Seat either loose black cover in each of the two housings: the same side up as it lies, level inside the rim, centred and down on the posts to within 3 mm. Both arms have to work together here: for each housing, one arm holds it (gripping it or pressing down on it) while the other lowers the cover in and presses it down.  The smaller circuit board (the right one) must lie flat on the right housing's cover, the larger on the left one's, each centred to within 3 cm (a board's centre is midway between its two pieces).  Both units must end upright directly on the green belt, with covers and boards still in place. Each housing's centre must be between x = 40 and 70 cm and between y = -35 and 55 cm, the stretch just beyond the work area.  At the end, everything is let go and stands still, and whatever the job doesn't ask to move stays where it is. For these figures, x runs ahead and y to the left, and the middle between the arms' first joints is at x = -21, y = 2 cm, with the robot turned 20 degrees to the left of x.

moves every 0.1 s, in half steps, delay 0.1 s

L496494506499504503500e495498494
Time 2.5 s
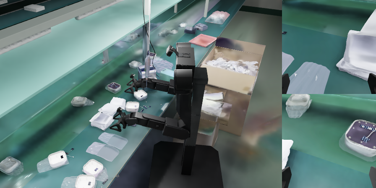C534 R466789694409539512513500599099e587783690 L449785580408536512513501599099e567784554

R502504499 L486474526497516508500e476494471
L476452555494532516500e453488449
L469428578488548527500e425476416
L472416589485560531500e402462395
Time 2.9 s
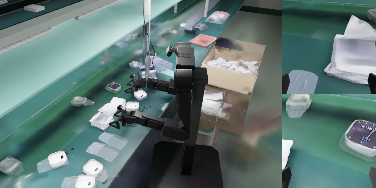C534 R466789694409539512513500599099e587783690 L448780588408530526528503596099e563782549

L497426596482570528500e394444383
L522444589480574524500e392424378
L544470568477574517500e395402374
L562496540474574510500e403384377
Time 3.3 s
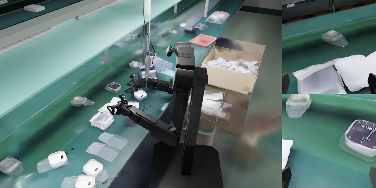C534 R466789694409539512513500599099e587783690 L451766609428517567569518570099e544771528

L573516502472568502500e419368383
L578530463474558490500e435356391
L577532432475548483500e456352402
L570528411475538478500e474356418
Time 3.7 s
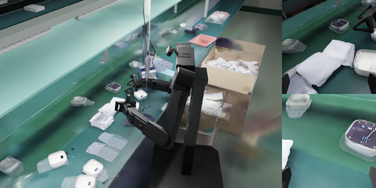C534 R466789694409539512513500599099e587783690 L469767612469527591594521526099e529747507

L558518401480526476500e489364432
L547508400485516476500e501378445
L537506407486510480500e510398458
L523500424489504485500e513424470
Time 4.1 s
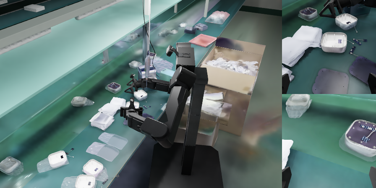C534 R466789694409539512513500599099e587783690 L482768598493537593600507505099e526726495

L508500450491498491500e510450482
L496500471495496498500e505474491
L495500485
L494498487
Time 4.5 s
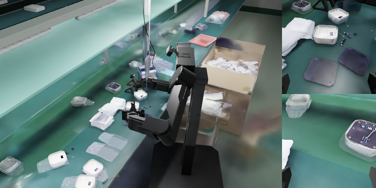C534 R466789694409539512513500599099e587783690 L486769590498541591600500502099e528716491

L494498487
L494498487
L494498487
L495498489
L496498495
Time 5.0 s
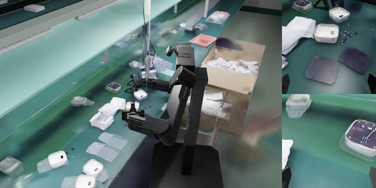C534 R466789694409539512513500599099e587783690 L486769588498542591600500503099e528716491

hold
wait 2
R504478498499490498500 L497498497497490499500
R509456496498480496500 L495496498493478499500
R512420501503468497500 L506496499490470498500
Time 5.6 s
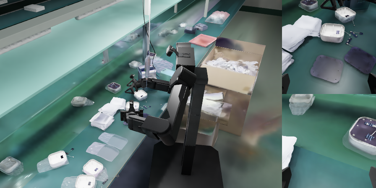C534 R467789692410542506507502600099e587783693 L482768587490543589599501511099e529714490

R514402502504460498500 L521492508491466495500
R508402514506452499500 L529498515490458492500
R506416517509442496500 L527492521489452490500
R505446531514440492500 L538498536492452488500
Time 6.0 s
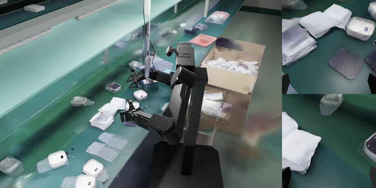C534 R471775689416548474473504596099e585775712 L477768584460553575589503546099e533712488

R501470537515440489500 L537504549498450490500
R500502539513442485500 L543518571503452488500
R500514539514442487500 L551528598510454484500
R499522542512440488500 L553542599510454484500
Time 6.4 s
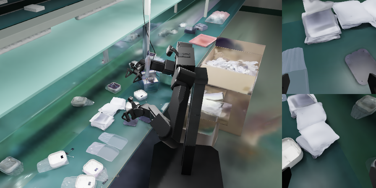C534 R475768692439555443431499572099e576759736 L476770585433561543559508580099e530726495

R496524546510442489500 L554552601512454483500
R495526548507444492500 L562574597509464481500
R498528545506442493500 L563592596505472482500
R498532545503444492500 L546602567500482485500
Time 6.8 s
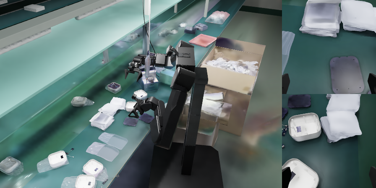C534 R478772697475562426404497529099e559744746 L483776599425563522529502596099e524757518

R493530543502446495500 L535604559502494484500e556570565
R515526553508436494500e383324529 L510574526498496495500e552542532
R521526556508424499500e374330502 L502560519503494492500
R535528548507408497500e371356477 L497530512
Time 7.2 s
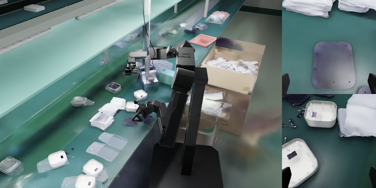C534 R476779701499561421400497499099e541725750 L487793607428567517525502597099e530768529

R548534553508400494500e377388457 L503512512
R554542546508408490500e397424452 L511504515
R545546532510424489500e416458450 L512504517
R527544506510468493500 L512504517
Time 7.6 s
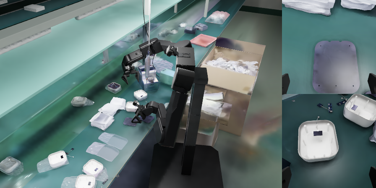C534 R483786706539563433415496447099e524709745 L486795606428568516524502597099e531769530

R517536488504496498500 L512504517
R510520489 L508504512
R513512490e497500497 L502502504
R506504495e494496496
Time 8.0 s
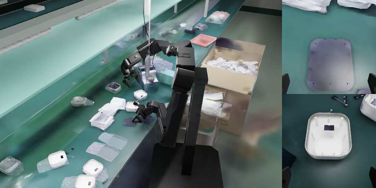C534 R485791705545564438420499440099e519709742 L487796608429569517523500597099e532770531

R504502505
R494494501
R494494501
R496496502
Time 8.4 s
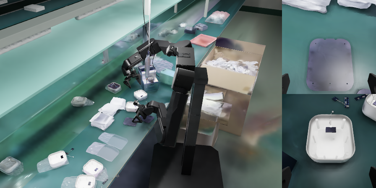C534 R487792705546563438419500441099e519709742 L487796608430569517523499597099e532770531

R497496499
hold
hold
hold
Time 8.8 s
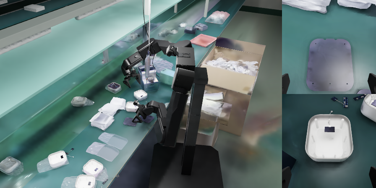C534 R486791705545564438419500441099e519709742 L487796608429569517523499597099e532770531

hold
R508512490 L495518502500502500500
R515524480 L488536508
R527536468499502498500 L486550502
R537548461498502495500 L484552503
R544550461495500494500e501530493 L484542498
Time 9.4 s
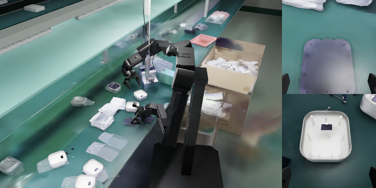C534 R487795703543567439419498441099e519710742 L484802610429568519525499597099e533771532

R537546466496500495500e498526490 L488532499
R530536473 L493522499
R528532474498498495500 L496516500
R527528477498500495500 L497510499500500500493
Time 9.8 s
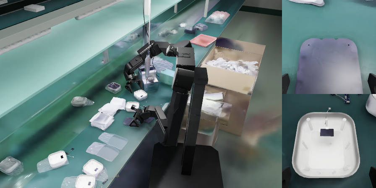C534 R490801698543566438419498442099e520714741 L482807610429568518524500597099e535772533

R523524479498500495500 L500506500500500500493
R518518485 L502504499499500498486
R514512487 L503502501499500498487
R513512490498500496493 L501502502499500498486
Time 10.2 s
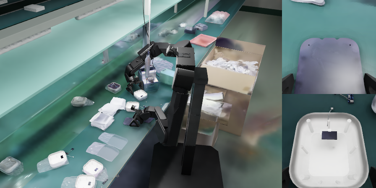C534 R492804697544566439419499441099e520716741 L481808610428568518524500597085e535772533

R511510491498500496493 L503504501501500497486
R513510490496500495486 L501486502500502500493
R513510490496500495486 L500470500500500500493
R510494493498500496487 L506452519501504502493
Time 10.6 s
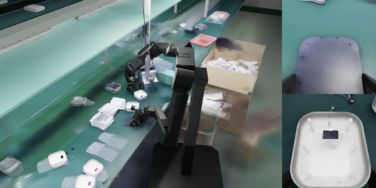C534 R493804696544566439419499441089e520716740 L482808609430569517523500597082e534772534

R510476493499498498493 L515440539502508504490
R515474476500482500493 L523432575506512504490
R518478461498470501493 L532436600509516505490
R530482464500462504490 L543446614506518504490
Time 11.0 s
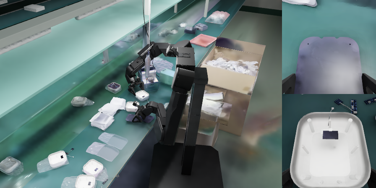C534 R497802692549564441423500437089e519716740 L487801616431570517526502597082e531773539

R549484458499458503490 L545452609503516503490
R558490474499462503490 L539460601505516502490e502524582
R549496487499468503490 L532468584502514504490e517522571
R525506497501482502490 L526480556501506502490
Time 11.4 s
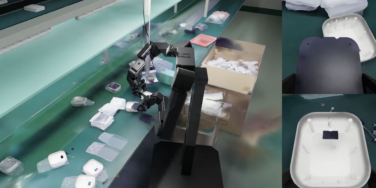C534 R507802686562563454441500419089e517715738 L496792637432568527537500593082e529778556

R505514502501494502490 L528490547501504497490
R495516502 L514496522
R494518507e489500490 L504498509e522508505
R496516511e492498493 Le522506495
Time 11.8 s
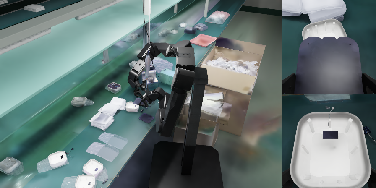C534 R509803684564563457446498416089e516716737 L500789645433568529540500592082e532780564

R497506512 L502504495
R495506513
R495506513 L497496499
R495506513 L497496499
R495506513 L497496499
R495506513 L497496499
R495506513
R495506513
R495506513
R495506513 L515492513501502502490
R495506513 L530486528500506500490
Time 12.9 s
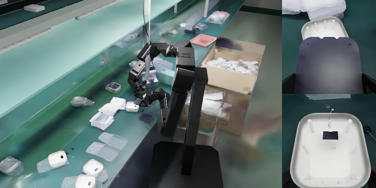C534 R509804684565563457446498416089e515716737 L500789645433568529539501592082e535781564

R495506513 L556482551500512496490
R495506513 L569478561501512497490e573522555
R495506513 L587476577503516497490e599524567
R495506513 L596480577502512490490
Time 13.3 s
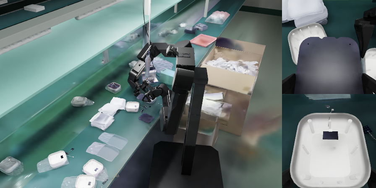C534 R509804684565563457446498416089e515716737 L509783654433567533546502589082e541783572

R495506513 L575494583500514496490
R495506513 L564514592499516498490e562500564
R495506513 L538550569496512495490e550500539
R495506513 L515576544496502491490
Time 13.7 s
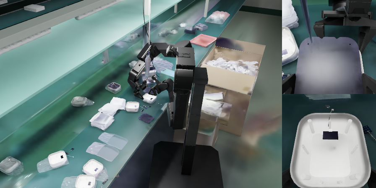C534 R509804684565563457446498416089e515716737 L521781671437566541553499585082e553785585

R495506513 L481570517493498499490
R495506513 L484554514493500499490
R495506513 L484522509
R495506513 L487506506
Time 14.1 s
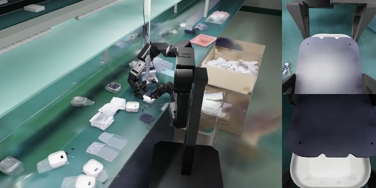C534 R509804684565563457446498416089e515716737 L522792675439569539554499584082e557785587

R495506513 L490498502
R495506513 L493498503
R495506513 L491498504
R495506513 L491498504
R495506513 L495498502
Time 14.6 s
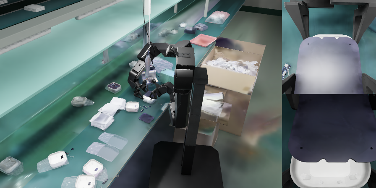C534 R509804684565563457446498416089e515716737 L521793675439569539554500584082e557785587

R495506513
R495506513
R495506513
R495506513 L494510505
R495506513 L486522508
R495506513 L484524507
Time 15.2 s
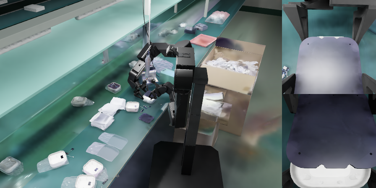C534 R509804684565563457446498416089e515716737 L520794676439568540554499584082e556784588

R495506513 L484522507
R495506513 L490516507
R495506513 L489512505e478496505
R495506513 L492510501e475496503
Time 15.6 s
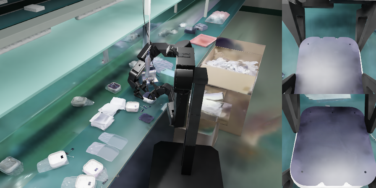C534 R509804684565563457446498416089e515716737 L518798678439569539553499585082e554784588

R495506513 L493504503
R495506513 L500504500
R495506513 L502506499
R497506512 L502504499498500501514
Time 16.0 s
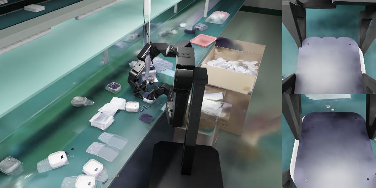C534 R509804684565563457446498416089e515716737 L516798678439569539553499585082e551784589

R497506512 L502504499498500501511
R495506513 L502502499500500500508e480498500
R497506512 Le478498499
R497506512 L503490501
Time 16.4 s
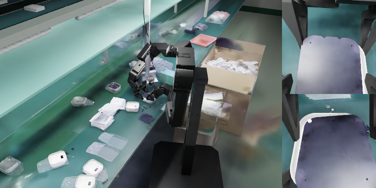C534 R509804684565563457446498416089e515716737 L516798678438569538552499586091e550784589

R497506512 L504488494
R497506512 L505486496
R497506512 L504486498
R497506512 L503488501503502501493
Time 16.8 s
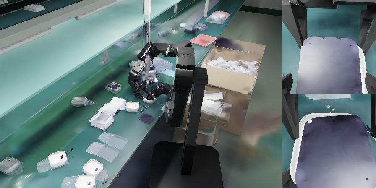C534 R509804684565563457446498416089e515716737 L516798678439570537552501585091e549783590

R497506512 L503494501503502501493
R497506512 L502500499503500501486
R497506512 L501506497503500501486e481498497
R495504513 L503512497502500499486e480498496
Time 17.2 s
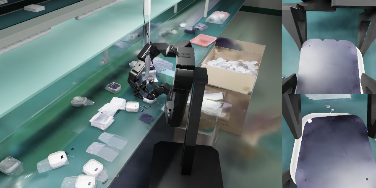C534 R509804684565563457446498416089e515716737 L516797679438569538553500585076e548783590

R497506512 L500512496499500503486
R497506512 L501518493497498499486
R497506512 L504524494497500499487
R497506512 L506526493499500498494
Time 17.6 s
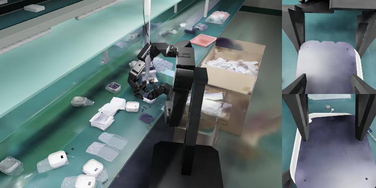C534 R509804684565563457446498416089e515716737 L516797680438567540553499585054e547783590

R497506512 L508528490
R497506512 L512534488
R497506512 L513540485496500495500e495500489
R497506512 L510538484493500494500e491500491
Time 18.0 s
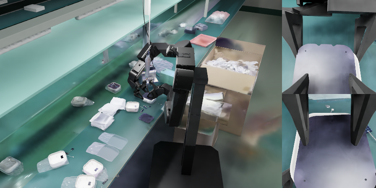C534 R509804684565563457446498416089e515716736 L515797681436565542553497585050e547783590

R497504512 L514538483489502494500
R497504512 L514538483489502496500
R495504513 L514538483491500495500
R497506512 L513538481491500495500
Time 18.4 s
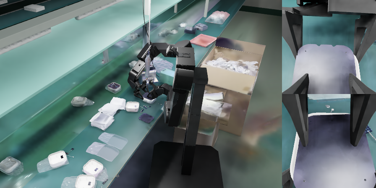C534 R509804684565563457446498416089e515716736 L515798681436565542553497585050e546783591

R497504512 L511536482491500495500
R497504512 L510536482491500495500
R497504512 L511536482491500495500
R497504512 L511514482491500495493
R497506512 L511492482491500495493
R497504512 L515480484503500507486
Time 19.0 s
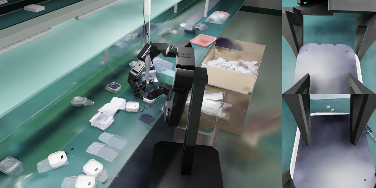C534 R509804684565563457446498416089e515716736 L516798680437567540553499585045e545783591

R497504512 L513470490514502522487
R497504512 L518486485513502518491
R497504512 L517510479508500514500
R497506512 L517528479
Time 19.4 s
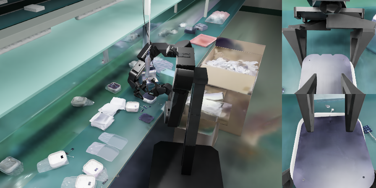C534 R509804684565563457446498416089e515716736 L515791681428553545553500585030e545783590

R495504513 L519544483498500495500
R497504512 L512544483496500495500
R497504512 L511548480493500494500
R497504512 L510548478493498494500
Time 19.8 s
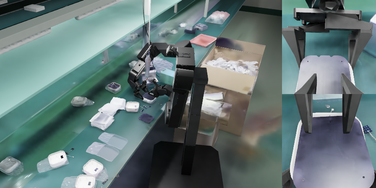C534 R509804684565563457446498416089e515716736 L516792681427550548554498584030e546783589

R497506512 L510546478494498496500
R497506512 L517542479495498494500
R497506512 L521534478493498494500
R497504512 L522528477495498494500
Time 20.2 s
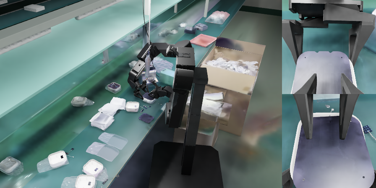C534 R509804684565563457446498416089e515716736 L516795682428550548554499584030e547783588

R497504512 L521528479495500494500
R497504512 L524526480496500495500
R497504512 L524524480496500495500
R497506512 L518528481496500495500
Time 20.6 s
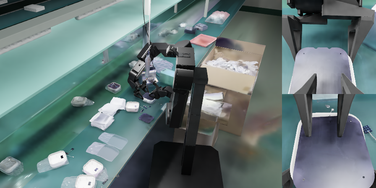C534 R509804684565563457446498416089e515716736 L518796681428551548554498584030e548783588

R497506512 L507528481
R497504512 L503534481494498496500
R497504512 L497540479494498496500
R497506512 L500534480494498496500e492500486
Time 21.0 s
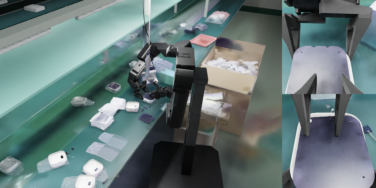C534 R509804684565563457446498416089e515716736 L518797682428550548555498583030e548784588

R497506512 L499526478494496496500e492500488
R497504512 L502524479
R497504512 L501522482
R497506512 L503522481
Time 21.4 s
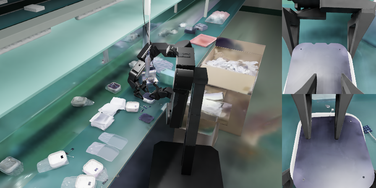C534 R509804684565563457446498416089e515716736 L518798682429551548554498584030e548784588

R497504512 L503522481
R497504512 L502522484
R497504512 L502520484
R497506512 L502520484
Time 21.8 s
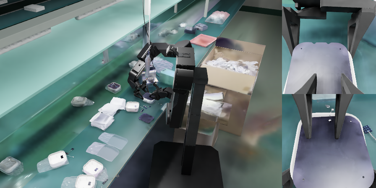C534 R509804684565563457446498416089e515716736 L518798681428551548554498584030e548783588

R497506512 L502520484
R497504512 L500500485
R497506512 L500478485
R497504512 L502470486498498501500
R497504512 L502462490503494503500
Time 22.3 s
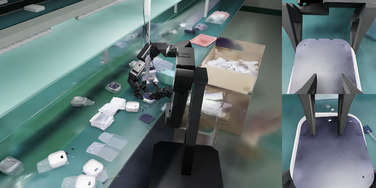C534 R509804684565563457446498416089e515716736 L519799679430555544553500585030e547783588

R497504512 L500474500506496504500
R497504512 L500490509507500501500
R497506512 L502504510
R497504512 L501504508
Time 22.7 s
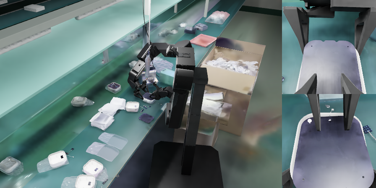C534 R509804684565563457446498416089e515716736 L518797678428554544552500586030e547783588

R497504512 L500510504
R497506512 L502512504
R497506512 L505506502
R497504512 L512502501502502499500
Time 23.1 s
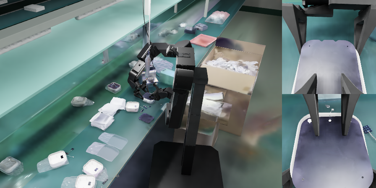C534 R509804684565563457446498416089e515716736 L518799679427552544552500585030e547783588

R497504512 L516498502502504499500
R497504512 L519500498
R497506512 L513500499
R497506512 L509506500
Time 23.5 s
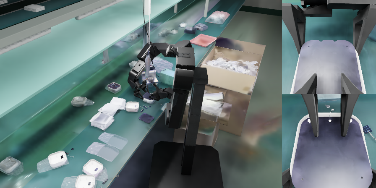C534 R509804684565563457446498416089e515716736 L518799679427552545553500585030e547783587

R497504512 L503510501
R497504512 L498516501
R497504512 L499516498
R497504512 L501516497
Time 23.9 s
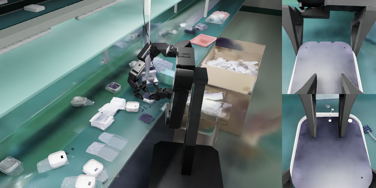C534 R509804684565563457446498416089e515716736 L518799680428550547554498584030e547783587

R497506512 L500514496
R497504512 L500514496
R497504512 L500514496
R497504512 L500514496
R497504512 L500514496
R497504512 L500514496
R497504512 L506516493
R497504512 L508518490
R497504512 L514518487
R497504512 L518520485
R497504512 L520522482
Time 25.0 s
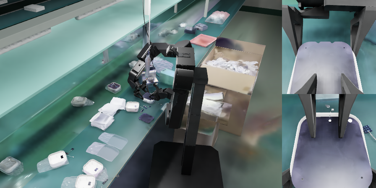C534 R509804684565563457446498416089e515716736 L518799680428550547554499584030e547783587

R497504512 L523522479496500495500
R497504512 L527524477496500495500
R497504512 L530524478496500495500
R497504512 L532524479495500494500
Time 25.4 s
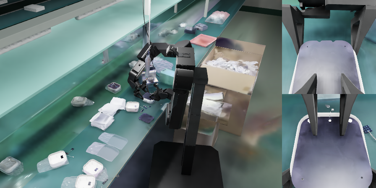C534 R509804684565563457446498416089e515716736 L519799679427549548554499584030e547784586

R497504512 L532524479495500494500
R497504512 L529520482497500493500
R497504512 L530522484497500493500
R497504512 L528520485498500495500
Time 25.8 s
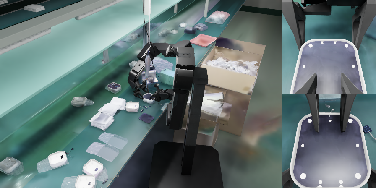C534 R509804684565563457446498416089e515716736 L520799678427549547554500584030e548784585

R497504512 L528522485498500495500
R497504512 L527522486497500493500
R497504512 L527522486497500493500
R497504512 L525522487497500493500
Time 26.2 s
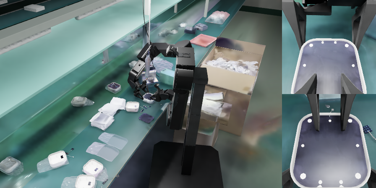C534 R509804684565563457446498416089e515716736 L520799678426549547554499584030e549784585

R497504512 L525522487497500493500
R497504512 L526522488497500493500
R497504512 L526522488496500491500
R497504512 L527498486496500491500
R497506512 L528472485496500491500
R497504512 L515462476491496480500
R497504512 L498458466485492467500
R497504512 L480454456489472466500
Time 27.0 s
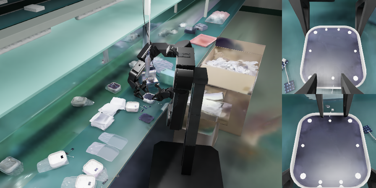C534 R509804684565563457446498416088e515716736 L525799672434564539553502585030e549784585

R497504512 L465448446494452472500
R495504513 L494474448503452477500e613506517
R497504512e500496500 L518480487511474486500e591504518
R497504512e500498500 L533496500509490485500e534500513
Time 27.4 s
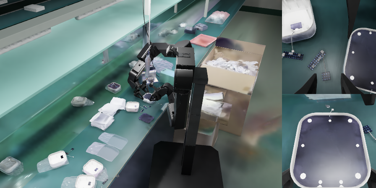C534 R509804684565563457446498416088e515716736 L520795660437576516530504595030e555785585

R495506513 L509486485505484498500
R497504512 L490500483504482500500
R497504512 L492526493505488496500
R497504512 L493516499502494499500
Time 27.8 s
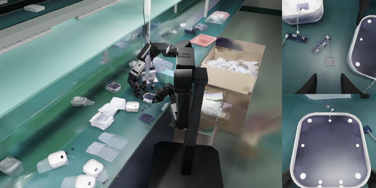C534 R509804684565563457446498416088e515716736 L522797657439578513521500598030e561785585

R497504512 L496504502e513500505
R497504512 L496494502e518500505
R497504512 L498494501504496498500
R497504512 L506494504505496496500
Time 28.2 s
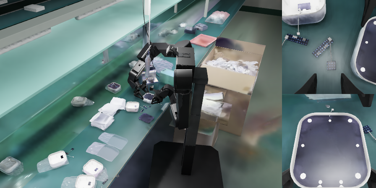C534 R509804684565563457446498416088e515716736 L520798657438578512520501598030e561785584

R497504512 L509494505505496496500
R497504512 L505494502
R497504512 L502494504
R497504512 L500494504
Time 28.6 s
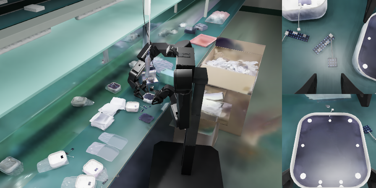C534 R509804684565563457446498416088e515716736 L521799656440579511520501598030e562785584

R497504512 L500494504
R497504512 L501496506
R497504512 L500494504
R497504512 L500496504
R497504512
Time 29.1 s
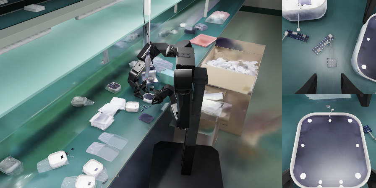C534 R509804684565563457446498416088e515716736 L521799656440579511519501598030e563785584

R497504512
R497504512
R497504512
R497504512 L498492490500512504500
R497504512 L496486482501524508500
R497504512 L489476466506538517500e472506409
R497504512 L480478445503548525500e453502376
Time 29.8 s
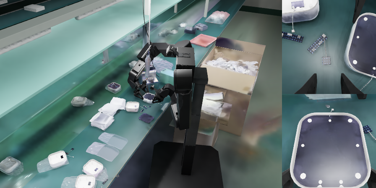C534 R509804684565563457446498416088e515716736 L522796657441578521530497595030e561785580

R497504512 L480468432508552523500
R497504512 L477458436512560527500
R497504512 L465458437514562531500
R497504512 L469470442514564527500
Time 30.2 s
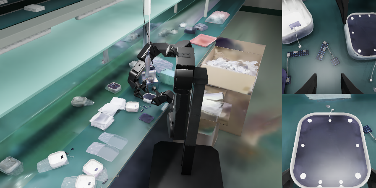C534 R509804684565563457446498416088e515716736 L521791649445566551564495576030e548783555

R497504512 L460508470507544521500
R497504512 L450544492500524515500
R497504512 L464562516497510508500
R497504512 L458566510490500507500
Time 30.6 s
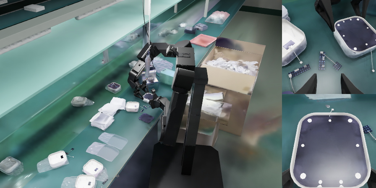C534 R509804684565563457446498416088e515716736 L517792647456554572584496554030e532773538

R497504512 L472540506493500503500
R497504512 L478514505
R497504512 L479502498
R497504512 L479502498
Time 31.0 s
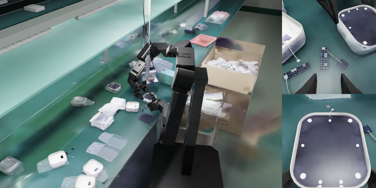C534 R509804684565563457446498416088e515716736 L515799648456556570584498554030e531774539

R497504512 L481502497
R497504512 L481502497
R497504512 L486502498
R497504512 L492504497
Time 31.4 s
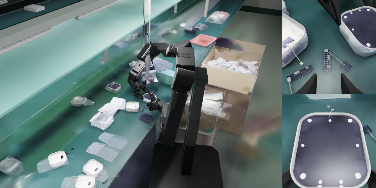C534 R509804684565563457446498416088e515716736 L513798648456556570584499554030e530773539

R497504512 L497504497
R497504512
R497504512
R497504512
R497504512 L493514508
R497504512 L488526517
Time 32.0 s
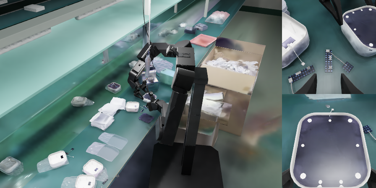C534 R509804684565563457446498416088e515716736 L513799648456556570584499554030e530773540

R497504512 L482536523
R497504512 L483534530
R497504512 L485528524
R497504512 L487524519
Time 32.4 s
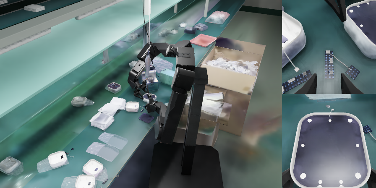C534 R509804684565563457446498416088e515716736 L510806651456556570584500554030e529774543

R497504512 L492512517
R497504512 L495506513
R497504512 L497502512
R497504512 L497506512
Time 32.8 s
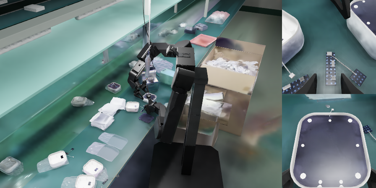C534 R509804684565563457446498416088e515716736 L509809653455556570584500554030e529775545

R497504512 L498506510
R497504512 L500506504
R497504512 L502506504499502498493
R497504512 L500506504499502498493
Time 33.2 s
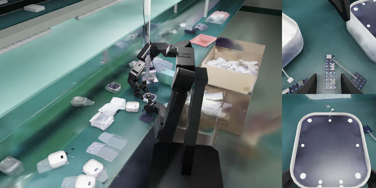C534 R509804684565563457446498416088e515716736 L508809654455555570584500554028e528775545

R497504512 L499506503498500501486
R497504512 L500506500498498501486
R497504512 L502506499499500498489
R497504512 L504508498499500498492
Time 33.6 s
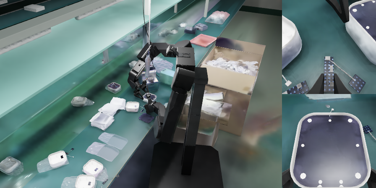C534 R509804684565563457446498416088e515716736 L508809655456555571585499553012e528775546

R497504512 L501486497498500501495
R497504512 L501466497498500501495
R497504512 L514434502502492499490
R497504512 L525406511505484502490
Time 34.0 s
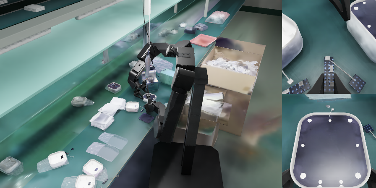C534 R509804684565563457446498416088e515716736 L507808653454559566583502556011e529776548

R497504512 L561392553513474499490
R497504512 L590396587516464497490
R497504512 L614414607515466489490
R497504512 L595422600510466489490
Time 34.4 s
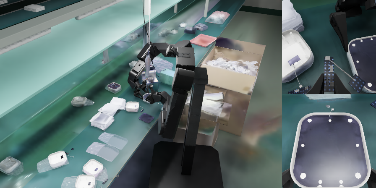C534 R509804684565563457446498416088e515716736 L512789660435555553565504576011e536781563

R497504512 L541494571504478494490
R497504512 L512562552503492492490
R497504512 L488586512494496501490
R497504512 L492572501495500498490
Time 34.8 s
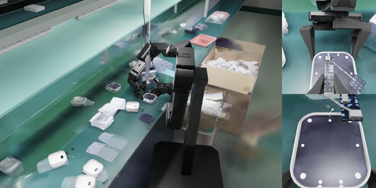C534 R509804684565563457446498416088e515716736 L519788675430554546554498584011e548784584

R497504512 L495532498
R497504512 L497512493
R497504512 L499500492
R497504512 L499498492
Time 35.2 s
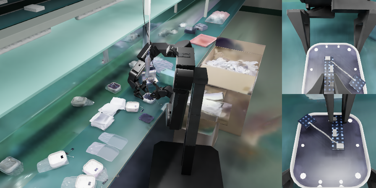C534 R509804684565563457446498416088e515716736 L518795676431556546555499584011e548784584

R497504512 L500498491
R497504512 L499498492
R497504512 L499502492
R497504512 L499500494
R497504512 L500498496
R497504512
R497504512
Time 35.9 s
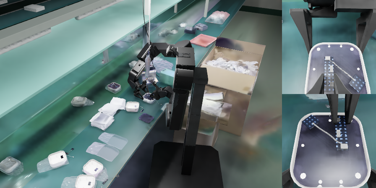C534 R509804684565563457446498416088e515716736 L518795675431556545554500584011e548784584

R497504512
R497504512
R497504512
R497504512 L499510503
R497504512 L495520504
R497504512 L495528504
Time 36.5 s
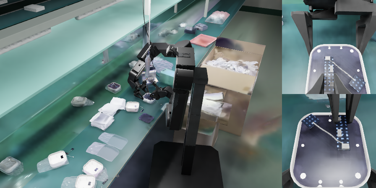C534 R509804684565563457446498416088e515716736 L518795676430555546554498584011e548784583

R497504512 L495530502
R497504512 L497528503
R497504512 L497522503
R497504512 L500518504
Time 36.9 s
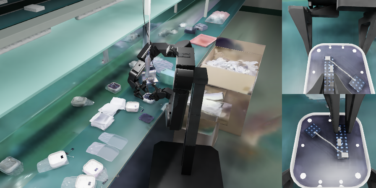C534 R509804684565563457446498416088e515716736 L516797676430554546554498584011e548784583

R497504512 L500514504
R497504512 L502512504497500499518
R497504512 L502508504497500499518
R497504512 L502508504497500499515
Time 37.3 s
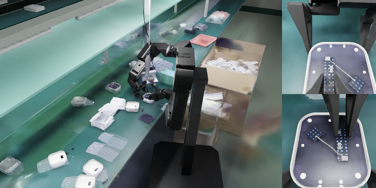C534 R509804684565563457446498416088e515716736 L516799676430555546554499584013e548784583

R497504512 L502506505
R497504512 L504498505
R497504512 L504488505e486496508
R497504512 L509464500e484496507
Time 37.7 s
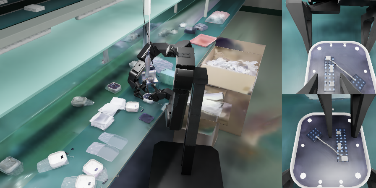C534 R509804684565563457446498416088e515716736 L516799675430556545553499585027e548784583

R497504512 L513440501
R497504512 L503428477504488498521
R497504512 L488422448503474497521
R497504512 L478432431503464492533
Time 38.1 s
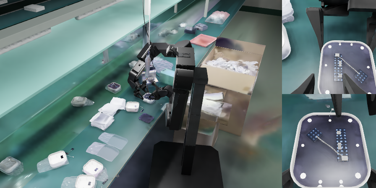C534 R509804684565563457446498416088e515716736 L517792670428559537547503588041e548784583

R497504512 L469438417504454489522
R497504512 L467462423507452490533e600508508
R497504512 L461476432509452496522e601502520
R497504512 L457512467508468494524
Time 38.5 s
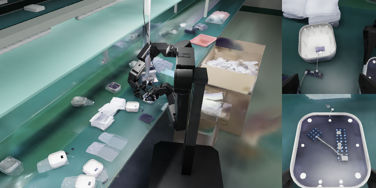C534 R509804684565563457446498416088e515716736 L508784651421560512518504598081e557785581

R497504512 L444538501507490497513
R497504512 L440538507500498504508
R497504512 L443530506498500505500e445498499
R497504512 L471522498
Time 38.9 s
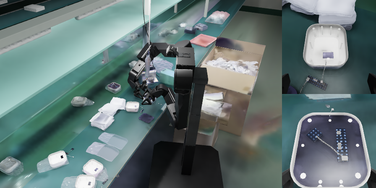C534 R509804684565563457446498416088e515716736 L500789651423563509509497600098e558785583

R497504512 L484508494495500502500
R497504512 L488496499
R497504512 L488494499
R497504512 L488494499
R497504512 L488494499
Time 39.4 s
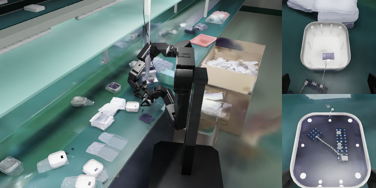C534 R509804684565563457446498416088e515716736 L499792651423563508509498600098e556785582

R497504512 L491496500
R497504512 L495498498
R497504512
R497504512
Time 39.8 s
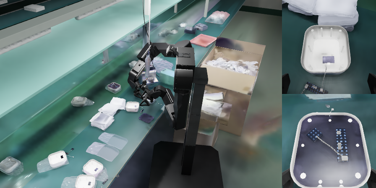C534 R509804684565563457446498416088e515716736 L498791651422562508509499600098e555785583

R497504512
R497504512
R497504512
R498504510504500500514
R499502507504500500512
R499502503503500501510
R497498497
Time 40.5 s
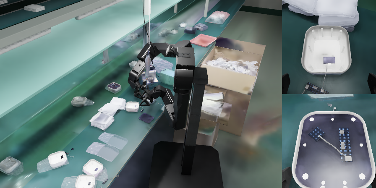C534 R510805684565564458446499416098e515716736 L498791650422562508509499600098e554785582

R503496492
R509496487
R514494483
R519494478
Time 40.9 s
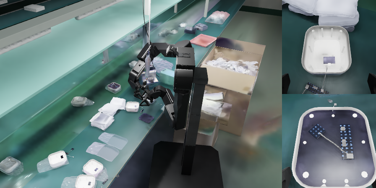C534 R510806684564566459446501416098e515716736 L498791650422562508509499600098e554785582

R518494481
R515494484
R510494489
R506496493
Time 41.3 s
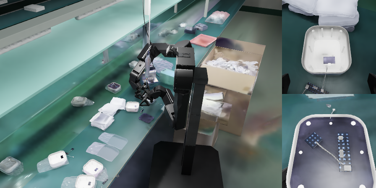C534 R512806682564565459446500416098e515716736 L498791650422562508509499600098e554785582

R506496493497500499493
R506496493497500499493
R506498493497500499486
R503500497499500498486
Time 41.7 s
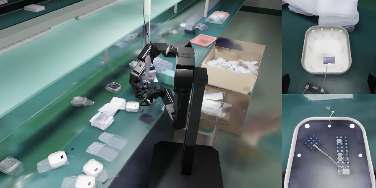C534 R512805681564565459446500416091e515717736 L498791650422562508509499600098e554785582

R502500499499500498486
R500500500500500500493
R501500502500500500493
R500500500500500500493
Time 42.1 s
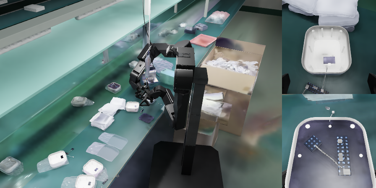C534 R513805681564565459446500416090e515717736 L498791650422562508509499600098e554785582

R500480500 L488510497
R500460500 L475520494
R477442508499508503490 L462536493
R446434522500518504490 L458544495
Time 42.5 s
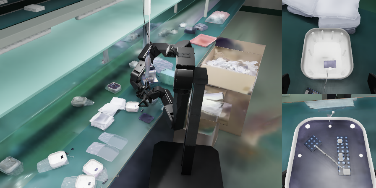C534 R515803680566563459447501415090e516716737 L495792650422562509509498600098e552785582

R411444540501534508490 L462544498e454492490
R396460551501544508490 L467540500e460492494
R383478566505552506490 L475530503495504502500
R377480569507556506490 L490532502
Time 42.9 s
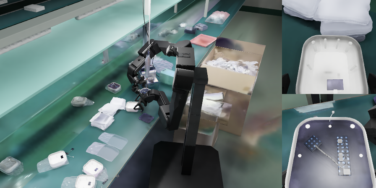C534 R503794685556561444429500429090e519711741 L485799650421561508508498600098e543784580

R376482560505560506490 L496530500
R380482554505562506490 L493522503
R390488548504564505490 L495514504
R401496538503564503490 L499508503
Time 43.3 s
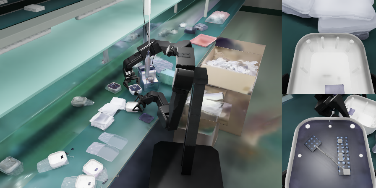C534 R482790693529563428407499463090e521711743 L484804650421561508510499600098e542783580

R410502530503564501490 L502506504501500497493
R411498527503566501490 L503506503501500497493
R413496522501566502490 L503506503501500497486
R419498519501564502490 L503504503499500498486
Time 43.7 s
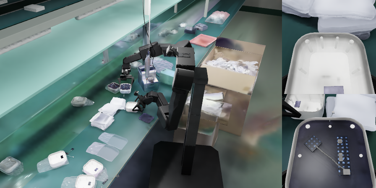C534 R464789696494564424400500507090e525717744 L484804650422561508510499599091e542783580

R424502517500564500490 L507488501499500498486e488498499
R430502514500562500490 L512472501500502500493e486496498
R432504515502560499490 L541470499501508502493
R434498504501556502490e523542496 L571474497503514503493
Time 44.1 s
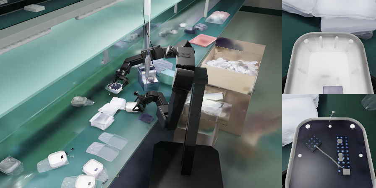C534 R447790699459564435416500554090e530724745 L484802649422563506509501600090e541783579

R429496493499554503490e510548484 L601484491504518500490
R425494484495554502490 L629498485502518495490
R417496476497550503490 L629500490503530492490
R413494482496552506490 L615492496504542494490
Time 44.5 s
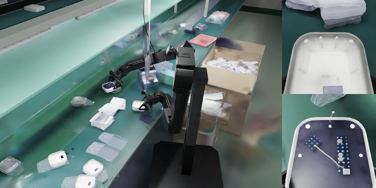C534 R432792703436566461447499585090e532732742 L500799646422561514520502598090e546784571

R411502492497552503490 L558480502505550498490e484490422
R411512498498552501490 L518476511505556496490e444480424
R407520509500552500490 L472464515505554502490
R406516520501550502490 L436450523508552507490
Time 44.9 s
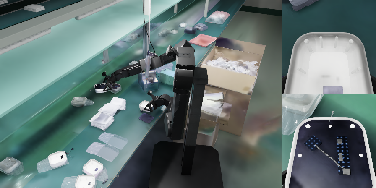C534 R416795701425565486483501599090e523740730 L510800648436565541554500584090e543782557

R411508527502544504490 L428456530506550508490
R423508528503536503490 L440470538504550505490
R453520528504524500490 L455492551503534507490
R477526526505514498490 L471516562500518504490
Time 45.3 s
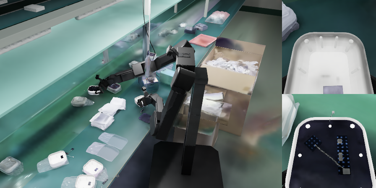C534 R403801701423564505509503600090e510742714 L500794656455562565581498558090e522773550

R489518525504506498490 L504544562497508499490
R488504527504504500490 L519538566501506497490
R487496524505504502490 L522528549504504498490
R491504519 L523530527
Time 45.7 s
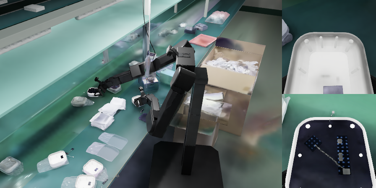C534 R401806702424565507511502599090e507742708 L495800663456562566584501555090e517772555

R494502516 L523524518
R498502516 L526516519502504495490
R497498517 L531508519502506495514
R497498517 L531504519502504495511
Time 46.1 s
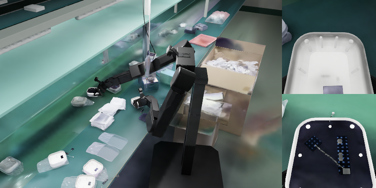C534 R400806703423563508512502599090e506741707 L493804664455561565583503555090e517772557

R498500516 L530502517503504497509
R498498516 L531502519503504497500
R497498517 L531490510502504495500
R499500513 L534478502502504495500
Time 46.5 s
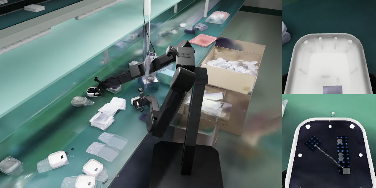C534 R400806703423563508512502599090e506741707 L494804664456562565584503555098e517772556

R499500513 L535458491505504498500
R500500511 L541446479505504498500
R500500511 L540450473
R500500511 L541464470
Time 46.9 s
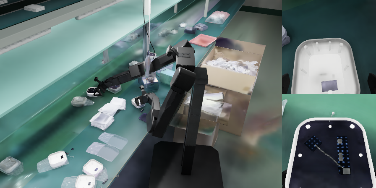C534 R400806703423564508512501599090e505741707 L498796663457561566584500554098e517772556

R500500511 L534482483
R501500506 L527496492
R500500504 L518504492
R501500506 L516506493
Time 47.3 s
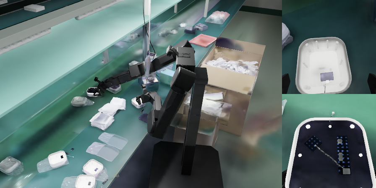C534 R400806703423564509512501599090e505741707 L500792661457561567584500554098e518772553

R500500504 L516506493
L516506493
L513504494
L505500498
hold
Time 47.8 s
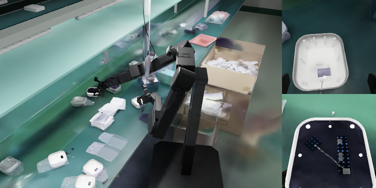C534 R400806703423564509512501599090e505741706 L502793660458561567585499553098e519772552

hold
hold
R501500502500500500514 L508498479500494500500
R501498502500500500511 L513494461498486501500
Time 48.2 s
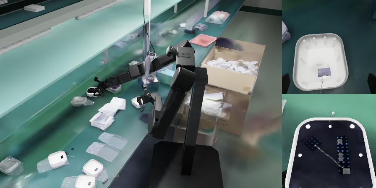C534 R400806703424564509512501599090e505741706 L502792659457561567584500554098e520772552

R500498500500500500509 L529490438498480496500
R496494495 L536484429500478496500
R512476497 L545478410503478497500
R527460501 L548478397504478498500
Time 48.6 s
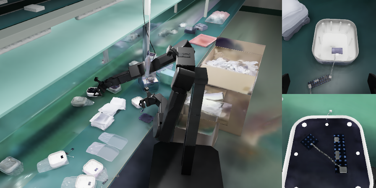C534 R401806704425565511514500599098e506741708 L506790645447562558574501567098e528774544

R545440488498486505500 L550478387504480500500
R561440470497476503500 L550478387507482501500
R570442446495454504500 L546474398504484498500
R573448438496436502500 L544470408498484495500
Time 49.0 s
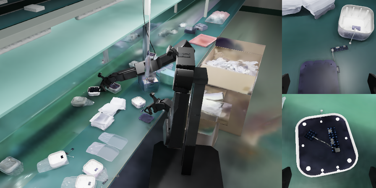C534 R410797706425566505506500600098e517742723 L514787622437560550563501578098e541771528

R579462451497432499500 L512508464500492496500
R581476466499434498500 L487556506
R581486470500434496500 L470570516e493508514
R577486472500434496500e525468535 L465560516495498502500e492510517
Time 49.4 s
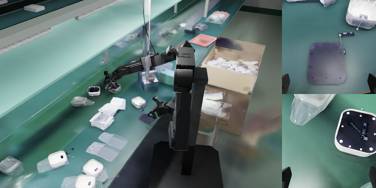C534 R426791699432567470459500591098e528736737 L519790615438562548559497580098e547768520

R565476475502436499500e509466525 L467528509497494503500
R554470484503438501500 L479510512
R551472497504438500500 L481496517
R553482500504440500500 L481494517504498505500
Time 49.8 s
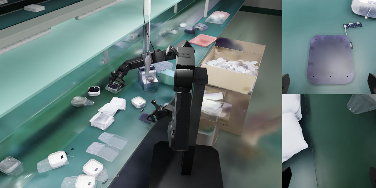C534 R442788691457568440419501559098e530730742 L517796614438564546559500581098e547768520

R555488495504440500500 L481494515
R557486490504438500500 L481496515
R554482484504438500500 L483496512
R552478470503436501500 L487496506
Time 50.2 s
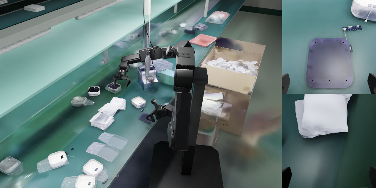C534 R457788692488572431401500517098e525722742 L516796616437563546559500581098e547768521

R556478459501434502500 L495498502
R563476454501430502500
R570484451502428504500
R574488449502428504500
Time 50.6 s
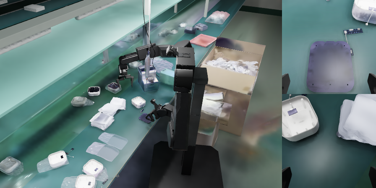C534 R468786690518573434404500473098e519716740 L515796616436562546558500581098e546769522

R574506449503440501500e468462482
R566516448502454499500e476482480
R550524451499474498500
R534526454498488501500
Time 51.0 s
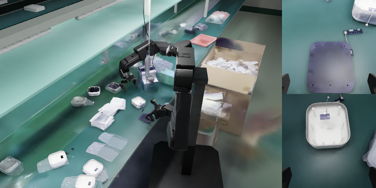C534 R480789683538575446418500443098e514710737 L515796616436562546558500581098e546769522

R523518468497494497500
R523508472493494494500
R511500480497496497500
R510498484
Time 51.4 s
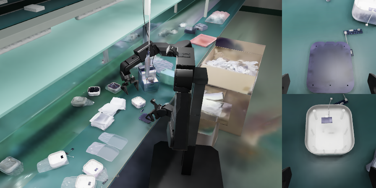C534 R482792680539575447419500441098e513712736 L515796616436562546558500581098e546769522

R510500484
R510500484
R509500487
R508500490
R505502496
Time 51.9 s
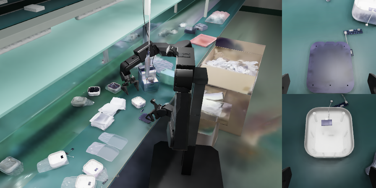C534 R483791679539575447420500440098e513712736 L515796616436562546558500581098e546769522

R504500498
hold
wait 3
R508512490 L494518507
R515524480 L489534514500502500500
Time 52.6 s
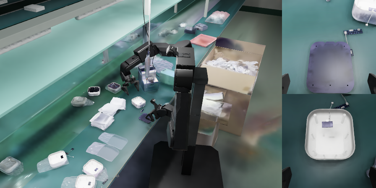C534 R483792679540575447420500440098e513713736 L515796617436562546558499581098e546769522

R525536467 L484548514
R525538462 L481550511
R522534466 L485542507
R519530469 L489530505
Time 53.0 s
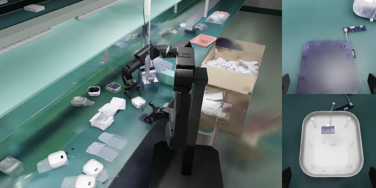C534 R488799673540575447420501440098e514719734 L512804620437561547559499581098e545770524

R512524479 L493520503
R509518481 L495516502
R505512487 L497508499500500500493
R503510488e496500495 L499504498500500500493
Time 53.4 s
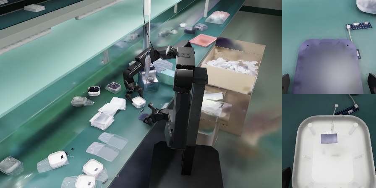C534 R491804669541574447420501440098e515724733 L511808621436561547559500581097e545771526

R501506493e494496496 L500502500499500498486
R499504503 L502502499499500498487
R492498506502500504493 L500502500500500500486
R489498505502500504493 L502502499500502500486
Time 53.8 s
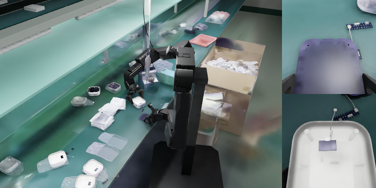C534 R493805667541573446420500440098e514725732 L511808621437562547559499581082e545771526

R490498507502500504486 L502488499500500500493
R492498506502500504486 L501474497498500501493
R494498505501500502486 L500450509500502500493
R494498505501500502493 L495432524503506501490
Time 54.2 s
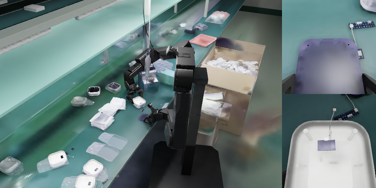C534 R493806667541573445420500440090e514725732 L510807620437564544558501581082e543771526

R494498505503500501493 L490422551508512503490
R494498505503500501493 L491428568507514501490
R493498503 L491440563507514501490
R495498502 L496450554507512501490
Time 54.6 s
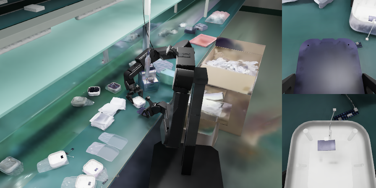C534 R492805667541574446420500440090e514724732 L506796627439563547562502578082e537772531

L503474527503508501490
L509486516504506500490
L513492505
L510492502
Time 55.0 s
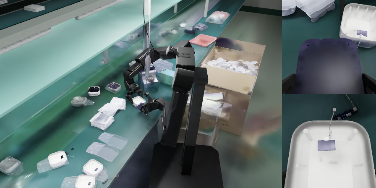C534 R492805667540574446420500440090e514724732 L505792632440563550565501576082e533772535

L510492502
L510494502
L509496500
L504498498
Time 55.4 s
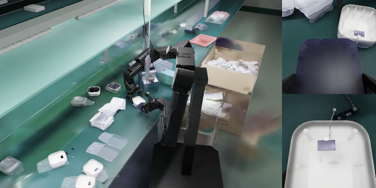C534 R492805667540574446420500440090e514724732 L506791633441562552566500575082e533773535

hold
Le510502498
Le508502499
L502504495
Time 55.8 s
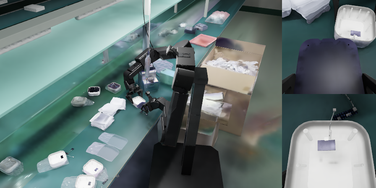C534 R492805667540574446420500440090e514724732 L507791633442562553567500574082e533773535

L498500495
L499500498
hold
L502504499
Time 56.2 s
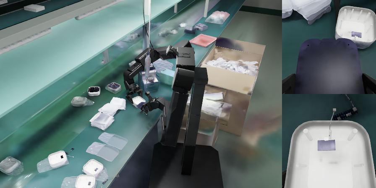C534 R492805667540574446420500440090e514724732 L506790633441562553567500575082e533773535

L504504498
L504504498
L504504500
hold
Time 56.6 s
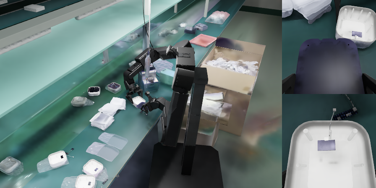C534 R492805667540574446420500440090e514724732 L506791633442562552566499575082e534773535

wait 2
L497494519498504501490
L493486538498510501490
L485470568503516503490
L475458590505518506490
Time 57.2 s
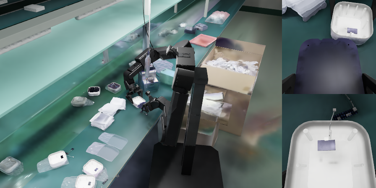C534 R492805667540574446420500440090e514724732 L508790636445564554570499572082e532773538

L467464601503520507490
L467476607502522504490
L459504584500514504490
L456528562500506504490
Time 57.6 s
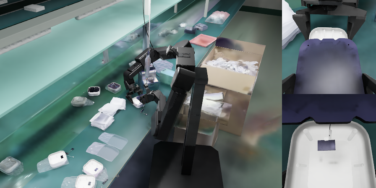C534 R492805667540574446420500440090e514724732 L504785654453562563579498561082e523774550

L463544534
L462536524
L473512519
L480498514
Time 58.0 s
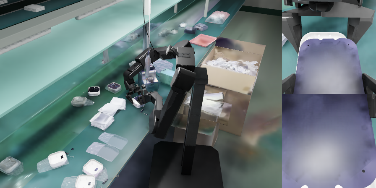C534 R492805667540574446420500440090e514724732 L500793659455563563580498559082e521774554

L483488512
L483486512
L483486512
L489490509
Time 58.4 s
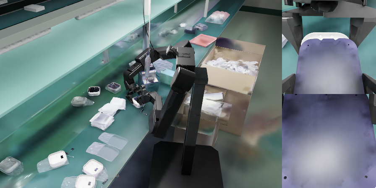C534 R492805667540574446420500440090e514724732 L499793660454563563580499560082e520774555

L495498504
hold
hold
hold
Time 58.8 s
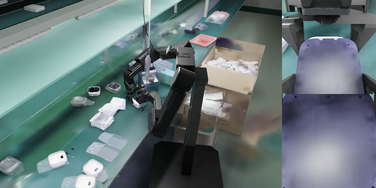C534 R492805667540574446420500440090e514724732 L498793661454562563580499560082e519773556

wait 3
L494508507
L489518514501502502490
L486522513
L485524507
L487518506
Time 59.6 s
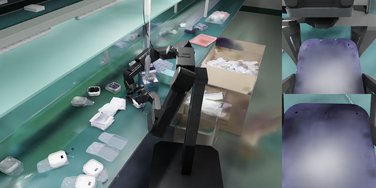C534 R492805667540574446420500440090e514724732 L497795664454561564581500559082e519773558

L490514507
L493508503
L495506502
L496504502
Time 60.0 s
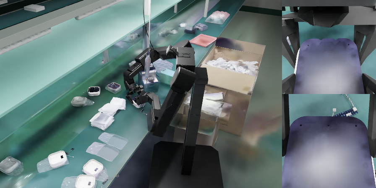C534 R492805667540574446420500440090e514724732 L495798665454561564581500559082e519774559

hold
L497500499500500500514
L497500499500500500511
L497498497500500500508
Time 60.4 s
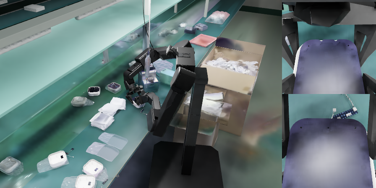C534 R492805667540574446420500440090e514724732 L495798665454562564581500559087e519774559

hold
L501492497
L501484497
L500480500
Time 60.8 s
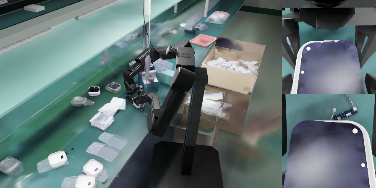C534 R492805667540574446420500440090e514724732 L495798665454562563581500559091e518773559

L501480502
L503486501503502501493
L503492501503502501493
L502498499501500502486
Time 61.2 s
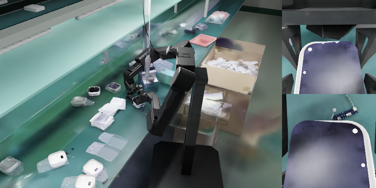C534 R492805667540574446420500440090e514724732 L494797665454563563581500559087e518773559

L502504499500500500486
L504510500500500500486
L504510498500500500486
L506516499499500498486
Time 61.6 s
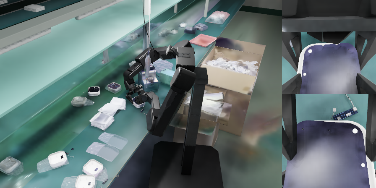C534 R492805667540574446420500440090e514724732 L494797665454561564581500559065e518773559

L505520498499500498487
L509524496499500498494
L511526495
L510530493
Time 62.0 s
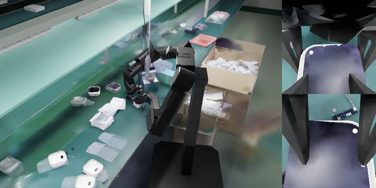C534 R492805667540574446420500440090e514724732 L493798665453560564581501559050e518773559

L514534492
L517532490496500495500
L520526491498500495500
L520522491498502495500
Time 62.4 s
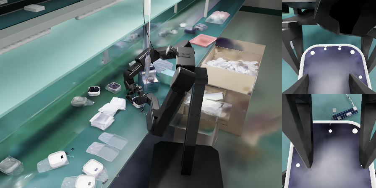C534 R492805667540574446420500440090e514724732 L492799666452559565581501559050e518773559

L520524491495502494500
L517522488496500495500
L517522488
L516520491
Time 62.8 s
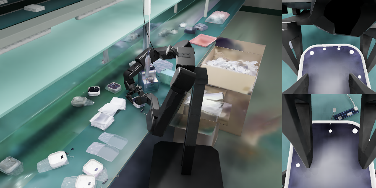C534 R492805667541574447420500440090e514724732 L493799666452559565581501559050e518773559

L513516494
L513514494
L511514495
L515490493
L516466491
L532450468501492497493
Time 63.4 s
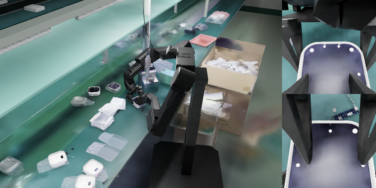C534 R492805667541574447420500439090e514724732 L493799665453562563580500560050e519774558

L542440443503484501493
L564458409504482498486
L570476387504480498489
L572480378502480499493
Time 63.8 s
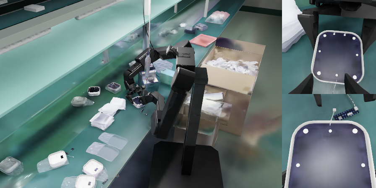C534 R492805667541574447420500439090e514724732 L500792652444562555571501571036e526775552

L575474385502484499500
L587470406503480497500
L598470421499476494500
L563516474502486490500
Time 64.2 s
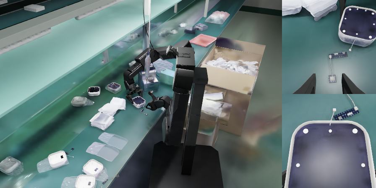C534 R492805667541574447420500439090e514724732 L513788630434562543557503582032e541776539

L506554508503494492500e524506505
L459554516498498505500e487502510
L456544513
L465512514499498507500
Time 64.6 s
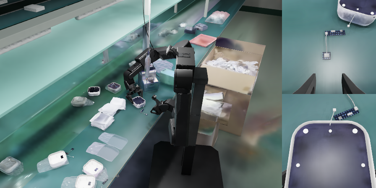C534 R492805667541574447420500439090e514724732 L519798628438566541554498584032e550778537

L470492511501498506500
L477482513503498507500
L480482509503498507500
L480482509505500506500
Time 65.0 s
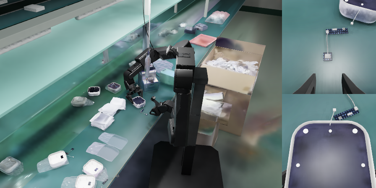C534 R492805667541574447420500439090e514724732 L518801629437567540553500585032e549778538

L480484509504500505500
L483486506
L492490506
L499494503
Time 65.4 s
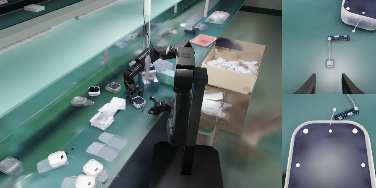C534 R492805667541574447420500439090e514724732 L515799630435565540553500585032e548778539

hold
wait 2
L490514507
L482526515
L475536518
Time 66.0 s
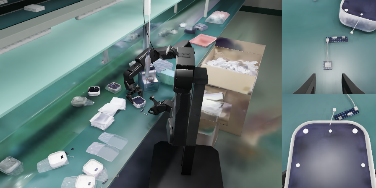C534 R492805667541574447420500439090e514724732 L515800631436564542553499585032e547778539

L475544518
L478540510
L481534506
L486522504
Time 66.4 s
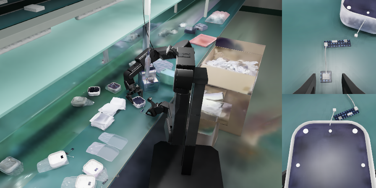C534 R492805667541574447420500439090e514724732 L510806634436564542553499585032e545779542

L493516503
L495512502
L495514504
L495510502
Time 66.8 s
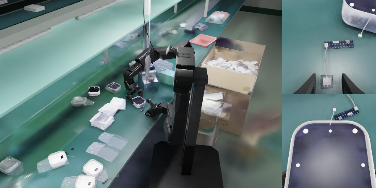C534 R492805667541574447420500439090e514724732 L509808635435564541553499585032e545779543

L496508502
L498506501498498501493
L498506501498498501493
L501506502499500498486
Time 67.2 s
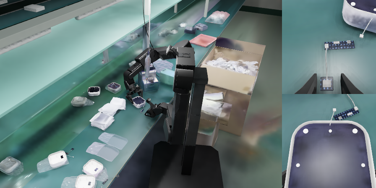C534 R492805667541574447420500439090e514724732 L509809635435564541553499585027e545779543

L502508499499500498487
L499504498498500501487
L501506497497498499490
L501488497499500498494
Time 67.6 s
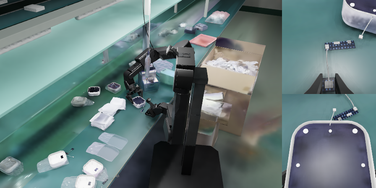C534 R492805667541574447420500439090e514724732 L508809635435564541553499585015e545779543

L502470499499500498494
L499436494500498500494
L499408494505498502490
L494386511510514502490
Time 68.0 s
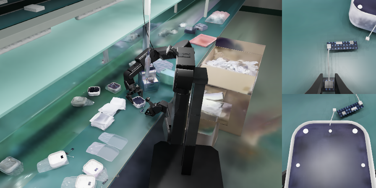C534 R492805667541574447420500439090e514724732 L507804633435567535550503586014e542779544

L495388522508528503490
L482402548509544505490e417470496
L482426567506554504490
L458456572503536507490
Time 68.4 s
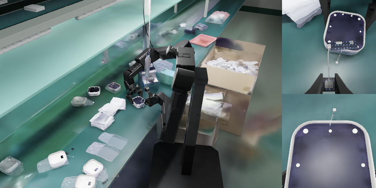C534 R492805667541574447420500439090e514724732 L507787643448567553570498571014e530776547

L441474584502522505490
L453526570502510504490
L468562550
L483582512494498496490
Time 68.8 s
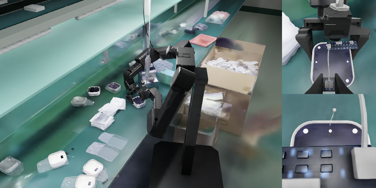C534 R492805667541574447420500439090e514724732 L498782657454562564581499559014e517772553

L493570508494498496490
L505536506
L514518502
L518508501
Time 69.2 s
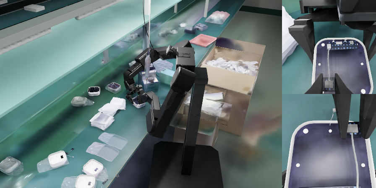C534 R492805667541574447420500439090e514724732 L493794659453564561580502560014e518772555

L518506501
L518506501
L518506501
L513504501
L507498501
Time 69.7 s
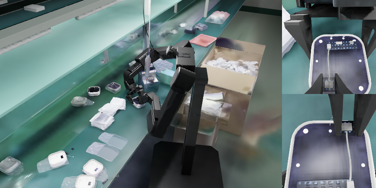C534 R492805667541574447420500439090e514724732 L495795659453564561580501560014e519773555

L505496502
L503498501
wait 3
L502510504
L501520506
L501524508
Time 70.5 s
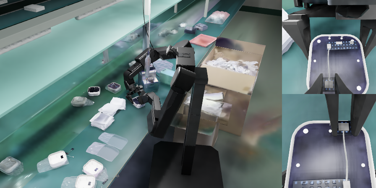C534 R492805667541574447420500439090e514724732 L495795660454564562580500560014e519773555

L498530505
L497524503
L499520503
L500516500
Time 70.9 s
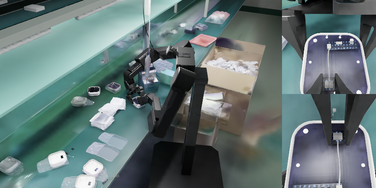C534 R492805667541574447420500439090e514724732 L495799661454564562580500560014e520774556

L501514502
L500510500497500499518
L500508500498500501518
L500506500498500501515
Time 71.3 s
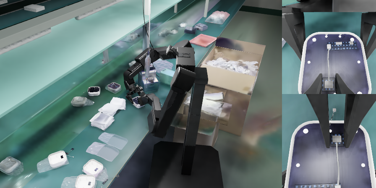C534 R492805667541574447420500439090e514724732 L495800661454564562580500560022e520774556

L501508497
L501498497
L501490497
L496476476
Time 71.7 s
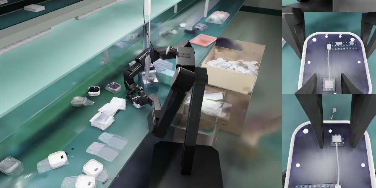C534 R492805667541574447420500439090e514724732 L495800661454564561580500560030e520774556

L488462453
L476446427
L460444397
L459444404501498506500
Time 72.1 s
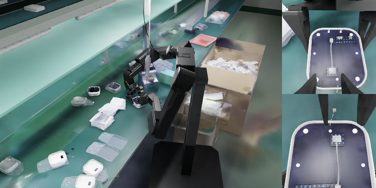C534 R492805667541574447420500439090e514724732 L496795654457566562580497559030e520772550

L463440427501500508500
L470456459501500508500
L476472476501498506500
L483484486
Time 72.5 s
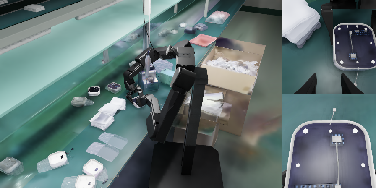C534 R492805667541574447420500439090e514724732 L493789644456565562580498560030e519767539

L483484488
L483482488501500506500
L483482488501500506500
L484488485
L490494492
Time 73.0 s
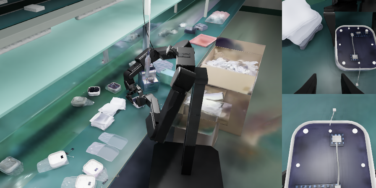C534 R492805667541574447420500439090e514724732 L492788643455565562580499560030e518767538

L497498497
hold
hold
R500482500
R500466500
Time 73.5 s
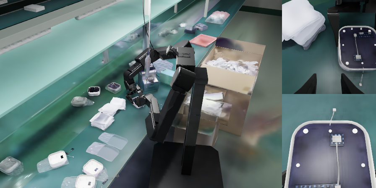C534 R492805668541574447420501439090e514724732 L491788642455564562580499560030e518766538

R486442498497506503490
R476428504497512503490
R448430517497526503490
R427438524499536503490e510466522
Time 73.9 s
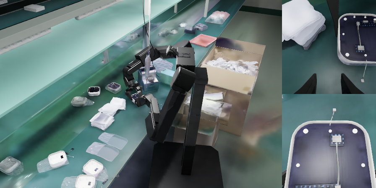C534 R490795668538574444417501445090e515720735 L491787642455564562580499560030e518766537

R409450532499546503490e505468515
R395462550504552505490
R399474552503554501490
R397478549502552499490
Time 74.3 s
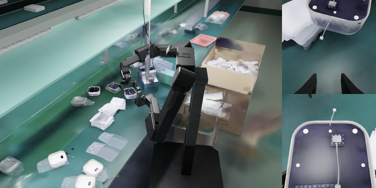C534 R474785671519574435404500472090e516716738 L491787642455564562580499560030e518766537

R392480547503552501490
R389484546501552502490
R395496539500552500490
R398508533502552499490
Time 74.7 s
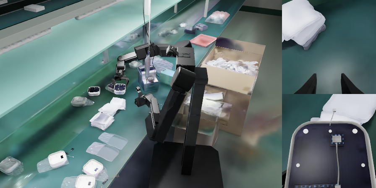C534 R453781680494574433400500508090e515714737 L491787642455564562580499560030e518766537

R407526533502550499490
R412540533500550500490
R427562528499546498490
R444582523498542495490
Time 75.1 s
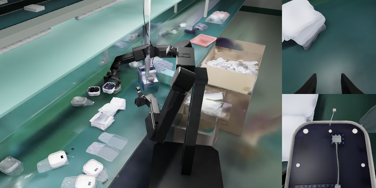C534 R433784686469574440409497542090e511716733 L491787642455564562580499560030e518766537

R469592514499532492490
R477586513499524494490
R490568511498514496490
R500562511500508496490
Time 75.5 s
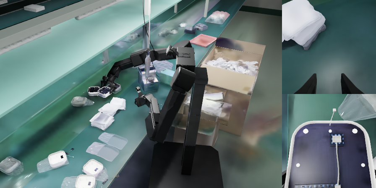C534 R424796688459573445419499559090e507722725 L491787642455564562580499560030e518766537

R511554510502504495490
R512546508504502494490
R514540502
R512536501
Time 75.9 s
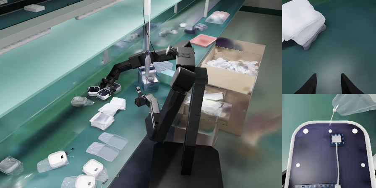C534 R423801690457573446421499561090e505724721 L491787642455564562580499560030e518766537

R513532501
R513528501
R513524501
R513522501
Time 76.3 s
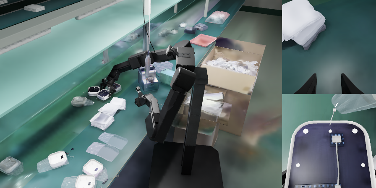C534 R422803690457573447421499561090e504725719 L491787642455564562580499560030e518766537

R513522501
R514522498
R513518499
R507510497
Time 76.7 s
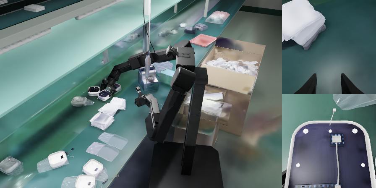C534 R424805690458574447421500561090e504725719 L491787642455564562580499560030e518766537

hold
hold
hold
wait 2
R500498500498500501514
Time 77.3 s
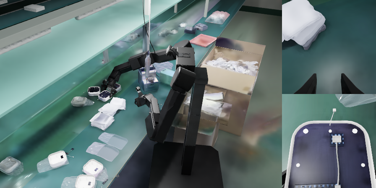C534 R424806689459574447421500561090e504726719 L491787642455564562580499560030e518766537

R498498501498500501511
R498498501500500500509
hold
R505480515
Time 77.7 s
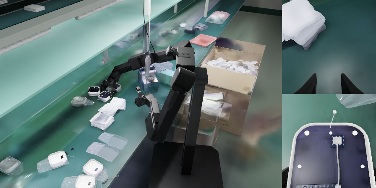C534 R424806689459574446421500561098e505726720 L491787642455564562580499560030e518766537

R511464528
R524436538
R529420549
R528416529496498506500
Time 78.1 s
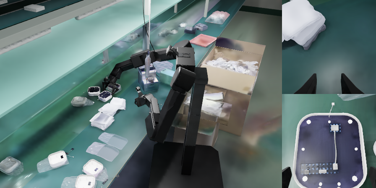C534 R428801696461576448421501562098e509724727 L491787642455564562580499560030e518766537

R520420511496496506500
R510444489495494504500
R498466486496496506500
R494478487
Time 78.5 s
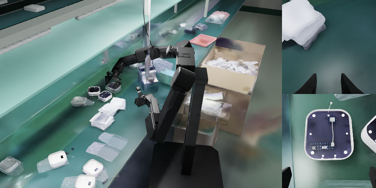C534 R433792701460576448421500562098e517720737 L491787642455564562580499560030e518766537

R495482494
R495484494
R495484494
R494486496
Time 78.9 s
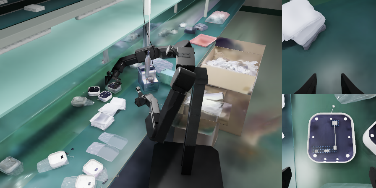C534 R433791699460575448421500561098e517720737 L491787642455564562580499560030e518766537

R495490498
R496492500
hold
hold
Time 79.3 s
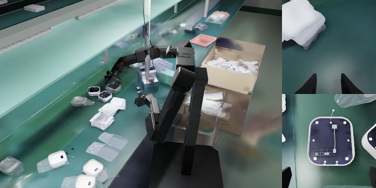C534 R432789699459574447421500561098e517720737 L491787642455564562580499560030e518766537

hold
hold
hold
hold
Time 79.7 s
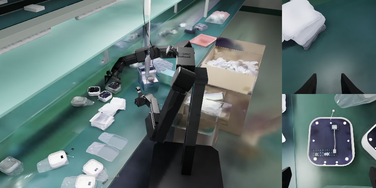C534 R432789699459574447421500561098e517719737 L491787642455564562580499560030e518766537

hold
hold
hold
hold
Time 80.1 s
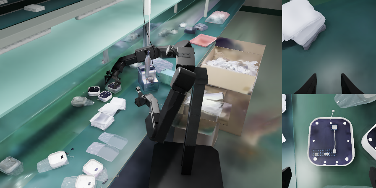C534 R432789699459574447421500561098e517719737 L491787642455564562580499560030e518766537

hold
hold
hold
hold
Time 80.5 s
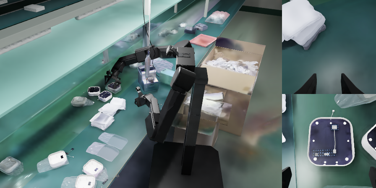C534 R432789699459574447421500561098e517719737 L491787642455564562580499560030e518766537

done
